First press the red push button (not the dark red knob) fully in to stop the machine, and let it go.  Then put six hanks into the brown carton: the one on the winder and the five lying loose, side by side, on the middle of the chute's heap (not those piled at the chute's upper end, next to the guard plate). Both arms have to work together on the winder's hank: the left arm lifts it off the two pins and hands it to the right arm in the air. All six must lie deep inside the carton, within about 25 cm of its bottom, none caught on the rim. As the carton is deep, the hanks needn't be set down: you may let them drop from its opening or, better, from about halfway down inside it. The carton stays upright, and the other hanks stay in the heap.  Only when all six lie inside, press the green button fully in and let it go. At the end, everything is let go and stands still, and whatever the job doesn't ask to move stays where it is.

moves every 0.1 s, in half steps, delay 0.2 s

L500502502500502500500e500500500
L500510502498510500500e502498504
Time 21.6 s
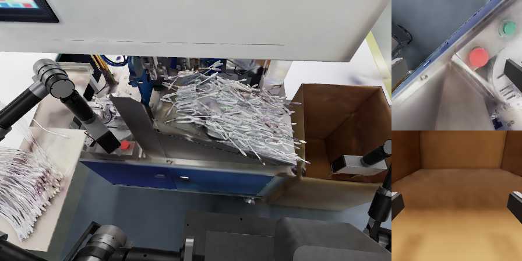C562 R645741314499600499600501491082e651729252 L420667319500600499431501573082e352604265

L501518506498520500500e503498506
L499524512498526500500e505496508
L499530516498532500500e505496510
L497534516498538500500e505496512
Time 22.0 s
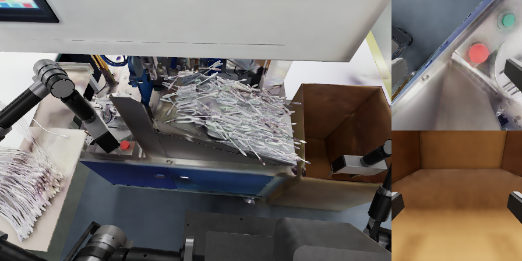C562 R645741314499600499600501491082e651729252 L420669321501600500439501579082e352604265

L498538518498542500500e505496512
L496540520498542502500e507496513
L494540519500542502500e507496513
L493540517500542500500e505496510
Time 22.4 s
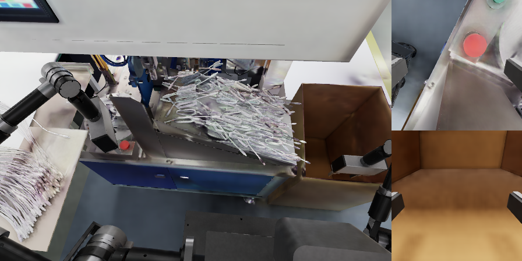C562 R645741314499600499600501491082e651729252 L420674326502600500461501592082e353604266

L493538515498540502500e505496512
L493534513498536502500e507496513
L493528511498530502500e505498510
L492522505498520502500e505498508
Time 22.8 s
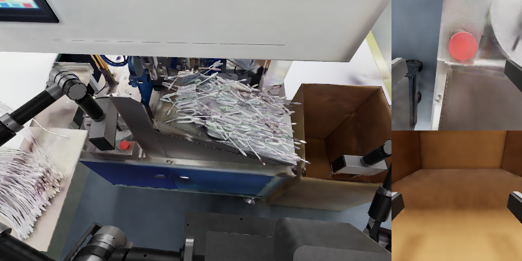C562 R645741314499600499600501491082e651729252 L418683331502600501495499600082e354603268

L498516500498512502500e502498504
L500508496e502498504
L500504496
L500502496
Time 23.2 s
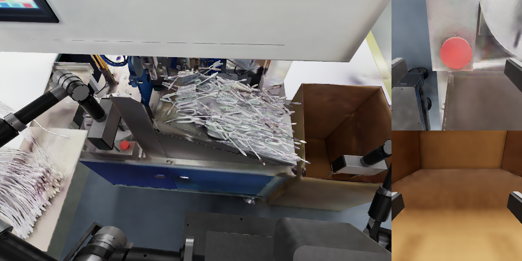C562 R645741314499600499600501491082e651729252 L417686333501600501508499600082e354603270

L500502496
L502504496
L502504496
L500502496
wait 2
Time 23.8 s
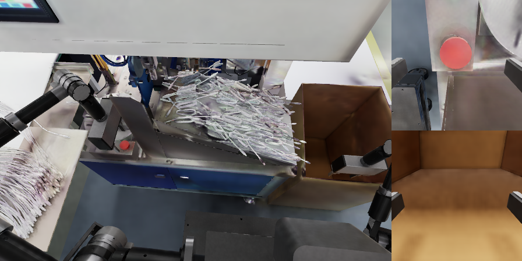C562 R645741314499600499600501491082e651729252 L417686333500600501508499600082e355603270

L500508500500500500460
L500516500500500500460
L500518498500500500460
L500518498500500500460
L500520498500500500474
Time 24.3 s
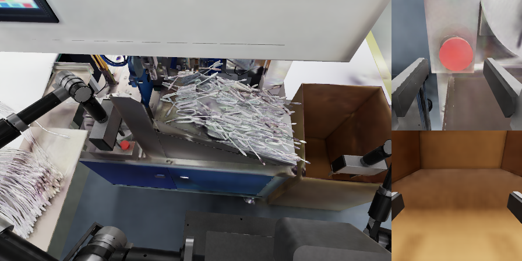C562 R645741314499600499600501491082e651729252 L417688333500600501509499600036e355603270

L500520498500500500491
L500518498
L500518500
L500516500
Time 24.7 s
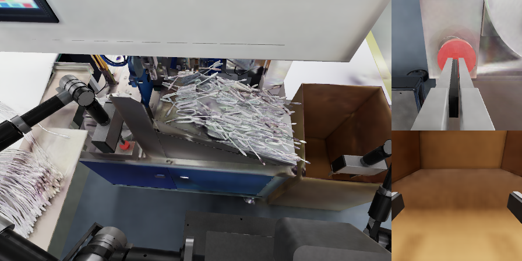C562 R645741314499600499600501491082e651729252 L418692333500600501509499600000e354604271

L500514498
L500514498
L500514500
L500514500
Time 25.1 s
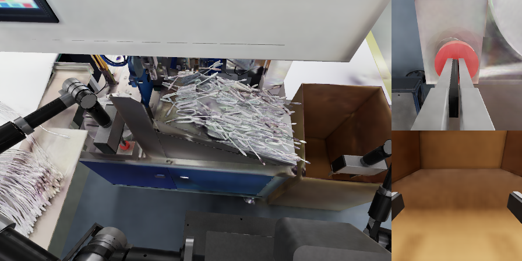C562 R645741314499600499600501491082e651729252 L418695333500600501509499600000e354605272

L500512500
L500510500
L500510500
L500510500
L500510500
L500498500
L500486500
L500482500
L500478502500500500540
L500474500500500500540
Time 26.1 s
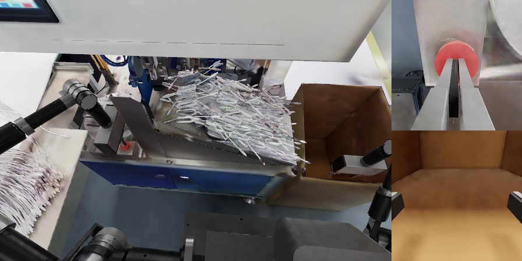C562 R645741314499600499600501491082e651729252 L418696333500600501509499600000e354605272

L500478500500500500523
L500478502
L500474502
L500478500
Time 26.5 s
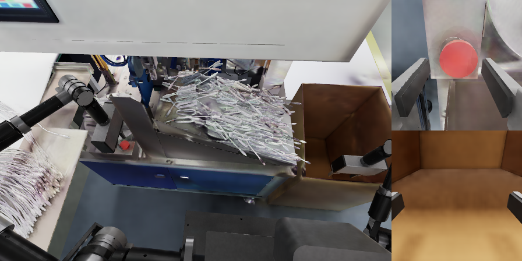C562 R645741314499600499600501491082e651729252 L417691332500600500508500600043e354604271

L500490500
hold
hold
hold
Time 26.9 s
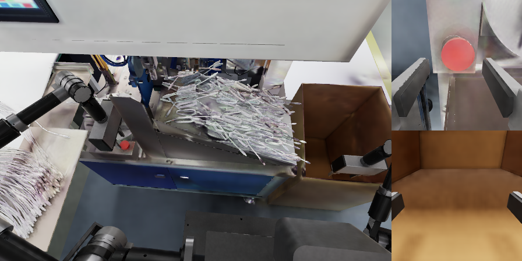C562 R645741314499600499600501491082e651729252 L417688333500600500508500600044e354603270

L498498504500500498500e498502498
L497494516499502492500e496504496
L495486533498502482500e493506491
L486476547500502476500e491508487
L477468562504502472500e489510485
L468460573509502467500e488512483
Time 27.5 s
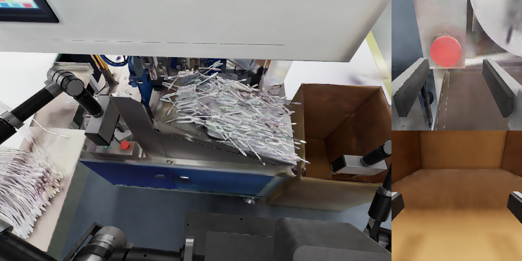C562 R645741314499600499600501491082e651729252 L417685337509600500511499599044e354604269

L455454580515502467500e486512479
L441450583519502468500e488512481
L433448582524500472500e488512483
L430450574526498476500e488512483
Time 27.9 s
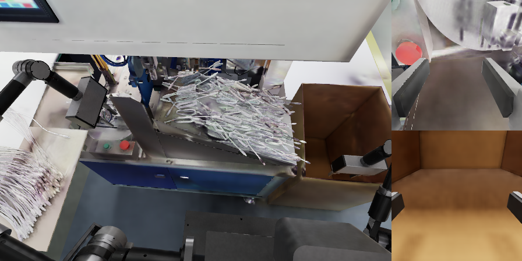C562 R645741314499600499600501491082e651729252 L409676353533594507513488598044e351606266

L431456560523498482500e491510487
L442466545517496488500e493508491
L466480527511498493500e495504494
L487494509e498502496
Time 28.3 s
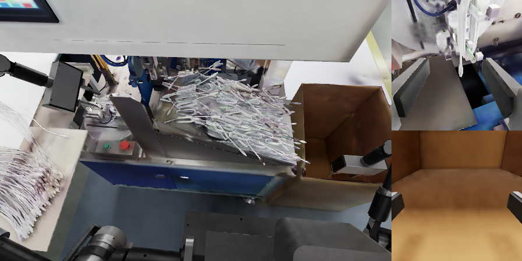C562 R645741314499600499600501491082e651729252 L395665368547585523510469595044e349608263

hold
hold
hold
hold
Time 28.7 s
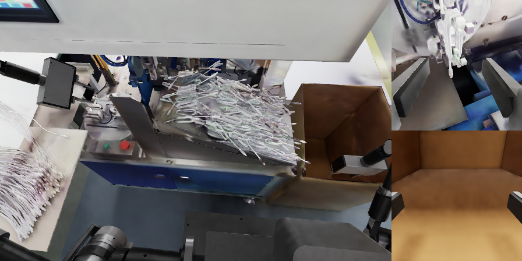C562 R645741314499600499600501491082e651729252 L392664370549583526509466593044e349608263

L502510502492498501500
L506522505484498501500
L508522505486500501500
L506522505486500501500
L506524505482500502500
L506522505484500501500
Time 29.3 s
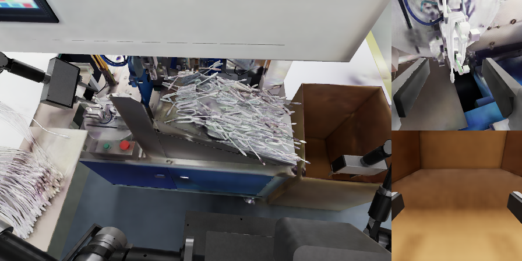C562 R645741314499600499600501491082e651729252 L393668371549585519508474596044e352607268

L509522507484500501500
L507526507482498502500
L507522507486498501500
L506522505486500501500
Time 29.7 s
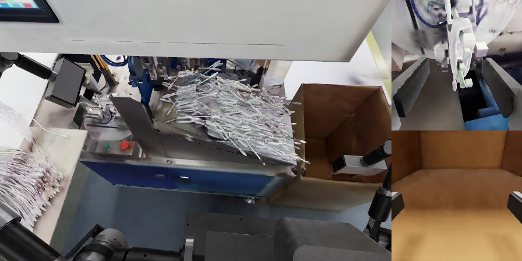C562 R645741314499600499600501491082e651729252 L394672372548587508508486599044e357606277

L506522505484500501500
L508522505484500501500
L504512504492500501460
L502504502498500500460
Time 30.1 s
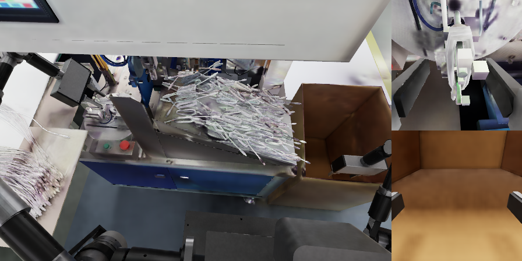C562 R645741314499600499600501491082e651729252 L395677373547588499507497600044e361606285

L500500500500500500480
L500500500500500500481
L500500500500500500481
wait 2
L500494500
L502490500
L502490500
L500488500
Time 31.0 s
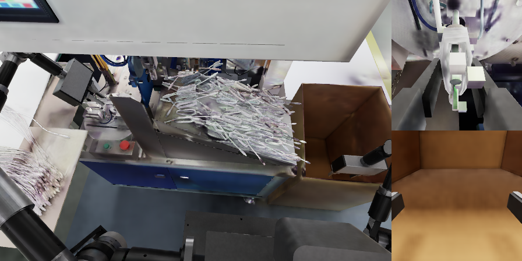C562 R645741314499600499600501491082e651729252 L396677374547588497508500600021e363606288

L502488500
L502488500
L502488498
L502488500
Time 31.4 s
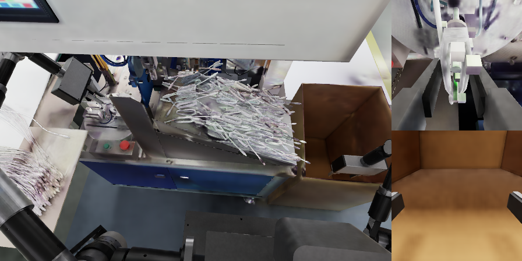C562 R645741314499600499600501491082e651729252 L396675374547588497507500600021e363606288

L500488500
L500488500
L502488500
L502488500
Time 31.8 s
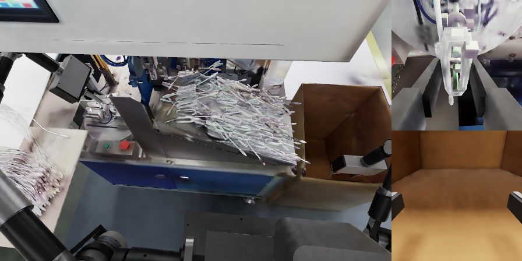C562 R645741314499600499600501491082e651729252 L396673374547588497507499600021e364605287

L500488500
L500488500
L500486500
L500482500
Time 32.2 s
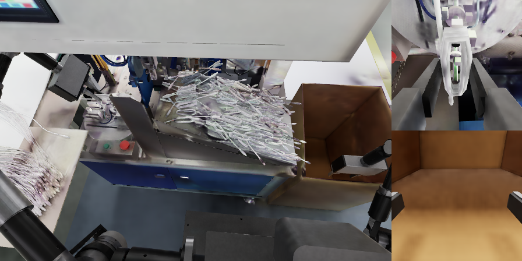C562 R645741314499600499600501491082e651729252 L396671374547588497507499600021e364604287

L500490502
hold
hold
hold
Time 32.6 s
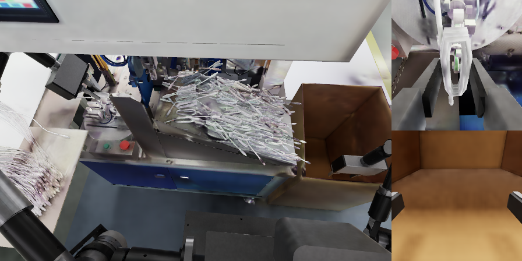C562 R645741314499600499600501491082e651729252 L396668373547588497508500600021e364603287

L503498490500498496490e493502493
L511492465497498488490e473514470
L518482434492496477490e451530446
L528468407491496465490e433548420
L530452383494498458490e425562396
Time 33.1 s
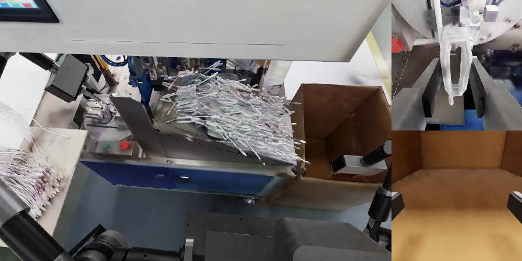C562 R645741314499600499600501491082e651729252 L399666368553585495506502600021e360606282

L531436367498500458490e425576376
L527426353501502460490e434588367
L521424346503502464490e450596364
L515432348507502469490e466598368
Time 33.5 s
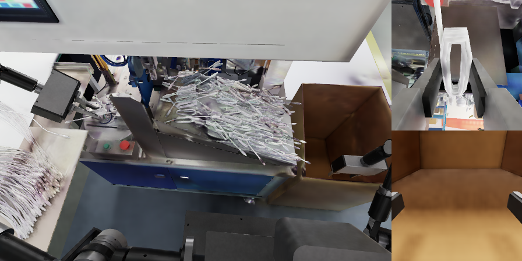C562 R645741314499600499600501491082e651729252 L406656342575566492507505600021e346619261

L512444356510502477490e482594381
L509460377509502483490e493582400
L508476405507500489490e502562426
L505486443505500494490e502540458
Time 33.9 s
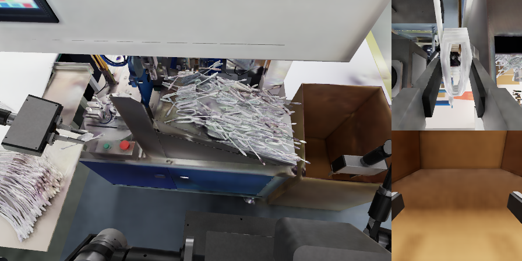C562 R645741314499600499600501491082e651729252 L409642311586550493509499600021e340638236

L500496480e501514484
hold
hold
hold
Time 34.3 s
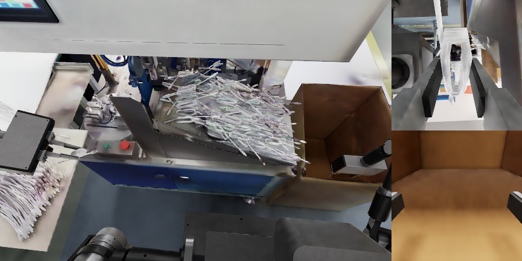C562 R645741314499600499600501491082e651729252 L410640301588546494509496599021e340646227

hold
L504496504500500502490e499496506
L519486510499500506490e498484522
L540472521499502510490e498468542
L561458529499502514490e499452560
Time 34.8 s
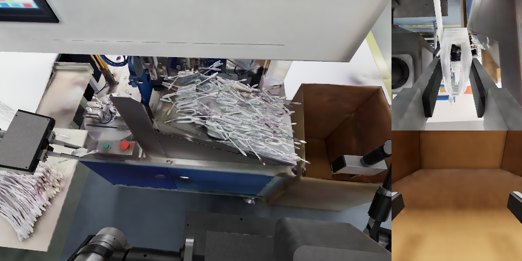C562 R645741314499600499600501491082e651729252 L410640301588547494509496599021e340645227

L579446531500502518490e504434574
L597440530500502522490e511418583
L615434524502500526490e522400586
L630432513504498528490e536384585
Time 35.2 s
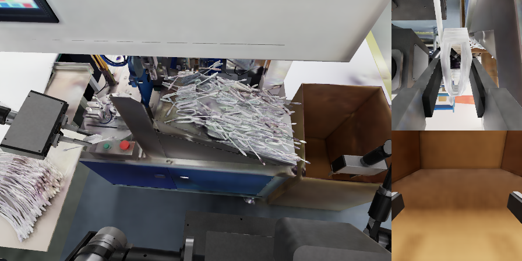C562 R645741314499600499600501491082e651729252 L425629308582556493510499600021e341633241

L643436500505496530490e549372578
L649446485507494530490e564364569
L652456473509494529490e579360553
L651470461511492529490e594358538
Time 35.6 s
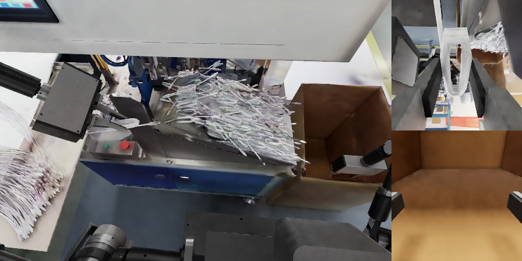C562 R645741314499600499600501491082e651729252 L453616310570572497506499600021e349608258

L646486453513490529490e604362521
L638504446514488527490e611372504
L626518445514488525490e614384490
L608528446512490523490e613400480
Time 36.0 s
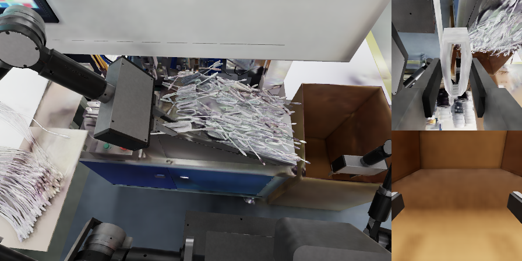C562 R645741314499600499600501491082e651729252 L485610302554584507498492600021e368580265

L592534452512490519490e604418475
L575538459511490515490e592434472
L557536467509492511490e576452473
L538530477507494509490e556466479
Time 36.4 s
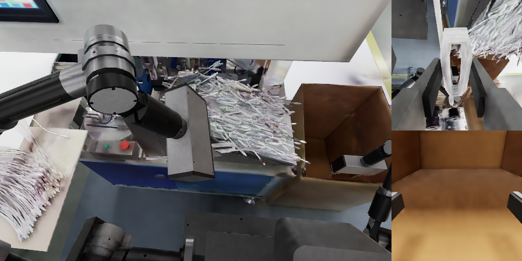C562 R645741314499600499600501491082e651729252 L508616291540590519491483598021e390560262

L521518486505496506490e535480487
L507506493e514492495
hold
hold
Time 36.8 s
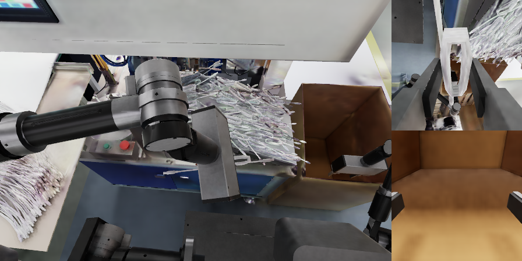C562 R645741314499600499600501491082e651729252 L515621287534591524488479597021e401553258

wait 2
R508498505504500500500e508498497
R534490519512498499500e530496493
R567476536522496500500e559488487
R599454550534496499500e586480478
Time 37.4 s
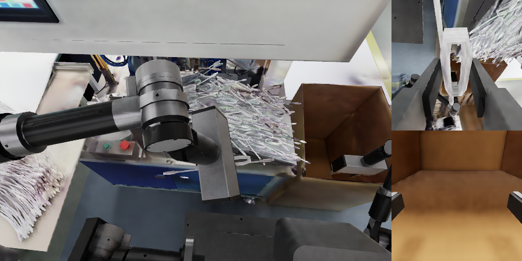C562 R647741315499600502600501492082e653728252 L515621287534591524488478597021e401553258

R621428556544494494500e608470469
R636396558549492492500e623456459
R637362554555490489500e630442452
R628326545561488485500e630430445
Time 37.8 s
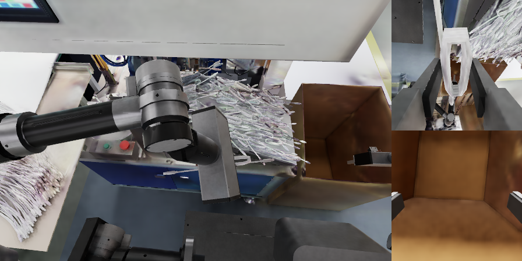C562 R667728327500595530600501497082e671723246 L515621287534591524488478597021e401553258

R609296531561484481500e625416439
R581278513558482477500e617406438
R550272498556480477500e603402435
R519282482550480478500e587402438
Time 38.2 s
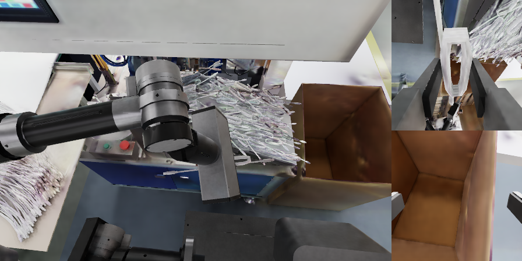C562 R691690336503572569599489507082e697708235 L515621287534591524488478597021e401553258

R496304472544480478500e569408444
R481338472534482481500e552420453
R478382474525488486500e535436467
R484432483513492491500e520462480
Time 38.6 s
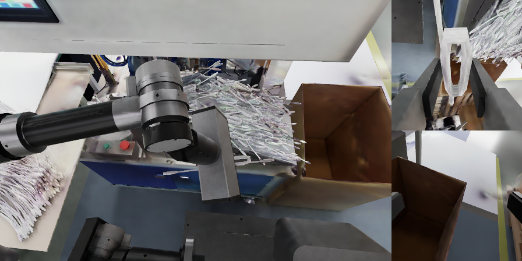C562 R693646333498542591594471515082e714690223 L515621287534591524488478597021e401553258

R493476493504496496500e507486493
R500496498
hold
hold
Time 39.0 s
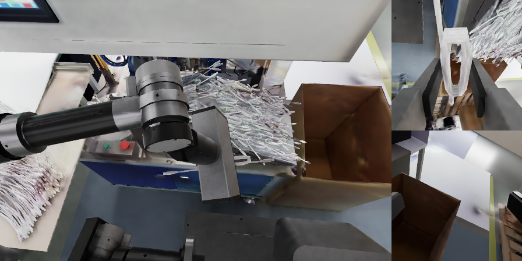C562 R690633330496534594591463517082e718682219 L515621287534591524488478597021e401553258

hold
R500498498e502496496
R499488490502498496500e508482481
R496474482501496490500e519458460
R492460477501492486500e525430446
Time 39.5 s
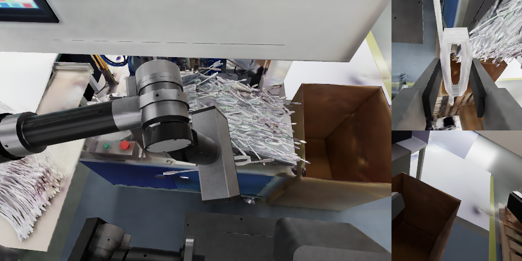C562 R690633330495534594591463518082e719680218 L515621287534591524488478597021e401553258

R478446474500488482500e529406437
R454438476500484478500e527380437
R424430481498476476500e524356448
R389430490496468474500e515334467
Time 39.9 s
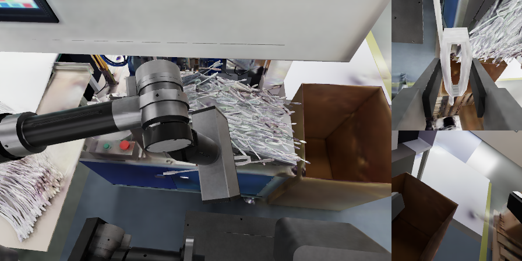C562 R685623325492534594585453524082e723665208 L515621287534591524488478597021e401553258

R352434501496462474500e503318492
R310450507492456477500e488310525
R276468506488450479500e473312561
R247492500484442483500e458324594
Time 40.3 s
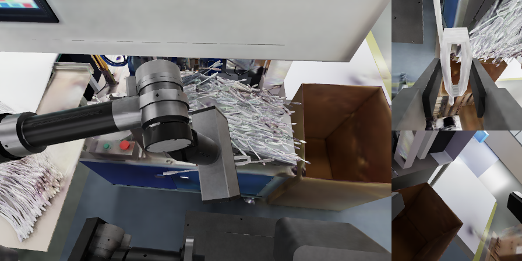C562 R658608323474538589566440545082e725631203 L515621287534591524488478597021e401553258

R230514485481438492500e442344621
R226532464476438498500e428370643
R234542441472440504500e417400658
R250544421469442511500e412432662
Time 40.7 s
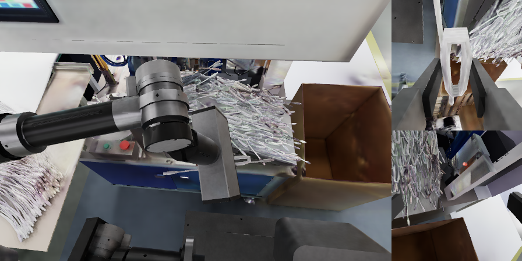C562 R612605322447548570540441570082e718599219 L515621287534591524488478597021e401553258

R277538407467446513500e407460659
R309528400469454515500e410482644
R343518403471462517500e418500624
R380510416473470514500e430510598
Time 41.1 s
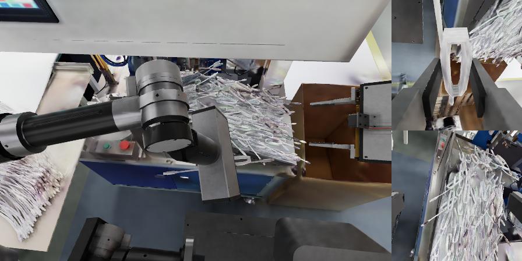C562 R554612303419553526505463593082e699583254 L515621287534591524488478597021e401553258

R418504437479478510500e446512571
R453502462488486505500e467508541
R483502485496494502500e487504515
R496500496
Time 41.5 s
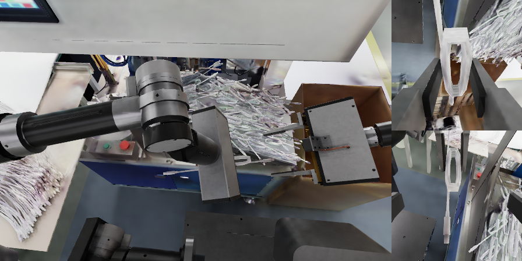C562 R532614288412548501489478597082e686584272 L515621287534591524488478597021e401553258

hold
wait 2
R478514502e481492510
R438540505e444484531
R432550502e435484538
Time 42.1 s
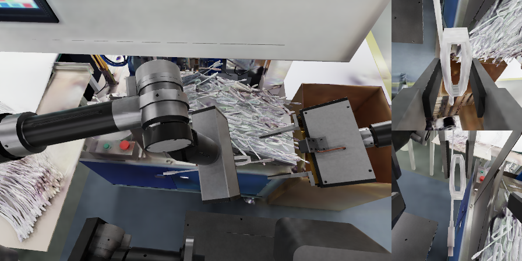C562 R530614287411547499488478597082e683584275 L515621287534591524488478597021e401553258

R466530497e466494519
R494508499
hold
hold
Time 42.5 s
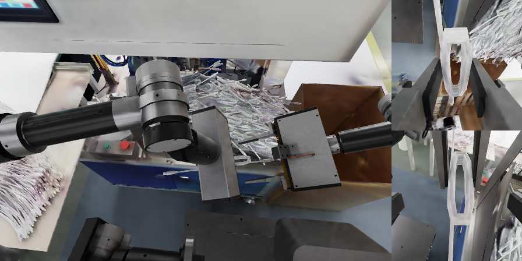C562 R520620287412547498487478597082e675582279 L515621287534591524488478597021e401553258

hold
R500500500500502500460
R500500500500502500460
R500502498500500500460
R500500500500500500460
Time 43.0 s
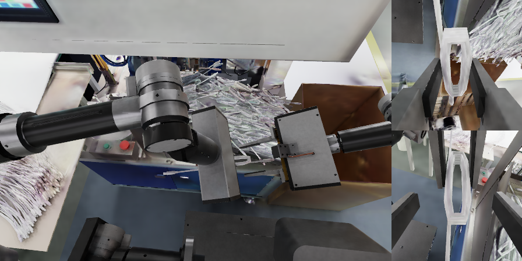C562 R520620287412547499488479597052e675581279 L515621287534591524488478597021e401553258

R500500500500500500473
R500500500500500500481
R500500500500500500481
R500500500500500500481
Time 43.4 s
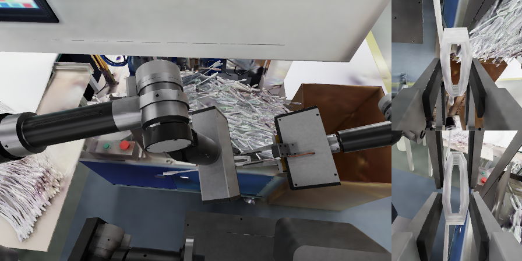C562 R520620288412547499488478597020e675581279 L515621287534591524488478597021e401553258

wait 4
L500500500500500500525
L500500500500500500525
L500500500500500500512
hold
hold
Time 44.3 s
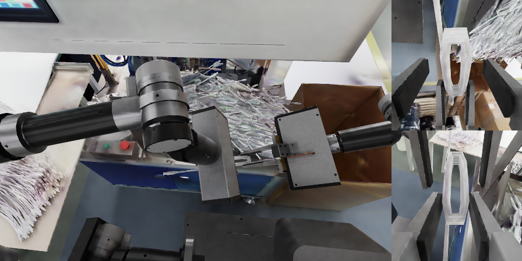C562 R520620288412547499488478597020e675581279 L515621287534591524488478597045e401553258

hold
L496490498
L492480495
L494478495
L494476495e493506513
L491474493e491508515
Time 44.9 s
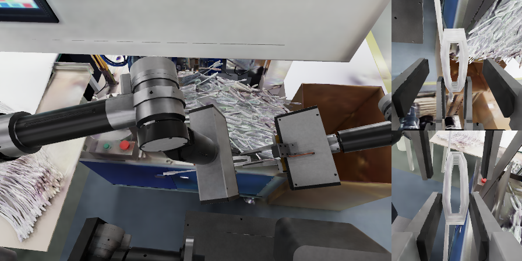C562 R520620288412547499488478597020e675581279 L514619286534591525488478597045e400554257

L494478495
L498488498
hold
hold
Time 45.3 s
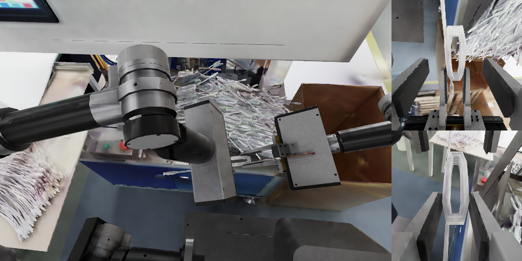C562 R520620288412547499488478597020e675581279 L512614285534591525488478597045e399555258

hold
R505500510e504502500
R526502542504504496490e516510499
R553508584509508491490e534522495
R585514623511512487490e549532492
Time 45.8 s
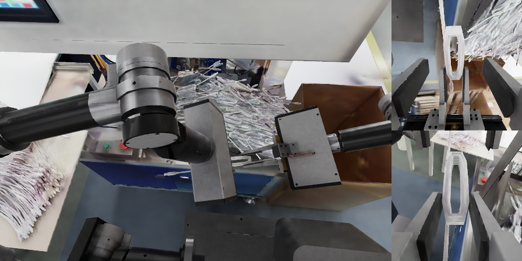C562 R521621289412548500487478597020e676582279 L512614285534591525488478597045e398555258

R621526650510516481490e561542487
R659538663510518477490e569550480
R693554664506520473490e574556473
R726572651499522470490e575560467
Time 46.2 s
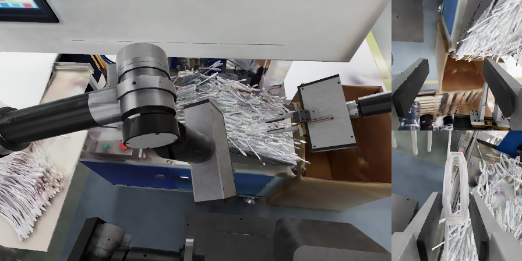C562 R543625316419558511492471595020e686589277 L512614285534591525488478597045e398555258

R750588627493520468490e573562460
R763598593485520469490e568560456
R762602557479520472490e562558452
R747598523478518476490e554552451
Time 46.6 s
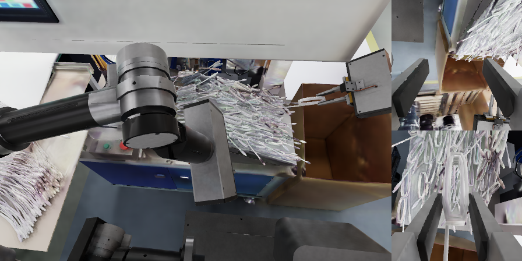C562 R592642345438576520499473596020e701601270 L512614285534591525488478597045e398555258

R720590493476514480490e546544454
R680574474477512484490e535536461
R632554470481510490490e523528470
R574530479488506495490e515516483
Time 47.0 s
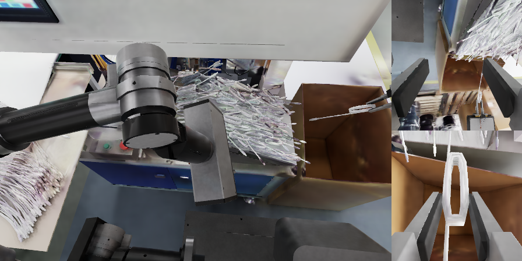C562 R642662348455588512506490599020e712611260 L512614285534591525488478597045e398555258

R528512494e505506494
R504502500
hold
hold
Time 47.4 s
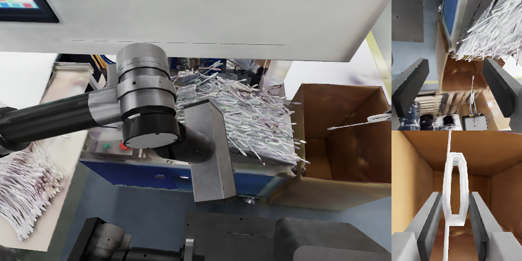C562 R656668344459591507510497599020e715615257 L512614285534591525488478597045e398555258

hold
R503518508e500504504
R504564526499506494490e495512516
R508624543497514484490e489524533
R512680549496516478490e484538550
R514722543498514474490e479552556
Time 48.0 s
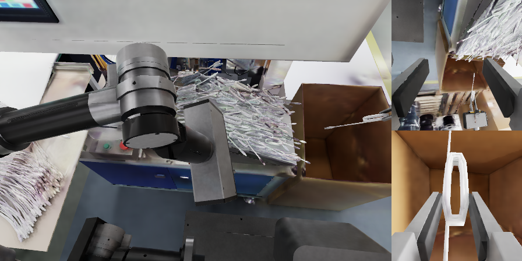C562 R656673348460591508512496599020e714616258 L512614285534591525488478597045e398555258

R514750527498510472490e475564560
R507760507500504474490e471574561
R494756482502496476490e469582555
R485738461504490482490e470584547
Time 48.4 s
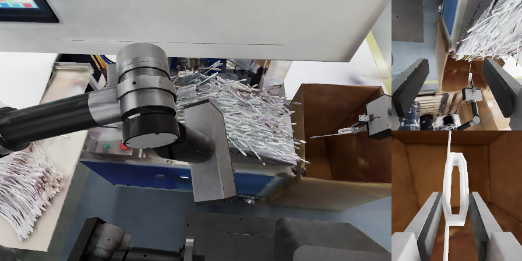C562 R660724358481597512522492597020e709628271 L512614285534591525488478597045e398555258

R475710446505486488490e471582537
R471672440503486492490e474574526
R467626447502488498490e477558518
R477574462500492500490e487534511
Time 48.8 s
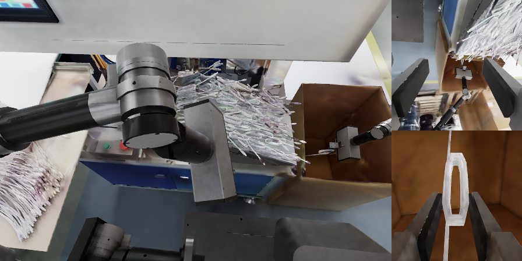C562 R658766354492598516515485598020e704643279 L512614285534591525488478597045e398555258

R490528483e494514505
R500504496
hold
hold
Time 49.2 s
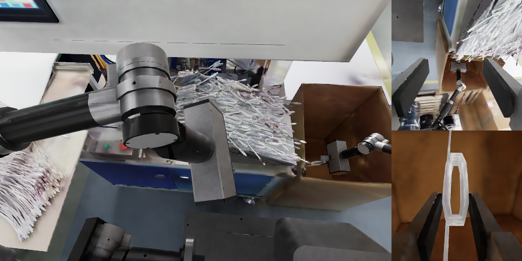C562 R654784345493598516509485598020e701651282 L512614285534591525488478597045e398555258

hold
R500500502500500500514
R500500500500500500510
hold
hold
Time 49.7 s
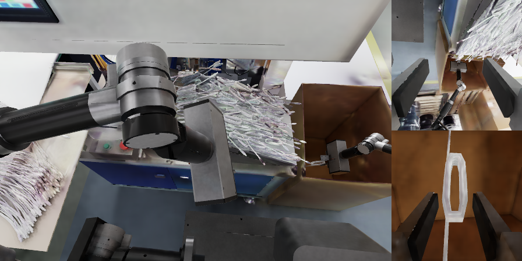C562 R654784345493598516509485598029e701651282 L512614285534591525488478597045e398555258

hold
hold
hold
hold
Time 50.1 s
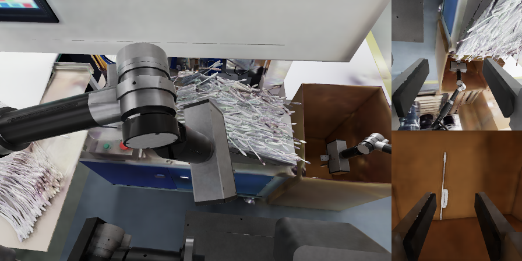C562 R654784345493598516509484598030e701651282 L512614285534591525488478597045e398555258

hold
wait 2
L490498505e492504503
L468490521500504500500e469518511
L435484542500506500500e441536519
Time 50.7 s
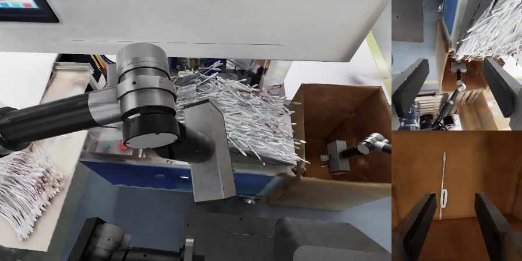C562 R654784345493598516509484598030e701651282 L512614285534591525488478597045e397555259

L403484561498506498500e414556522
L372490573496508496500e393578521
L346504578494508497500e383598518
L328524575492506499500e380616508
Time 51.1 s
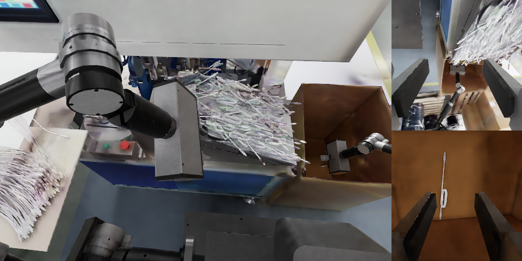C562 R654784345493598516509484598030e701651282 L495611295535591523493478597045e384564262

L315546564490506499500e385630494
L309568547486508497500e390640478
L314588526484508495500e402644462
L326598505481506494500e419642449
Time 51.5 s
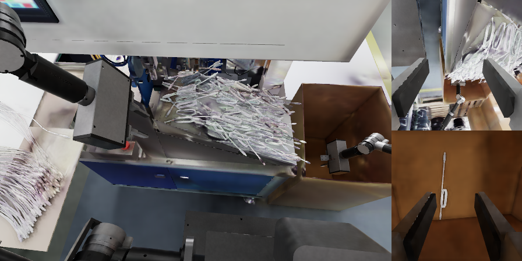C562 R654784345493598516509484598030e701651282 L458618309536592515500484599045e361588262

L344602485479506494500e437630441
L369596471481506494500e455612440
L399584465483506493500e469592444
L427564468487504493500e480568456
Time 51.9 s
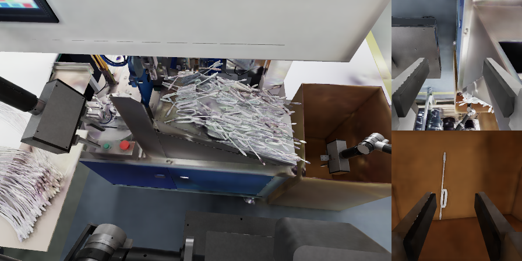C562 R654784345493598516509484598030e701651282 L422638309539592500506497600045e345616253

L460538479494502497500e489540471
L485514493e497514488
hold
hold
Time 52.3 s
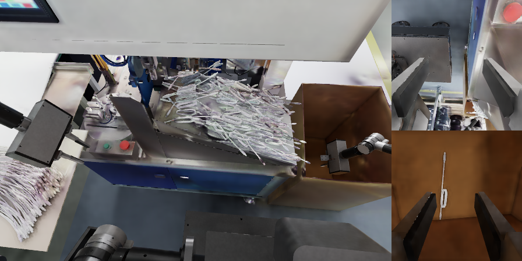C562 R654784345493598516509484598030e701651282 L408650304542591492509504599045e341629244

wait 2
R501482506498502500500e502492498
R502430518496506504500e513468489
R499362532495510512500e528438473
R493302535496512518500e540418456
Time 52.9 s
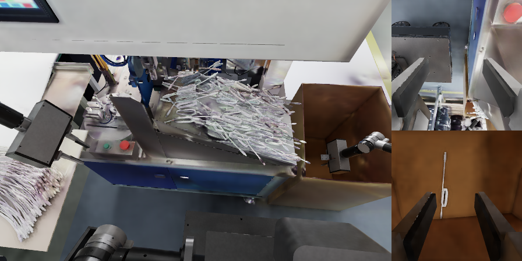C562 R654781346493599515510486598030e702648281 L408650304542591492509504599045e341629244

R480258522496508524500e543410440
R470234501497500530500e544412430
R464234479499494532500e540422424
R464260461500488528500e532440427
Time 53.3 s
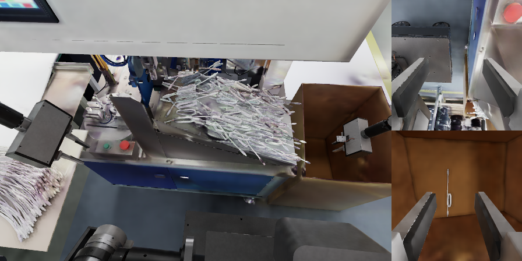C562 R650738349478597510518494598030e709633272 L408650304542591492509504599045e341629244

R474310454504486522500e523458440
R485384467505490514500e515476461
R497456488503496506500e505492486
R500492500
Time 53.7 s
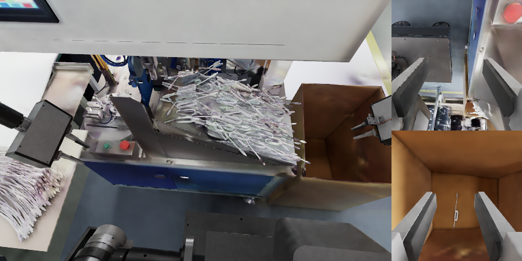C562 R643693341460591507511497599030e716621259 L408650304542591492509504599045e341629244

hold
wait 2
R486496505e495496508
R447482519502502502500e483488530
R394466533506504503500e466478553
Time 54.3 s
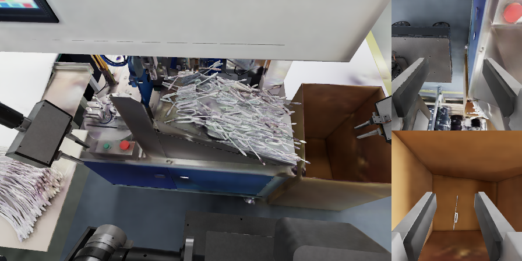C562 R642690340458591507509496600030e715620258 L408650304542591492509504599045e341629244

R347450537508502505500e448466575
R306438531509502509500e429458586
R276434513509500513500e414452592
R260434485505498516500e399450589
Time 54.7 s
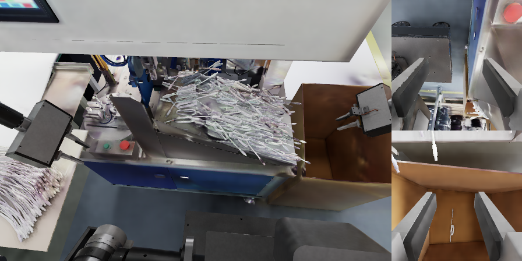C562 R618682347455589513514493599030e707615269 L408650304542591492509504599045e341629244

R259440457502498518500e391450582
R271448434498496518500e388452570
R296458417495496514500e391458558
R330470416493496513500e403466543
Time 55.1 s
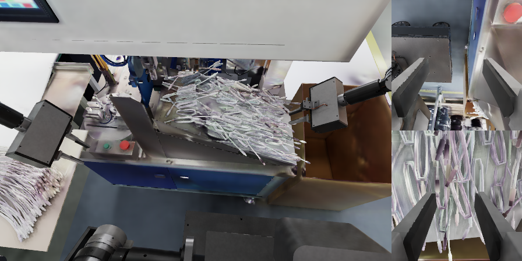C562 R568669344444581516516492598030e687605286 L408650304542591492509504599045e341629244

R375480427493494511500e426474529
R430490452496496504500e455486516
R474498480e482494506
R496500496
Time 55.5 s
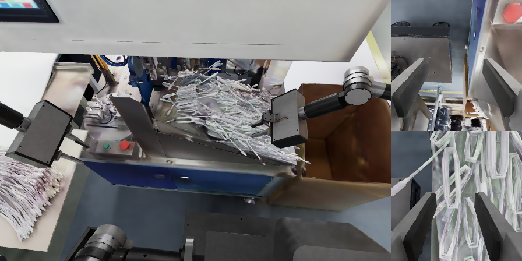C562 R537662329437577511514497599030e670599295 L408650304542591492509504599045e341629244

hold
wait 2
R492510503
R486520503500498500500
R490518501
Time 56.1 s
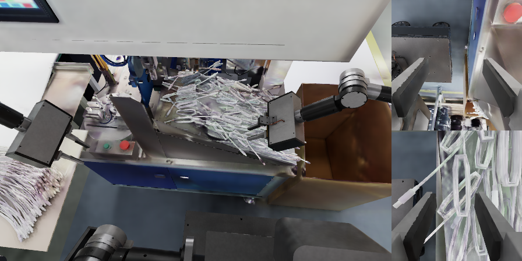C562 R534662327436576510513498599030e667598295 L408650304542591492509504599045e341629244

R490518503500498500500
R486522503500496500500
R488518501
R488518501
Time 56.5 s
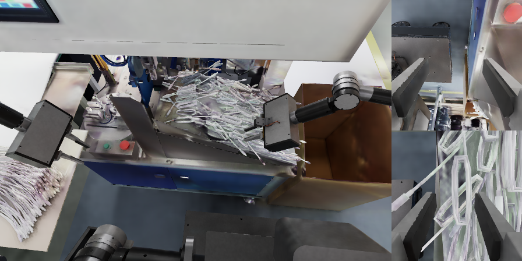C562 R532666327436576509512498599030e665600297 L408650304542591492509504599045e341629244

R484518503
R488516501
R490512501
R490512501
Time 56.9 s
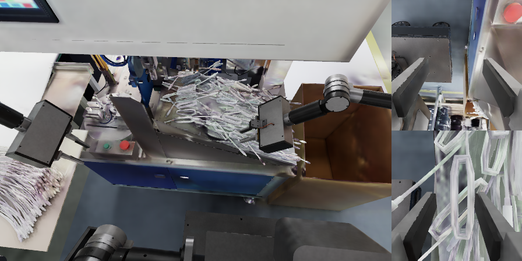C562 R529670328436576509511497599030e663602299 L408650304542591492509504599045e341629244

R490512501
R490514501
R494508501500500500470
R498502500500500500470
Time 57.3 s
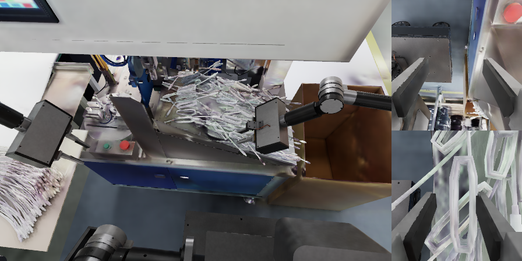C562 R527672328436576509511497599030e661603300 L408650304542591492509504599045e341629244

R500502502502500500489
R502500500500500500490
R502500500500500500490
hold
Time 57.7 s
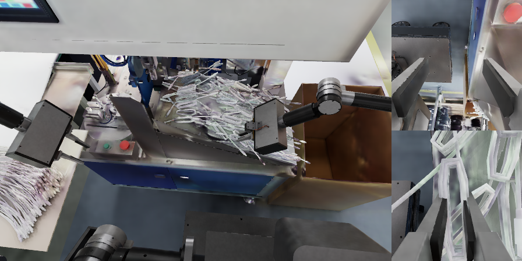C562 R526673328436576509510497599011e660603301 L408650304542591492509504599045e341629244

R506490497
R510480497
R512476499
R512476499
R512474499
R512474499
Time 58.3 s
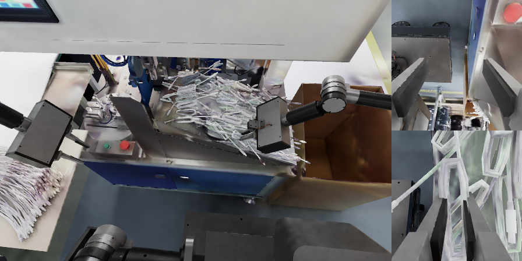C562 R529670328436577509511497599010e662602299 L408650304542591492509504599045e341629244

R508484499
R502494500
R500500500
hold
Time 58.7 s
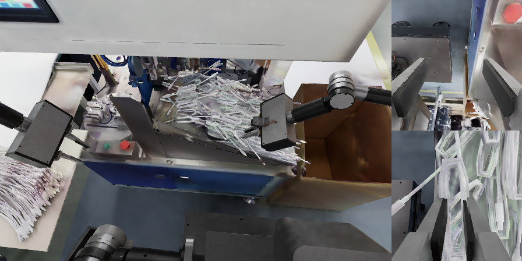C562 R530666328436577509511497599010e664600298 L408650304542591492509504599045e341629244

R515502509e510502497
R553506534504502496491e535508489
R608514563507504489491e566518476
R658522583507504487491e593526462
R698532585505506486491e612534446
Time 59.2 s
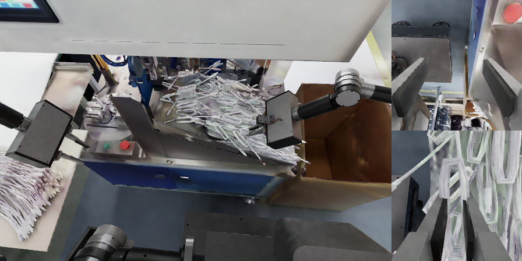C562 R535666330437577510511496599010e667601297 L408650304542591492509504599045e341629244

R731542572502506482491e620540431
R747550549500504482491e619544417
R751556522497502484491e614546406
R740558495493502487491e602546401
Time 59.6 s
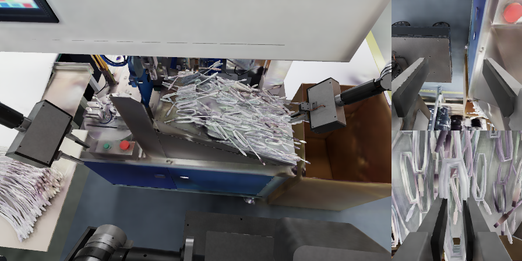C562 R581674347449585515511490599010e691609284 L408650304542591492509504599045e341629244

R714554473491502491491e586542402
R677548460492500495491e567534412
R631538460492500497491e546526430
R576522473494502499491e524516458
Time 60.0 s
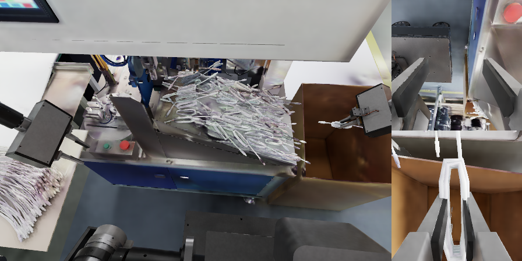C562 R629686345457590510509493599010e711617265 L408650304542591492509504599045e341629244

R527508490e509506483
R504500498
hold
hold
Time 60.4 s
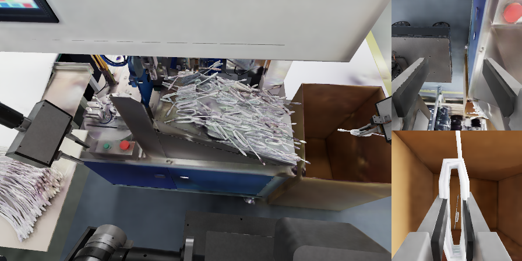C562 R643690340459591507510497599010e716621257 L408650304542591492509504599045e341629244

hold
R505522510500502498491e497504508
R515582531499508490491e490516527
R526658546498514480491e480534552
R534720545500514472491e472554569
R537758531501508470491e462572576
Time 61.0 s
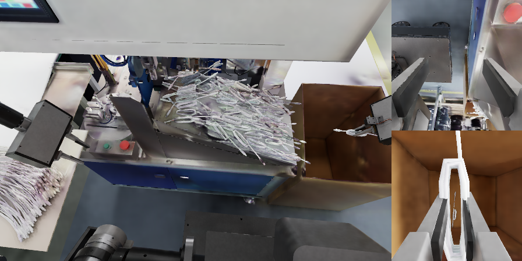C562 R645702345464593509514495599010e715623261 L408650304542591492509504599045e341629244

R533768507503502470491e458584574
R523754482504494472491e456592566
R507720465504488480491e458590552
R497668460503488488491e465574535
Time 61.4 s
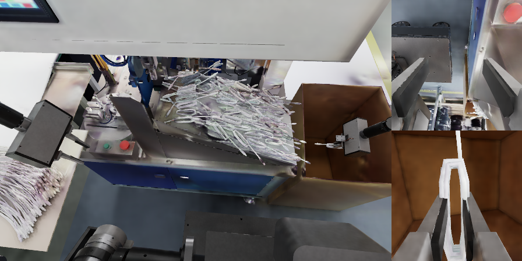C562 R653754352485598515517488598010e707637275 L408650304542591492509504599045e341629244

R495600466499490494491e478546520
R497538484e491518507
R498508498
hold
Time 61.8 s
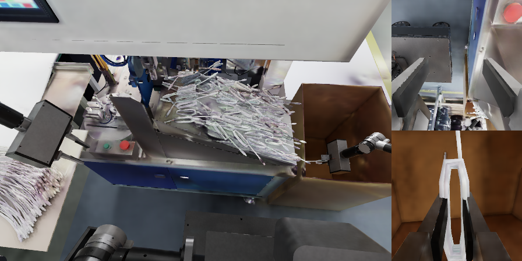C562 R654784345493599515509485598010e701650282 L408650304542591492509504599045e341629244

hold
hold
hold
R500500500500500500520
R500500500500500500520
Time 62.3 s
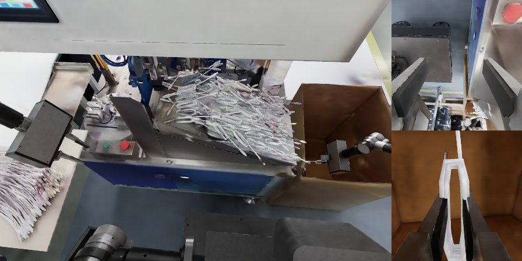C562 R654784345493599516509485598010e701651282 L408650304542591492509504599045e341629244

R500500500500500500507
hold
hold
hold
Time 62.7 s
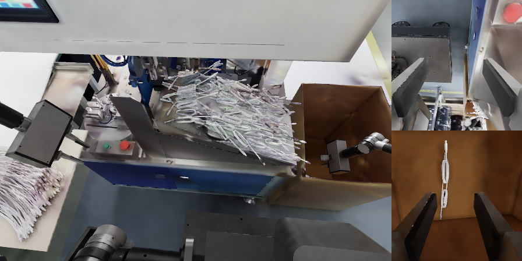C562 R654784345493599516509485598029e701651282 L408650304542591492509504599045e341629244

hold
hold
hold
hold
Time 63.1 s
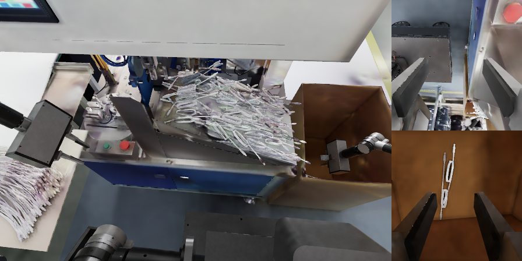C562 R654784345493599516509485598029e701650282 L408650304542591492509504599045e341629244

R503482506500502500500e504490498
R504430518498508504500e515466487
R501362530495512510500e530438471
R493302533494512519500e540418456
R480258524496508524500e545408440
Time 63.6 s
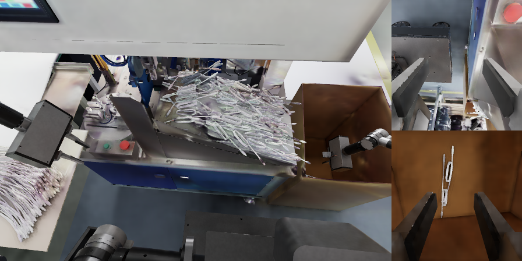C562 R654778347492599515512486598029e702648281 L408650304542591492509504599045e341629244

R470234503497500530500e544412428
R464234477499492532500e541424422
R466260459502488528500e534440425
R474310454504486522500e525456438
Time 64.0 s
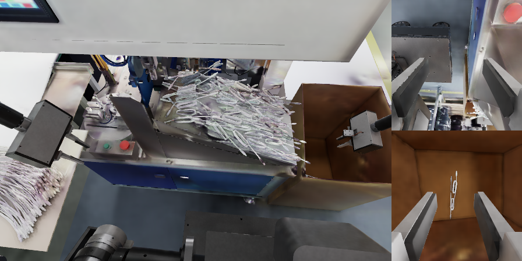C562 R648724348472596508517496599029e711629268 L408650304542591492509504599045e341629244

R485384469503490514500e515476461
R497456488503498506500e505492486
R500492498
hold
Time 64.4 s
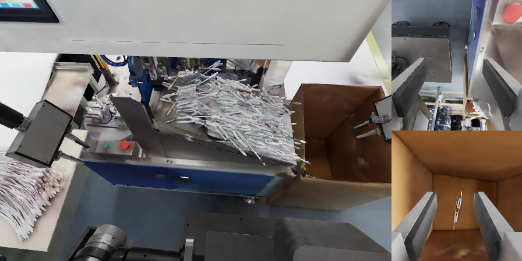C562 R643691341459591507509496599029e716621257 L408650304542591492509504599045e341629244

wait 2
R485494509e493496513
R442478529502500502500e477486540
R382456552506500505500e454474572
R327438563509502507500e430464596
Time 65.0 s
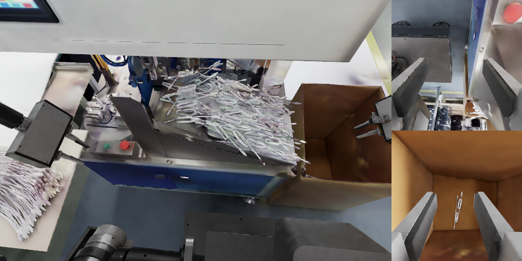C562 R640690341458591507510496599029e714620260 L408650304542591492509504599045e341629244

R280428555509500511500e405458611
R244422534507498515500e383454613
R227422504504496518500e367454606
R227428474500494518500e358458593
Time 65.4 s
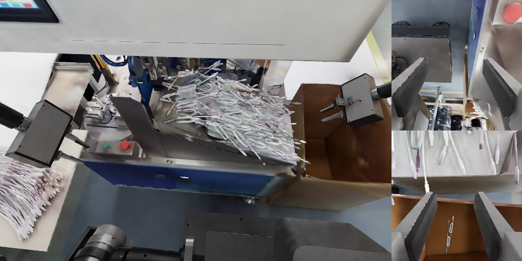C562 R601676354452587514513492599029e698612278 L408650304542591492509504599045e341629244

R245440448497494516500e358462575
R281452433495494514500e374470553
R336466436495494512500e401480535
R404482456497496506500e441488519
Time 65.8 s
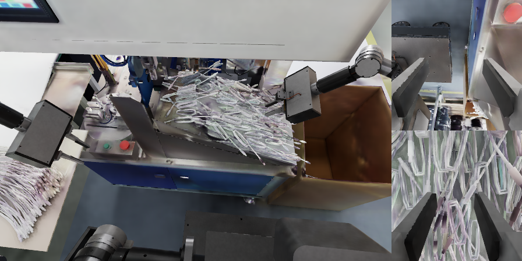C562 R547662348440579512512494599029e672604296 L408650304542591492509504599045e341629244

R464496481e476496506
R492500497
hold
hold
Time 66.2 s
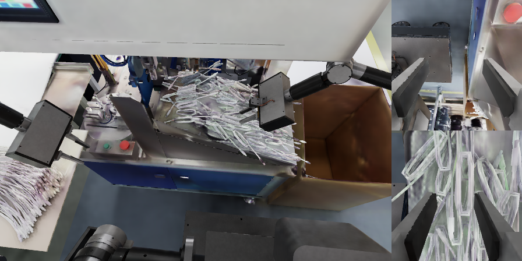C562 R529658340436577509509497599029e659602301 L408650304542591492509504599045e341629244

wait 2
R494510503
R486518503
R488514501
R488516501
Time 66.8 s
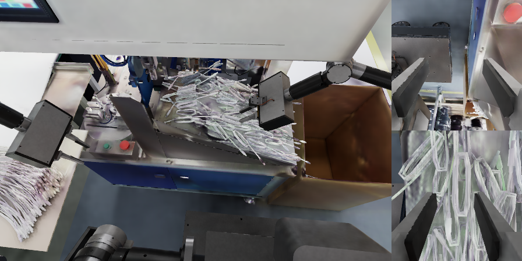C562 R528659341436577509510496599029e659602301 L408650304542591492509504599045e341629244

R484520503500502502500
R488516501
R488516499
R484520501
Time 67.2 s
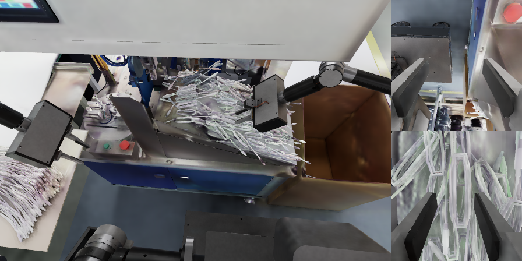C562 R525662342436576510511496599029e656604302 L408650304542591492509504599045e341629244

R490516501
R492512501
R490510501
R488512501
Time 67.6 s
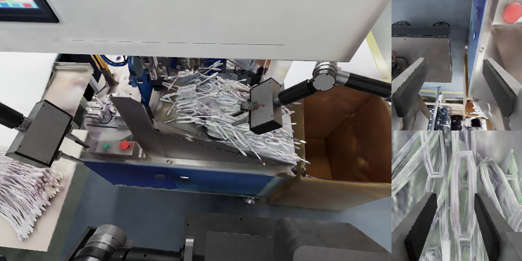C562 R523665342436576510511496599029e655605303 L408650304542591492509504599045e341629244

R490514501
R494508499498498500471
R498502498498500500471
R498502500500500500490
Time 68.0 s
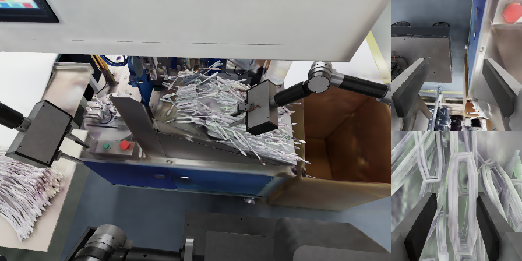C562 R521667342436576509511497599020e653606304 L408650304542591492509504599045e341629244

R500500500502500500490
R500500502500500500490
R506492499
R510482499
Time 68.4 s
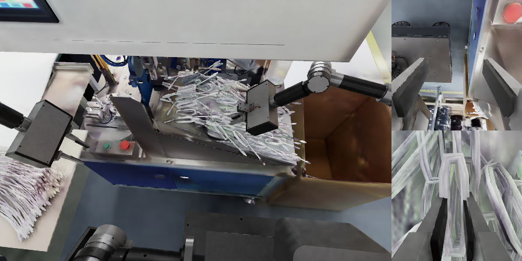C562 R521667342436576509511497599010e653606304 L408650304542591492509504599045e341629244

R514476499
R514476499
R512476499
R512476499
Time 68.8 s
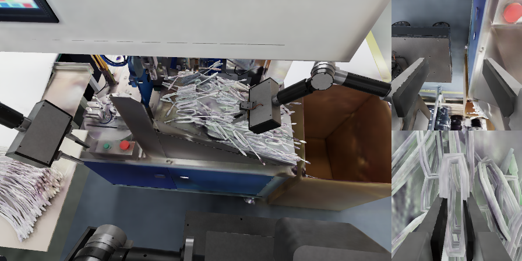C562 R523665342436576509511498599010e654605304 L408650304542591492509504599045e341629244

R508486499
R502496500
hold
hold
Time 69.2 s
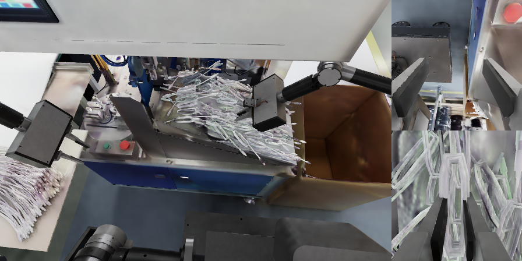C562 R525662342436576509511497599010e656604302 L408650304542591492509504599045e341629244

hold
R517502507502500498491e510498497
R563510527503502494491e539504489
R623520552505502490491e576512477
R678532563507504487491e609518460
R722544559505506486491e629524443
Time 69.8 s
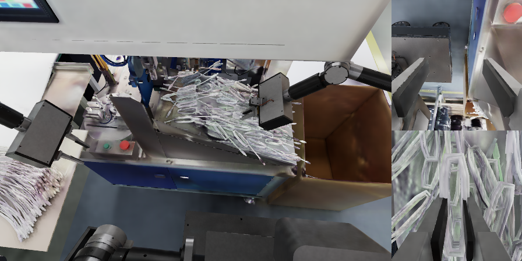C562 R534662345438578510510495599010e662604300 L408650304542591492509504599045e341629244

R751554542502504482491e640532426
R765560519498504482491e639538410
R762564489497504484491e631540394
R744566463493502487491e617540387
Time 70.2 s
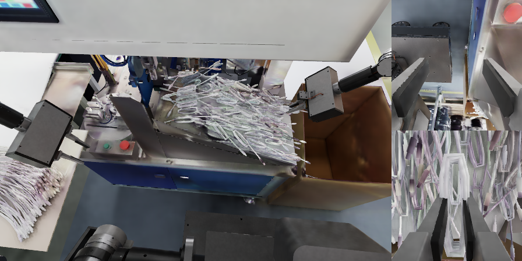C562 R581672355449585514511490599010e688610287 L408650304542591492509504599045e341629244

R714562445491500491491e597538389
R674554441492500495491e576534399
R626542445494502497491e551526421
R573526464496502498491e530516451
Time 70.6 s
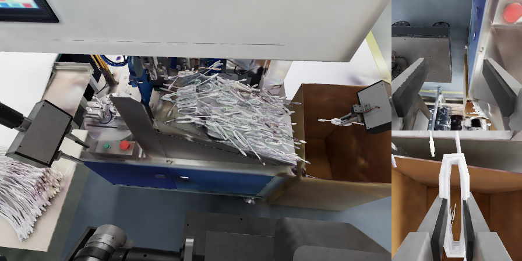C562 R630685347457590510509494599010e710617267 L408650304542591492509504599045e341629244

R527510486e511506483
R504502498
hold
hold
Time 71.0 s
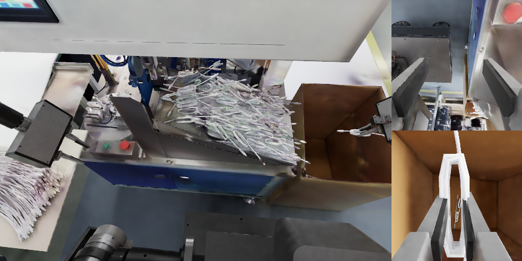C562 R644690340458591507510497599010e716621257 L408650304542591492509504599045e341629244

hold
R505522508500502496491e497504508
R515582529499508488491e488516529
R524658548498514480491e480534552
R534720547500514474491e470552569
R539756531501510470491e464570575
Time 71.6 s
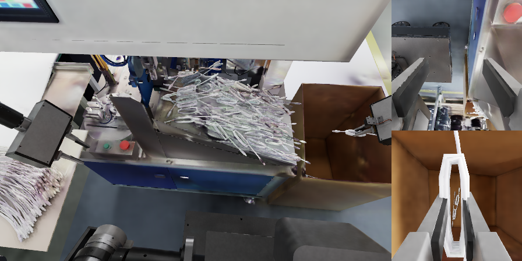C562 R644697343462592509512495599010e715622259 L408650304542591492509504599045e341629244

R535768505501502470491e458586574
R521754482504494474491e456594566
R507720465504488480491e458590552
R499668460503486486491e465574535
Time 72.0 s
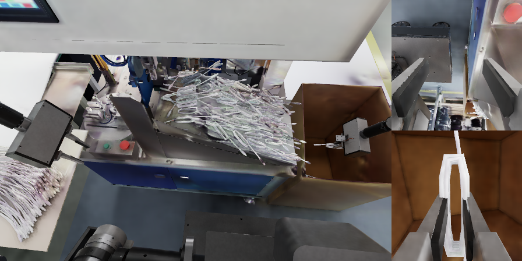C562 R653754352485598515517488598010e707637275 L408650304542591492509504599045e341629244

R495602468501492492491e478546520
R495538484e491518507
R498508496
hold
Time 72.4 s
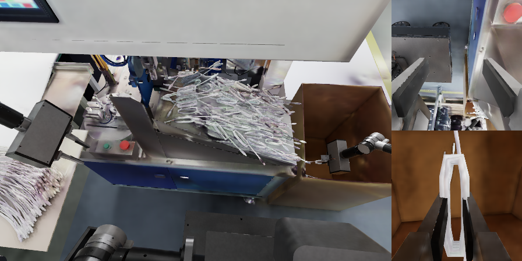C562 R654784345493599516509485598010e701650282 L408650304542591492509504599045e341629244

hold
hold
R500500500500500500520
R500500500500500500520
R500500500500500500507
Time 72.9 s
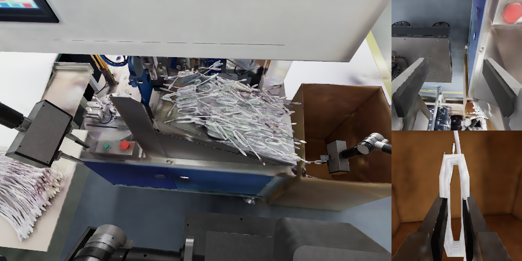C562 R654784345493598516509484598016e701651282 L408650304542591492509504599045e341629244

hold
hold
hold
hold
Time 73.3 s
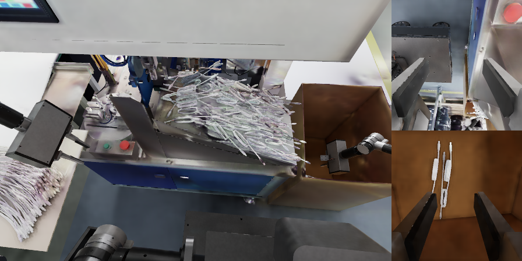C562 R654784345493598516509484598029e701651282 L408650304542591492509504599045e341629244

hold
hold
hold
hold
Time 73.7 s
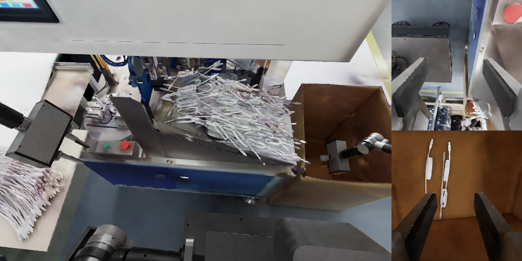C562 R654784345493598516509484598029e701650282 L408650304542591492509504599045e341629244

R503480506498502502500e506492495
R504430518497506506500e517468486
R501362532495510510500e530438473
R495300535495512516500e538416457
R480256524496508526500e545408440
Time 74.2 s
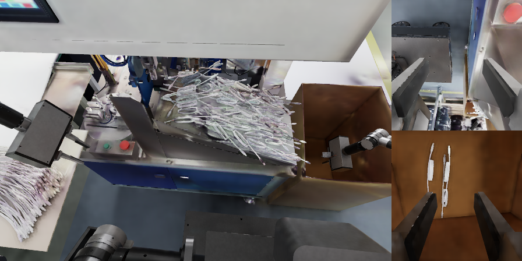C562 R653778346492599514511487598029e702648281 L408650304542591492509504599045e341629244

R470236501497500530500e544412428
R464236477499494530500e540422424
R464260459500488528500e532438427
R474310454504486524500e525458438
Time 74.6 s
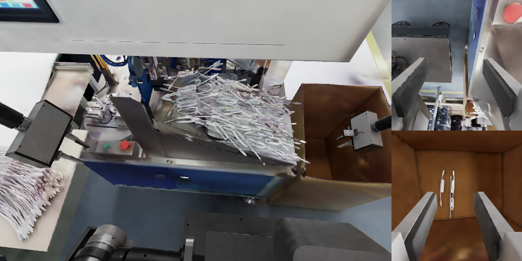C562 R648724348473596508517496598029e711629268 L408650304542591492509504599045e341629244

R485384469505490514500e514476459
R497456488502496504500e505492486
R500492498
hold
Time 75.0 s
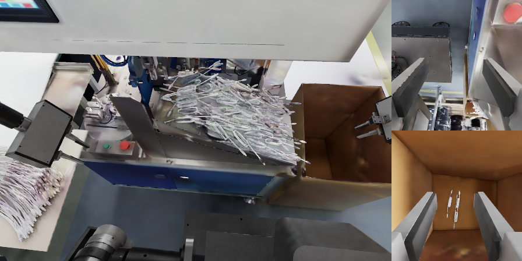C562 R643691341459591508510496599029e716621257 L408650304542591492509504599045e341629244

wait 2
R487494509e495498508
R448480529502504504500e481488534
R396462551505510508500e461476562
R347444564505512510500e437466586
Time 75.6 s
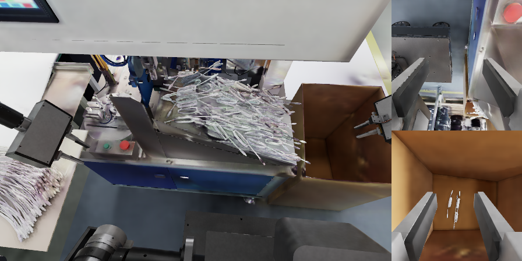C562 R640690341458591508510496599029e714620260 L408650304542591492509504599045e341629244

R303430561505510512500e417458602
R273424546503510516500e397454605
R255424523502510518500e384454598
R255428499498508520500e377456587
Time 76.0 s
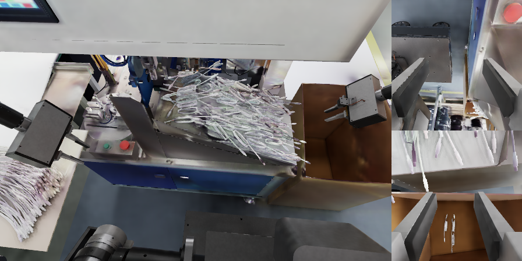C562 R606677354452586515521495598029e701613276 L408650304542591492509504599045e341629244

R269438476494506521500e378460571
R304452463493504517500e390466554
R350464461493502513500e413476538
R411480472495500506500e446486521
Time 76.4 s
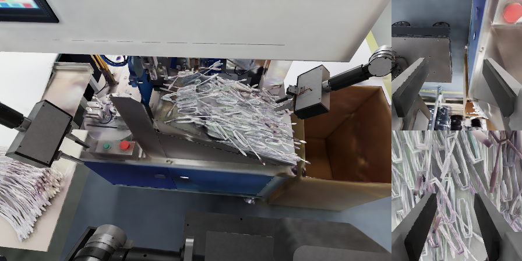C562 R557663354441579517529501596029e678604293 L408650304542591492509504599045e341629244

R465494489e479494508
R494498499
hold
hold
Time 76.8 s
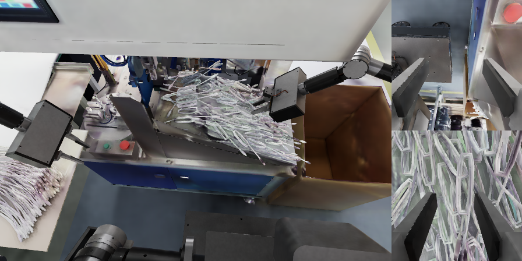C562 R540659349437576515528505596029e667602297 L408650304542591492509504599045e341629244

hold
R494510503500502500500
R488520505498506500500
R490518505
R488518503500502500500
R486522505498504500500
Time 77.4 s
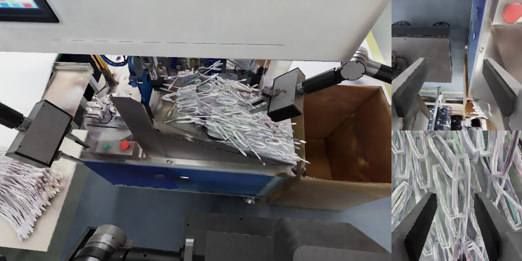C562 R539660350437576516531506595029e666602298 L408650304542591492509504599045e341629244

R490518505
R488518505
R484520505
R488516501
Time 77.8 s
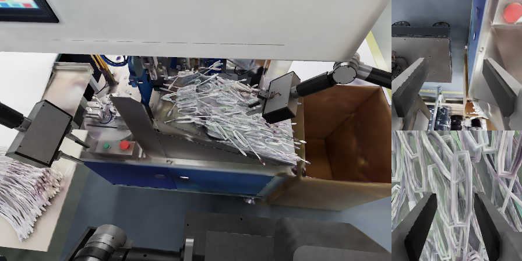C562 R537664351437576517533507594029e664603299 L408650304542591492509504599045e341629244

R490512501
R490512503
R490514503
R490512503
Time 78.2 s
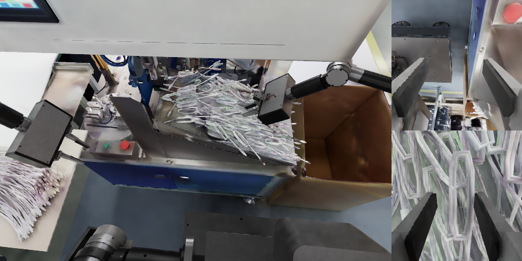C562 R534667352437576517533507594029e661604301 L408650304542591492509504599045e341629244

R494506501500502500471
R498502500500502500471
R500500500500500500490
R500502500500500500491
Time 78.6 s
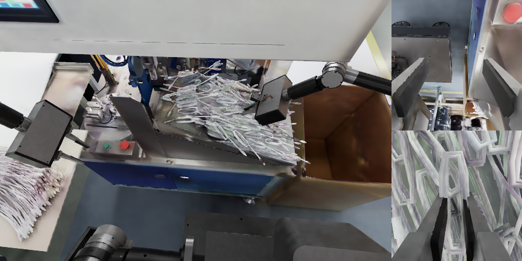C562 R533669352437576517534507594010e660605301 L408650304542591492509504599045e341629244

R500502500500500500491
R504490500
R510480497
R512476499
R514476499
R512476497
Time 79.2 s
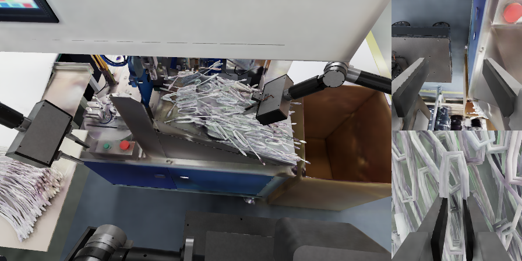C562 R534668352438576517534507594010e661604301 L408650304542591492509504599045e341629244

R512476499
R508486499
R502496500
hold
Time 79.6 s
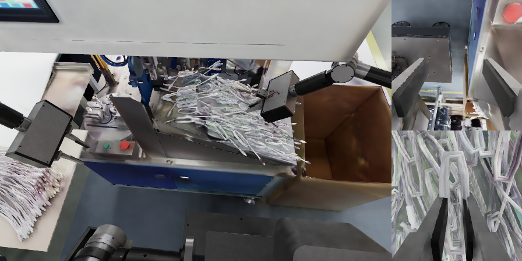C562 R536663352438576517534507594010e663602299 L408650304542591492509504599045e341629244

hold
hold
hold
hold
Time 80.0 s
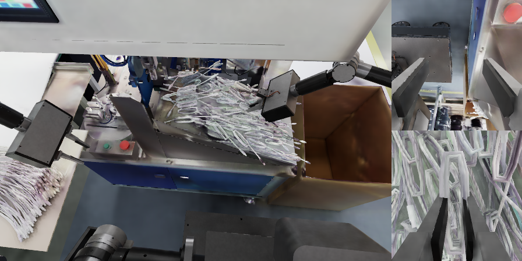C562 R537663352438576517534507594010e663602299 L408650304542591492509504599045e341629244

R514502505502500500491e512502497
R558510517504498496491e537508489
R615522530507496489491e566516476
R664532536509494485491e593522462
R701542531506492481491e610530446
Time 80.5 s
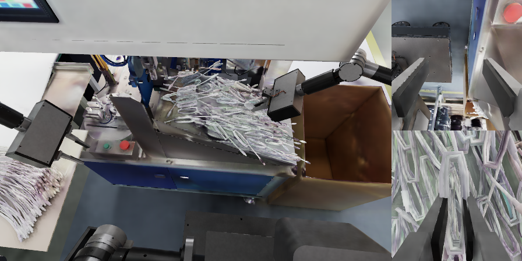C562 R545664353439577518532504595010e669603297 L408650304542591492509504599045e341629244

R726552514504490480491e618536431
R736558493502488482491e621540415
R732562470499488484491e616544404
R717562451497488486491e602544399
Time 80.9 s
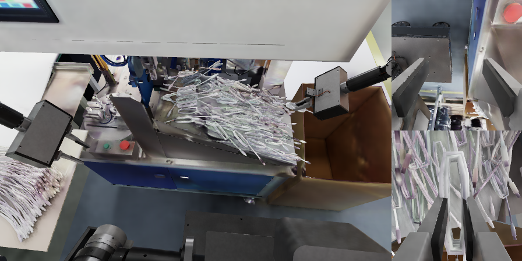C562 R582672358448584518525495597010e688608287 L408650304542591492509504599045e341629244

R691558439495488488491e586540400
R655548434495490492491e566534410
R612536444496492496491e546526428
R565522464e526516458
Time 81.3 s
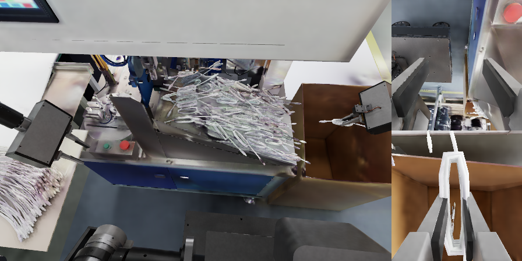C562 R631686347457590510512495599010e711617266 L408650304542591492509504599045e341629244

R525508488e509506483
R506502497
R500502500
hold
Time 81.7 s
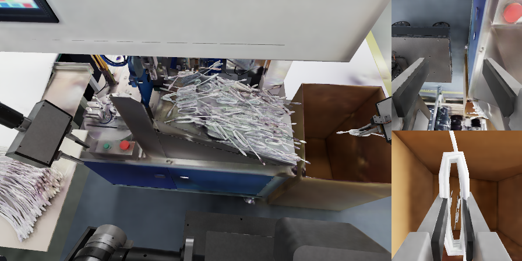C562 R643690340458590507510497599010e716621256 L408650304542591492509504599045e341629244

hold
R505522508500502496491e497502510
R515582529499508488491e488514529
R524656546498512480491e478534552
R532720545498514474491e470554569
R537758531501510470491e462572576
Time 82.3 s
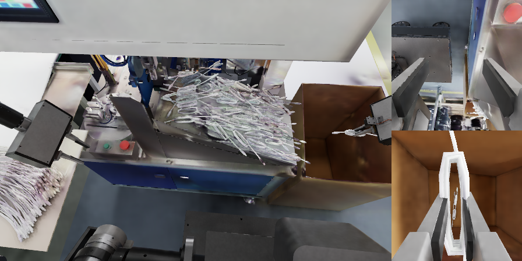C562 R645702345464593510514495599010e715623261 L408650304542591492509504599045e341629244

R533768507503502470491e458584574
R523754482504494474491e456592566
R509722465504488480491e458590552
R497670460503488486491e465576535
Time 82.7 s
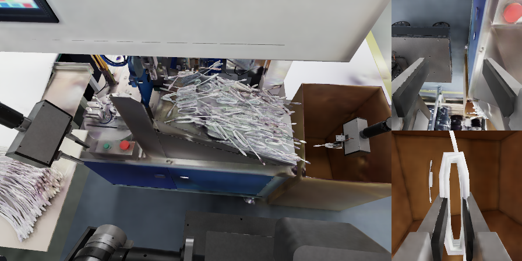C562 R653754352485598515517488598010e707637275 L408650304542591492509504599045e341629244

R493600466501490492491e478548520
R494540482e491518507
R498508496
hold
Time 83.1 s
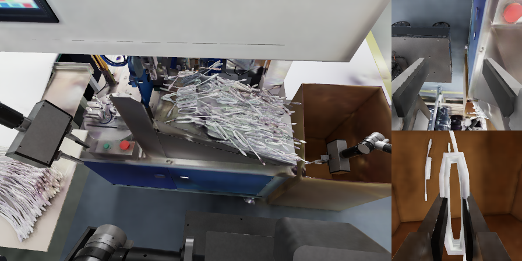C562 R654784345493598516509484598010e701650282 L408650304542591492509504599045e341629244

hold
hold
R500500500500500500520
R500500500500500500520
R500500500500500500507
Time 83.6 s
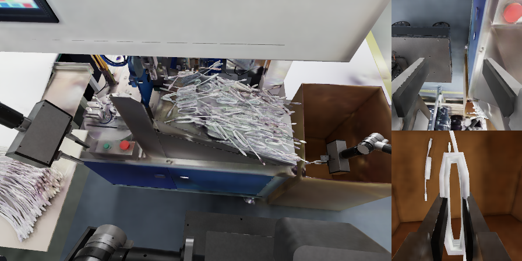C562 R654784345493598516508484598016e701651282 L408650304542591492509504599045e341629244

hold
hold
hold
hold
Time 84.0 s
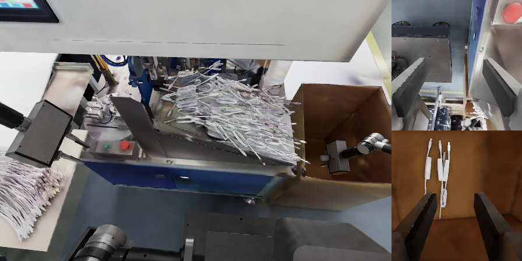C562 R654784345493598516508484598029e701651282 L408650304542591492509504599045e341629244

hold
hold
hold
hold
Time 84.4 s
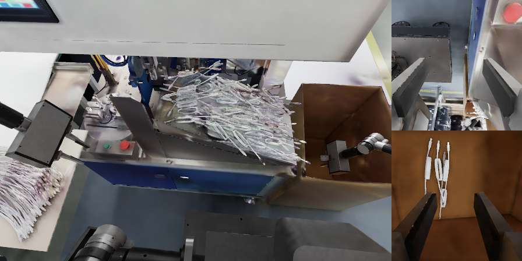C562 R654784345493598516508484598029e701651282 L408650304542591492509504599045e341629244

hold
hold
hold
R503482506498502502500e504492496
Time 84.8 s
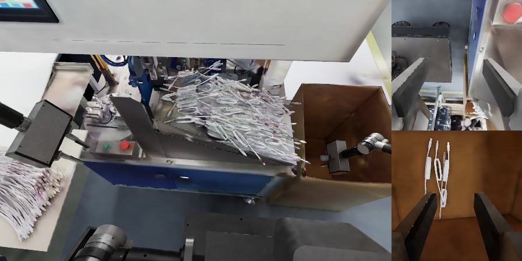C562 R654784345493598516508484598029e702650282 L408650304542591492509504599045e341629244

R504430518497508506500e515468487
R501362532495512510500e528438473
R493300535494512519500e538418457
R480256522496508524500e543410440
R470234501496500528500e544412428
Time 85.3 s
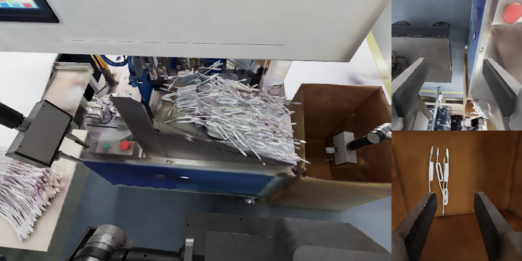C562 R653764349488599512515490598029e705642278 L408650304542591492509504599045e341629244

R464236477499492532500e540422424
R464260461503488530500e534438425
R474310456504486522500e525458440
R485384469503490514500e515476463
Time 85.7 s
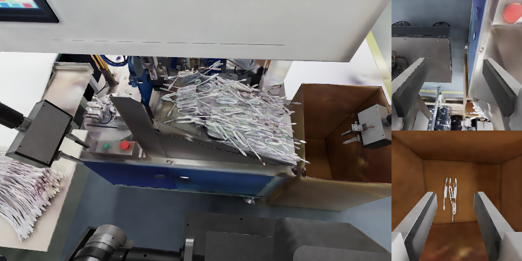C562 R646711346467594508515497599029e713626265 L408650304542591492509504599045e341629244

R497456488503496506500e507490483
R500492498
hold
hold
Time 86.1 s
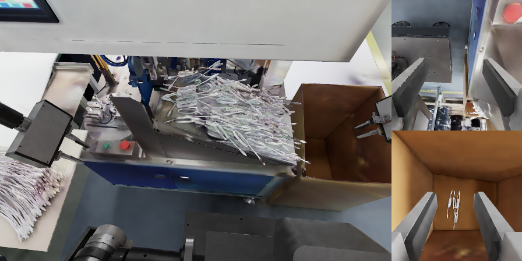C562 R643690340458591507509496600029e716620257 L408650304542591492509504599045e341629244

hold
R493498507500502500500e497498506
R470488523500506502500e488490521
R438474544502510504500e473482540
R407462560505514506500e461474560
R377452567505518508500e446466571
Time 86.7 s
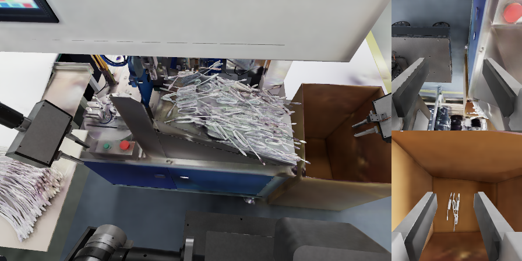C562 R639689343458590508512496599029e714619260 L408650304542591492509504599045e341629244

R351442569505520512500e433460578
R331436565503520514500e419456581
R316432554501520516500e407454582
R303432541500518518500e398454575
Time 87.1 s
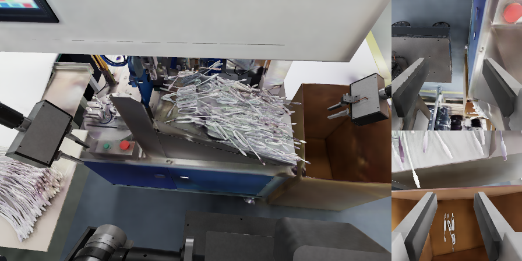C562 R612678358453586518528495596029e702612275 L408650304542591492509504599045e341629244

R301436525498518520500e391456568
R306440509498516520500e392458556
R319446496496512518500e396464545
R338456486494510519500e403470537
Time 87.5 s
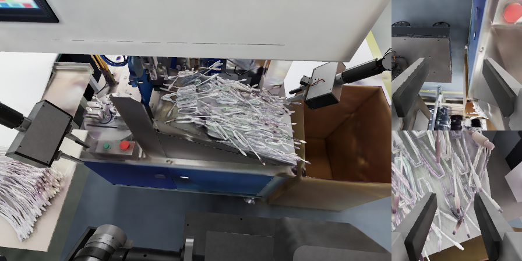C562 R571664366444579526544501590029e681603290 L408650304542591492509504599045e341629244

R364466480493508515500e420476525
R400478481495506510500e437482516
R441488487497502506500e464490507
R479496494e486496503
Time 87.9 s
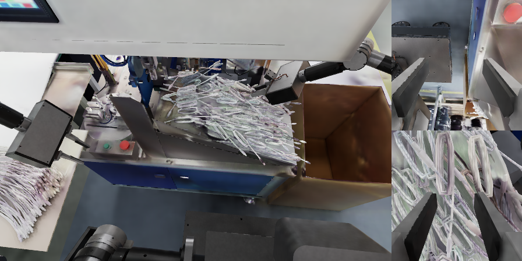C562 R539655364437572527550511586029e664597297 L408650304542591492509504599045e341629244

hold
hold
hold
hold
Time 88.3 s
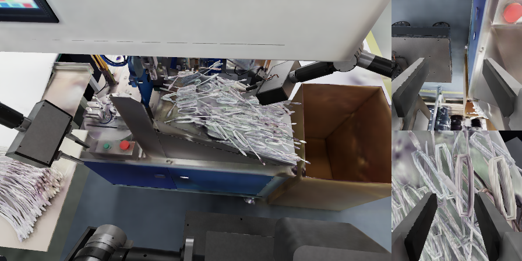C562 R534654362435571527550513586029e659596298 L408650304542591492509504599045e341629244

R494508505
R489518511500500496500
R491518511
R489516509500498496500
R487520511500498496500
R489518509
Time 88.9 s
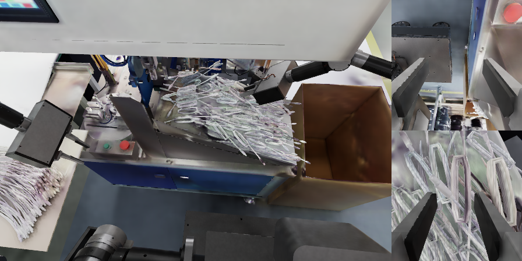C562 R532656365436572527550513585029e656597299 L408650304542591492509504599045e341629244

R489518507
R485518507
R488516505
R490514503
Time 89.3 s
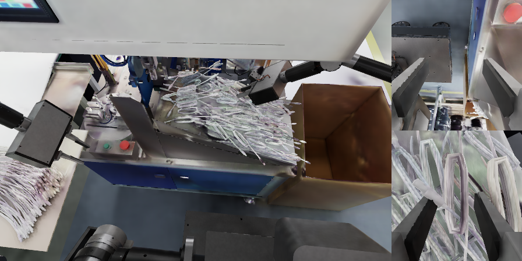C562 R530659367437573526550512586029e653598301 L408650304542591492509504599045e341629244

R490512503
R488512503
R490514505
R494508503500500498471
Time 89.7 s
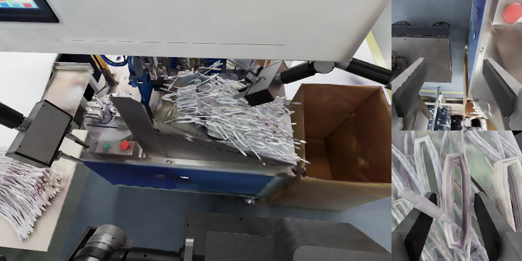C562 R528662367437573526550512586029e651600302 L408650304542591492509504599045e341629244

R498502500500500498471
R498500500500498500489
R500500500500500500489
R500502500500500500489
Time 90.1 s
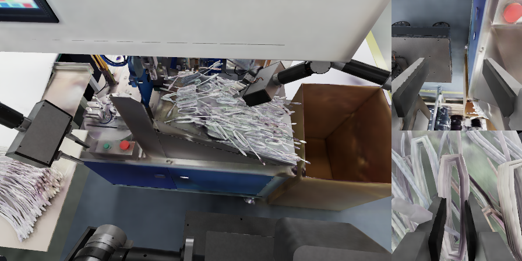C562 R527663368438574526550512586012e649600303 L408650304542591492509504599045e341629244

R506492497
R512480497
R514478497
R512476497
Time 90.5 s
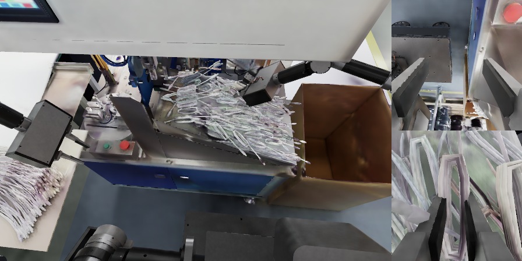C562 R527663368438574526550512586012e650600303 L408650304542591492509504599045e341629244

R512476497
R512476497
R508486497
R502496500
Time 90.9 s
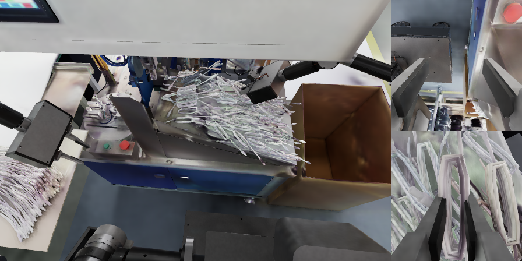C562 R530659367438574526550512586012e652598301 L408650304542591492509504599045e341629244

hold
hold
R512502501e508500497
R549510508503496494490e532506493
R598520516505494490490e561514487
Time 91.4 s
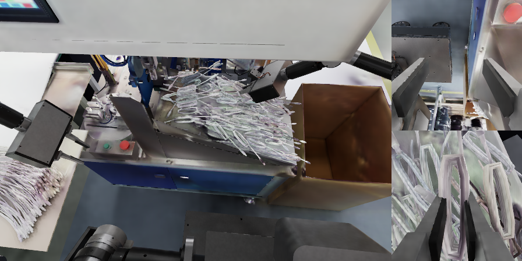C562 R531657367438574526550512586012e654598300 L408650304542591492509504599045e341629244

R642530518505492486490e590520476
R678540511507488483490e609528464
R701548501506484481490e624534451
R715558483502482480490e627540439
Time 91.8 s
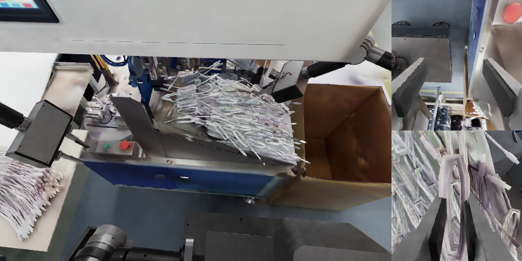C562 R554661369443578525544504590012e667601296 L408650304542591492509504599045e341629244

R718564465500482482490e628544425
R714566445501480484490e623548411
R701564430499480486490e612548404
R680560420497480488490e596546403
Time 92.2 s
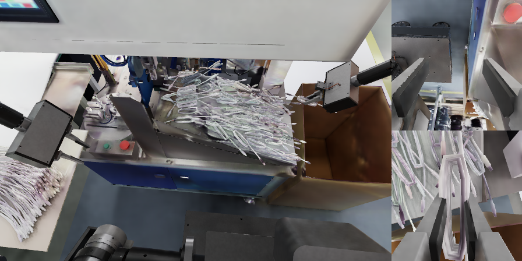C562 R598674363452586519529495595012e693609283 L408650304542591492509504599045e341629244

R651554419495482492490e576540407
R620544425495486494490e559532419
R587534438498488496490e541524436
R549520464498494498490e523516462
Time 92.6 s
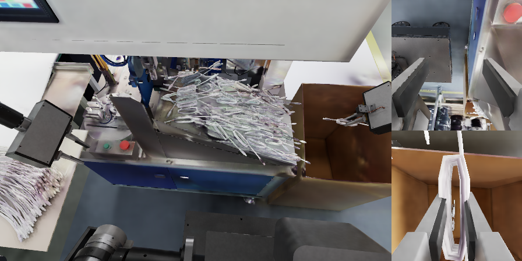C562 R634687347457590510514496599012e711617265 L408650304542591492509504599045e341629244

R519508486e509506487
R504502498
hold
hold
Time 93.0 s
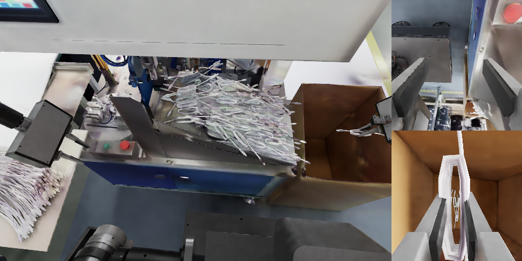C562 R644691340459591507510497599012e716621257 L408650304542591492509504599045e341629244

hold
R503522508500502498490e499504506
R513582529499508490490e490516527
R526658546498514480490e480534552
R534720547500514472490e472554569
R539756531501508470490e462570576
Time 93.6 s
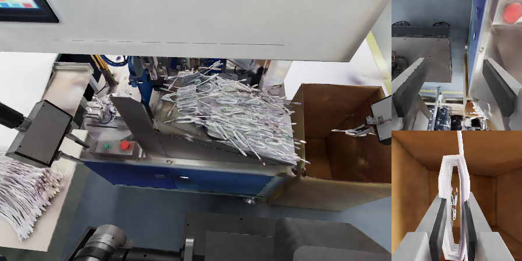C562 R645702345464593510514495599011e715623261 L408650304542591492509504599045e341629244

R533768507501502470490e458584574
R523754482504496474490e456592566
R507720465504488480490e458588550
R499668460503486486490e465574535
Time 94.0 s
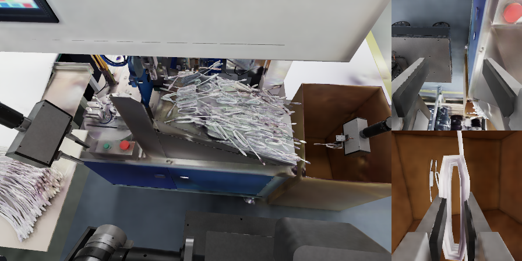C562 R653754352485598515518488598011e707637275 L408650304542591492509504599045e341629244

R493602468501490494490e478548520
R497540484e491518507
R500508496
hold
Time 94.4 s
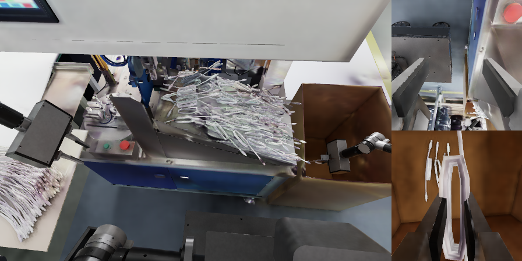C562 R654784345493598516509485598011e701650282 L408650304542591492509504599045e341629244

hold
hold
R500500500500500500519
R500500500500500500519
R500500500500500500506
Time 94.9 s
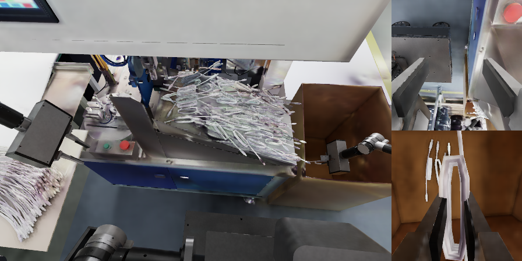C562 R654784345493598516509485598011e701651282 L408650304542591492509504599045e341629244

hold
hold
hold
hold
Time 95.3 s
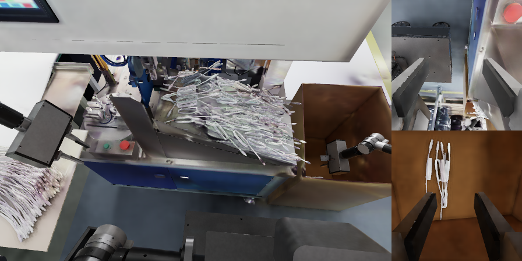C562 R654784345493598516509485598029e701651282 L408650304542591492509504599045e341629244

hold
hold
hold
R503482506500502500500e504490498
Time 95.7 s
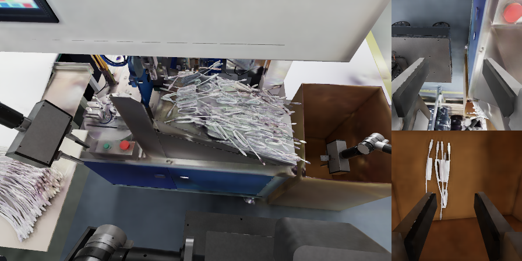C562 R654784345493598516509485598029e701651282 L408650304542591492509504599045e341629244

R502430518496508504500e515466489
R501362530495512510500e528438473
R493300535496512518500e540418454
R480258522494508525500e545410440
R470234503497500530500e544412428
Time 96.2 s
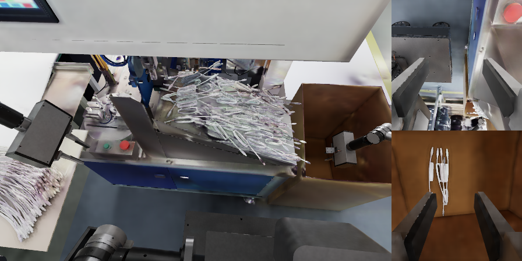C562 R653764348488599512516489598029e705642278 L408650304542591492509504599045e341629244

R464234479499492532500e539422422
R466260459502488528500e534440425
R474310454504486522500e525458438
R485384469503490514500e515476461
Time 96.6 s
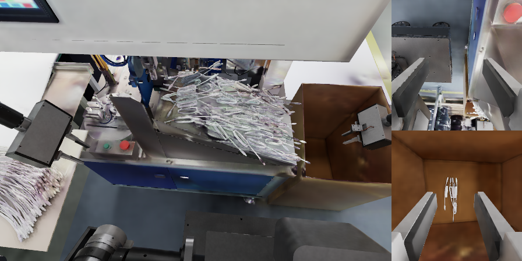C562 R646711346467594507515497599029e713625265 L408650304542591492509504599045e341629244

R495456490503496506500e505492486
R500492498
hold
hold
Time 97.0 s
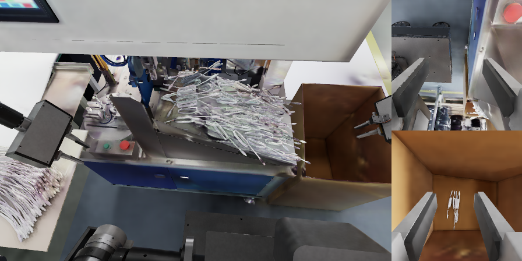C562 R643690341458591507510497599029e716620257 L408650304542591492509504599045e341629244

hold
R491494509e495496508
R463482535502504502500e481490534
R422464569504508504500e460480566
R382446593506510505500e436472592
R342432602507510509500e413466608
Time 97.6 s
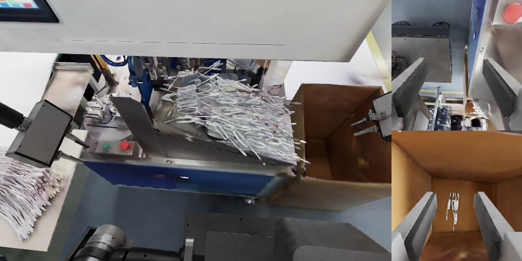C562 R638688345458590509512496599029e712619262 L408650304542591492509504599045e341629244

R308424599507510511500e391464612
R281422585505512516500e373464609
R265422565502510518500e362466598
R267428540500508518500e357472585
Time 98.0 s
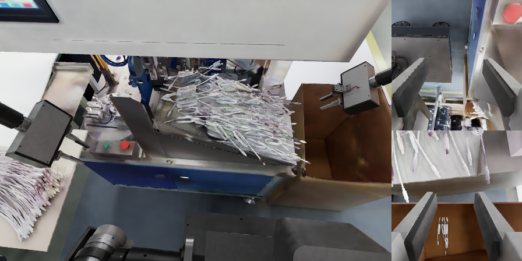C562 R603674367452586517522493597029e694612283 L408650304542591492509504599045e341629244

R279434519498506518500e363478566
R310448503497504516500e380482549
R353462493497502512500e406488530
R413478492497502506500e441494517
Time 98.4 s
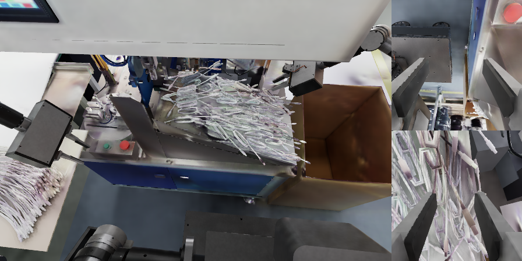C562 R561660375443580521530497595029e669607299 L408650304542591492509504599045e341629244

R465492495e476498506
R494500499
hold
hold
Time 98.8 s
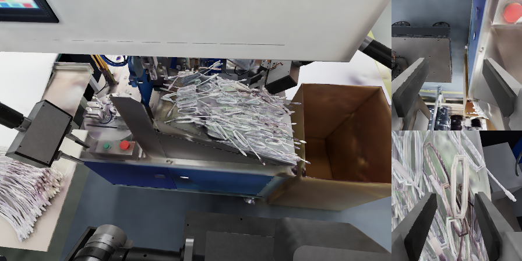C562 R540654373439576520531500595029e655605303 L408650304542591492509504599045e341629244

hold
R494510505
R489520507500502500500
R493516507
R490518505498502500500
R489522507498504500500
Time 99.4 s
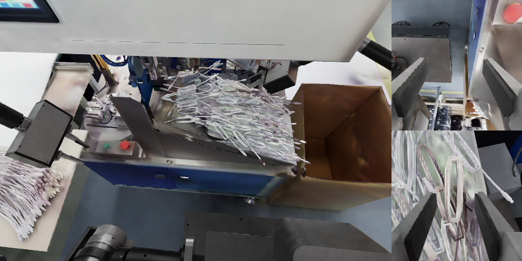C562 R539656375438576521532500595029e655606304 L408650304542591492509504599045e341629244

R490518505
R488518503
R484520505
R488516503
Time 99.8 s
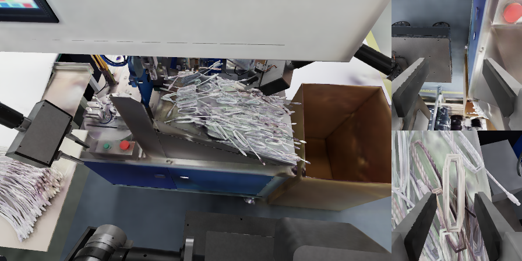C562 R537659376439576521534501594029e653608305 L408650304542591492509504599045e341629244

R492512501
R492512503
R490512503
R488514503
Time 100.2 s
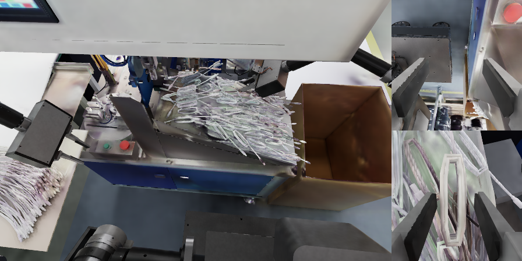C562 R535663377439576521534501594029e651609306 L408650304542591492509504599045e341629244

R494508503500500500471
R498502500500500500471
R500500500500500500488
R500502500500500500490
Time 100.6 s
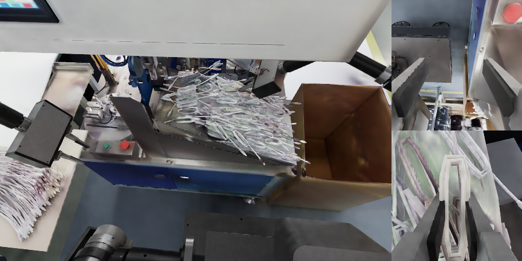C562 R533664377439576521534501594013e649610307 L408650304542591492509504599045e341629244

R500500500500500500490
R500500500500500500490
R506490497
R510480497
R510476497
R512476497
R512476497
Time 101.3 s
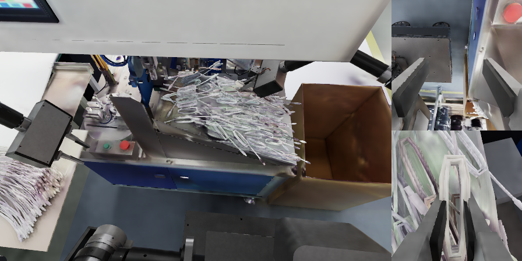C562 R535663377439576522534501594011e650609306 L408650304542591492509504599045e341629244

R512476495
R506486497
R502496500
hold
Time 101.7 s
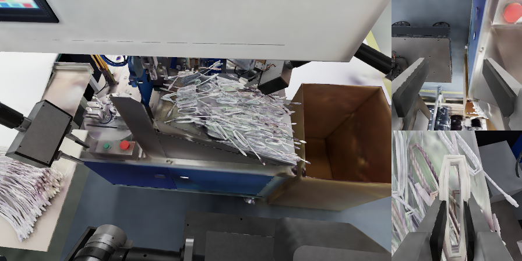C562 R537658376439576522534501594011e652607305 L408650304542591492509504599045e341629244

hold
R516504501e512500497
R565514504501498494490e543502490
R627528507505496488490e580506477
R679540500505494486490e615512460
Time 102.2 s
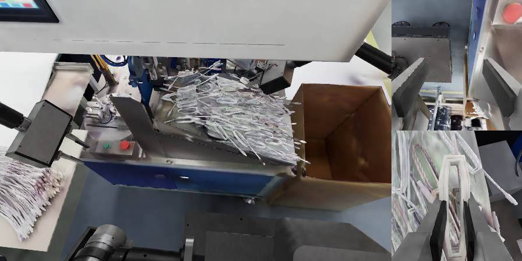C562 R538658376439576521534501594011e653607305 L408650304542591492509504599045e341629244

R718554485502492482490e637518442
R740564465500490480490e646522423
R744570439498488482490e648528403
R734572415497488484490e641532389
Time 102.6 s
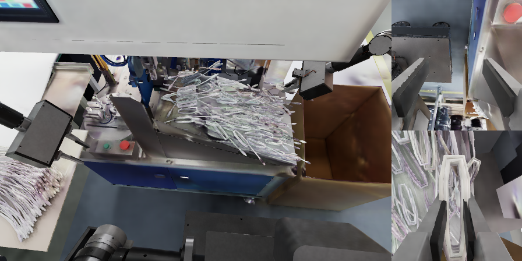C562 R579668374448583520526494596011e678610294 L408650304542591492509504599045e341629244

R710570399495488486490e624534381
R677562392493488491490e602534383
R640552397494490495490e579530395
R599540417496492496490e555524415
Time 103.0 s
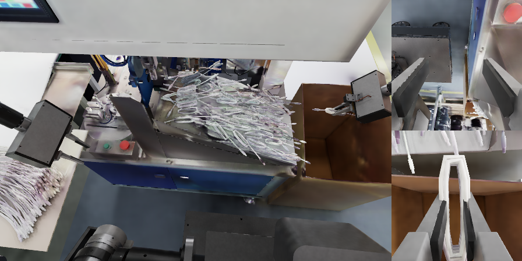C562 R625683355457589512515494599011e705616272 L408650304542591492509504599045e341629244

R556524449498494498490e530514449
R520508480e510506481
R504502496
hold
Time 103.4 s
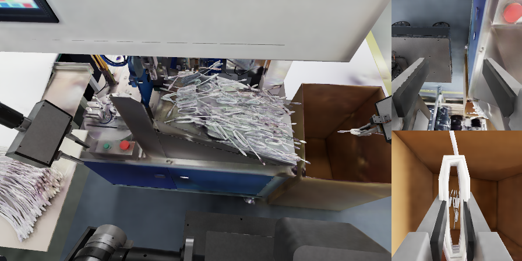C562 R643690340459591507510497599011e716620257 L408650304542591492509504599045e341629244

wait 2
R503522510500504498490e497504508
R513582531499510490490e490516529
R524656546498514480490e478534552
R534720545498514472490e470552569
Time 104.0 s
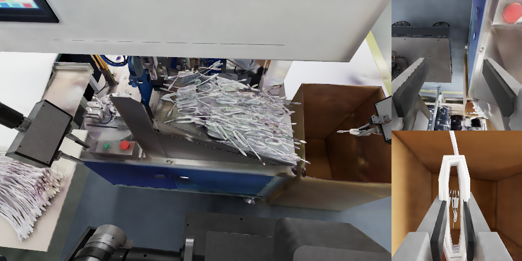C562 R643691341459591508510496599011e716621257 L408650304542591492509504599045e341629244

R537756531499508470490e463570578
R533768507503502470490e458584574
R523754484506494473490e457592564
R509720465504488480490e458590550
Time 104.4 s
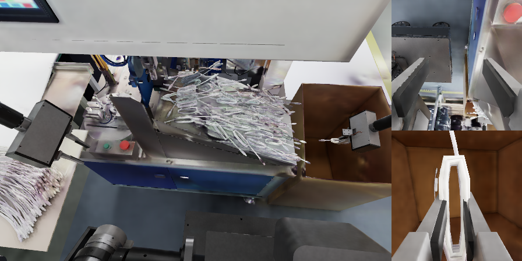C562 R652740352480597514519490598010e709633272 L408650304542591492509504599045e341629244

R498670458503488486490e465574535
R493602468501490494491e478546520
R495538484e491518507
R500506496
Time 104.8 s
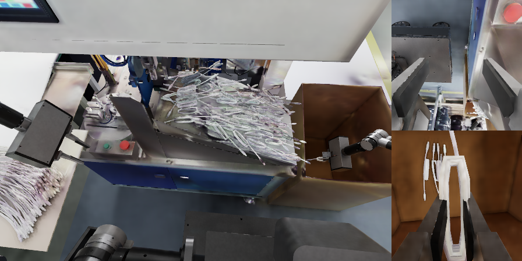C562 R654781346492598516510484598010e702649281 L408650304542591492509504599045e341629244

hold
hold
hold
R500500500500500500520
R500500500500500500520
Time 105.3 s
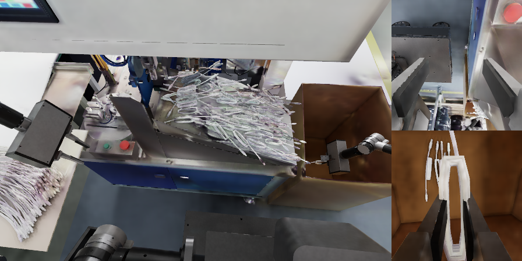C562 R654784345493598516509485598010e701651282 L408650304542591492509504599045e341629244

R500500500500500500507
hold
hold
hold
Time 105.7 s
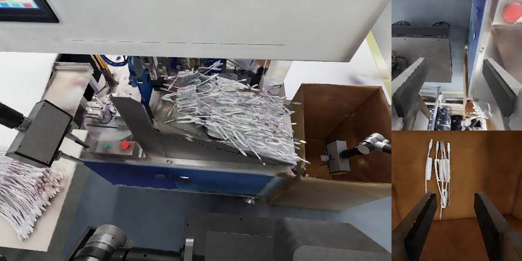C562 R654784345493598516509485598029e701651282 L408650304542591492509504599045e341629244

hold
hold
hold
hold
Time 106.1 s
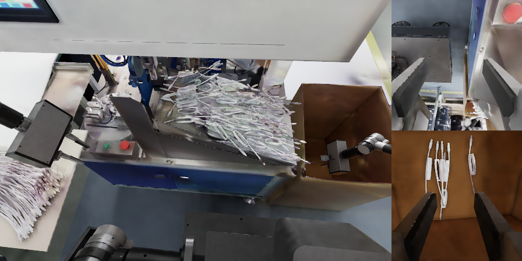C562 R654784345493598516509485598029e701651282 L408650304542591492509504599045e341629244

hold
hold
hold
hold
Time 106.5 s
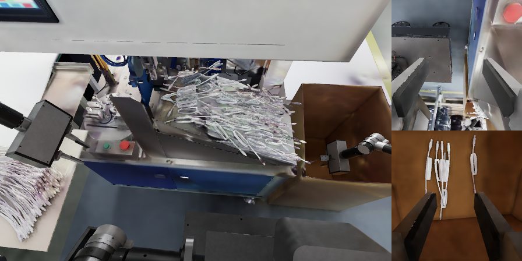C562 R654784345493598516509485598029e701650282 L408650304542591492509504599045e341629244

hold
R501482506498502500500e502492500
R502430518496508504500e513468489
R499362530495512510500e528438473
R493302533494512519500e538418457
R480258524496508526500e545410440
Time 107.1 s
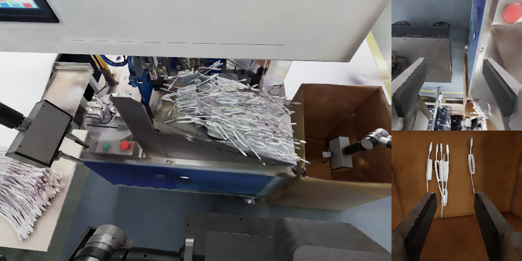C562 R654774347491599514513487598029e703646280 L408650304542591492509504599045e341629244

R470236503497500530500e544412428
R464236477499492530500e540424424
R464260461502488528500e534440425
R474310454504486522500e525458438
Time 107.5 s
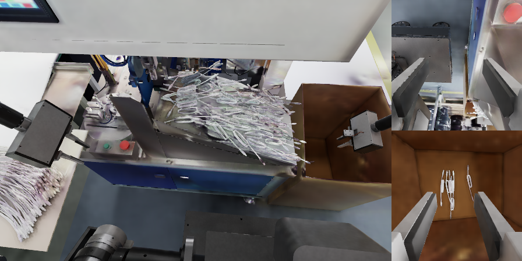C562 R648724348472596508517496598029e711629268 L408650304542591492509504599045e341629244

R487384467503490514500e515476461
R495456488503496506500e507492483
R500492500
hold
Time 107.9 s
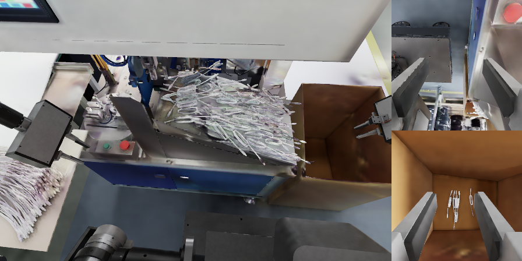C562 R643691341459591507510497599029e716621257 L408650304542591492509504599045e341629244

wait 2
L501516516498498504500e503492506
L501560556499494516500e506474524
L490614595503492532500e514454541
L471650607506496544500e521442554
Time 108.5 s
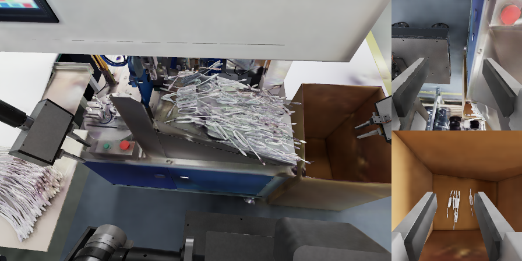C562 R643690340458591507509496600029e716621257 L408653308539592493508504600045e341627246

L452656597506504550500e525440560
L446632573506510544500e525450554
L459582542504508528500e517470535
L483532512501504512500e507488513
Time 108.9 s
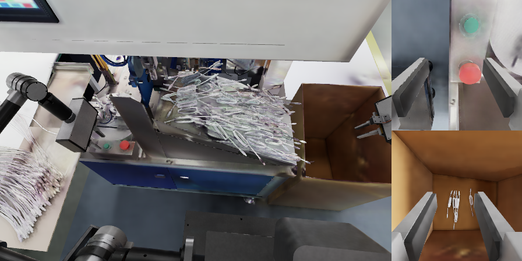C562 R643690340458591507509496600029e716621257 L401682330509600500506500600045e345617256

L496506500
hold
hold
hold
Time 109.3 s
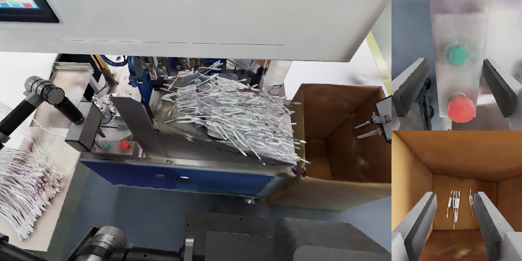C562 R643690340458591507509496600029e716621257 L397690333500600500508500600045e347613260

L502510500500500500460
L502520502500500500460
L502524502500500500482
L502526500
L502524500
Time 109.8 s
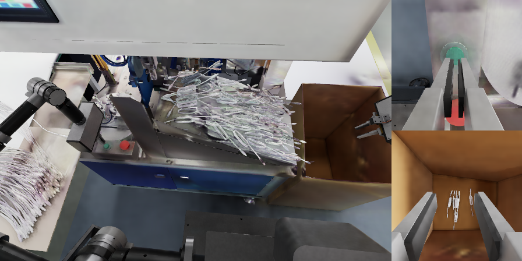C562 R643690340458591507509496600029e716621257 L398692334500600501509499600002e347613260

L500524500
L500520500
L500516498
L500514498
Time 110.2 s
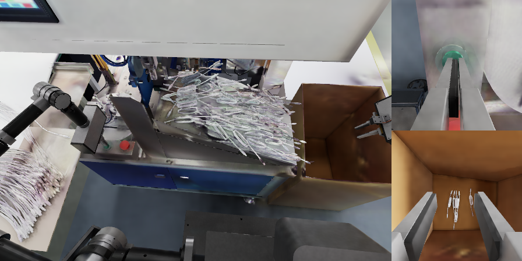C562 R643690340458591507509496600029e716621257 L398697334500600501509499600000e347614261

L500512500
L500512500
L500512500
L500510500
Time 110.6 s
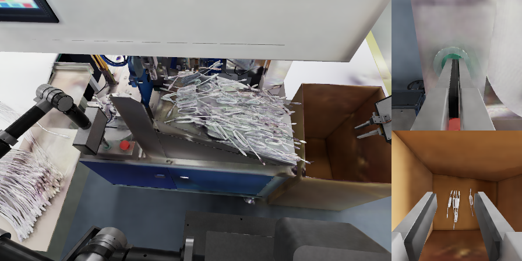C562 R643690340458591507509496600029e716621257 L398699334500600501509499600000e347614261

L500508500
L500508500
L500508502
L502496502
L502484500
L500482500
L498478500500500500540
L500474500500500500540
L500478502500498500523
L500478502
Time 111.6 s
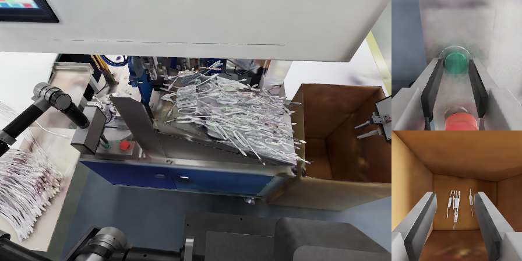C562 R643690340458591507509496600029e716621257 L398696333500600500509500600031e347614261

L500474500
L500480500
L500490502
hold
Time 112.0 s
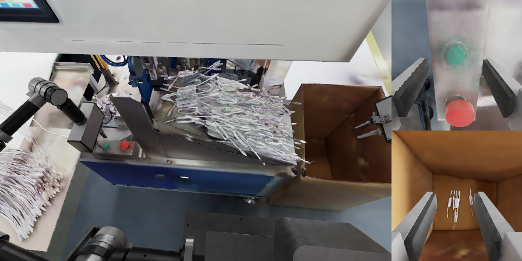C562 R643690340458591507509496600029e716621257 L398691333500600500508500600044e347613260

hold
hold
hold
hold
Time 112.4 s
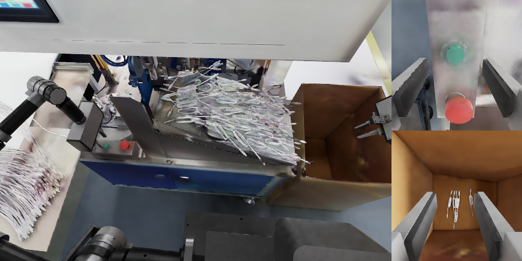C562 R643690340458591507509496600029e716621257 L398691333500600500508500600044e347613260

hold
hold
hold
hold
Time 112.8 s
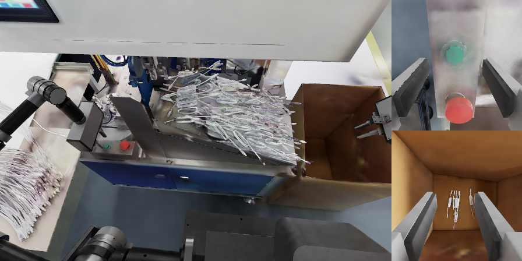C562 R643690340458591507509496600029e716621257 L398691333500600500508500600044e347613260

hold
hold
hold
hold
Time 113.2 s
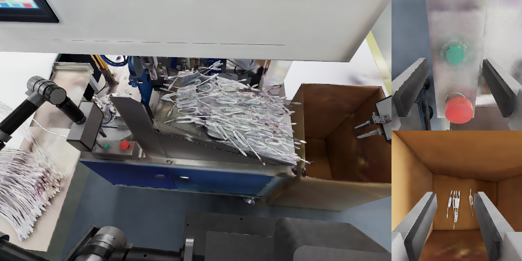C562 R643690340458591507509496600029e716621257 L398691333500600500508500600044e347613260

hold
hold
hold
hold
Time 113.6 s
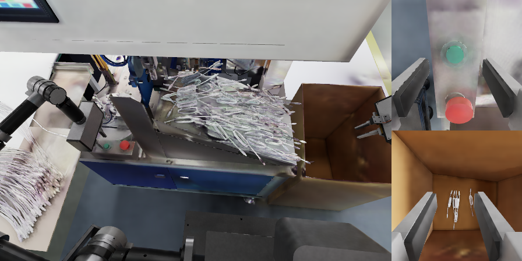C562 R643690340458591507509496600029e716621257 L398691333500600500508500600044e347613260

done
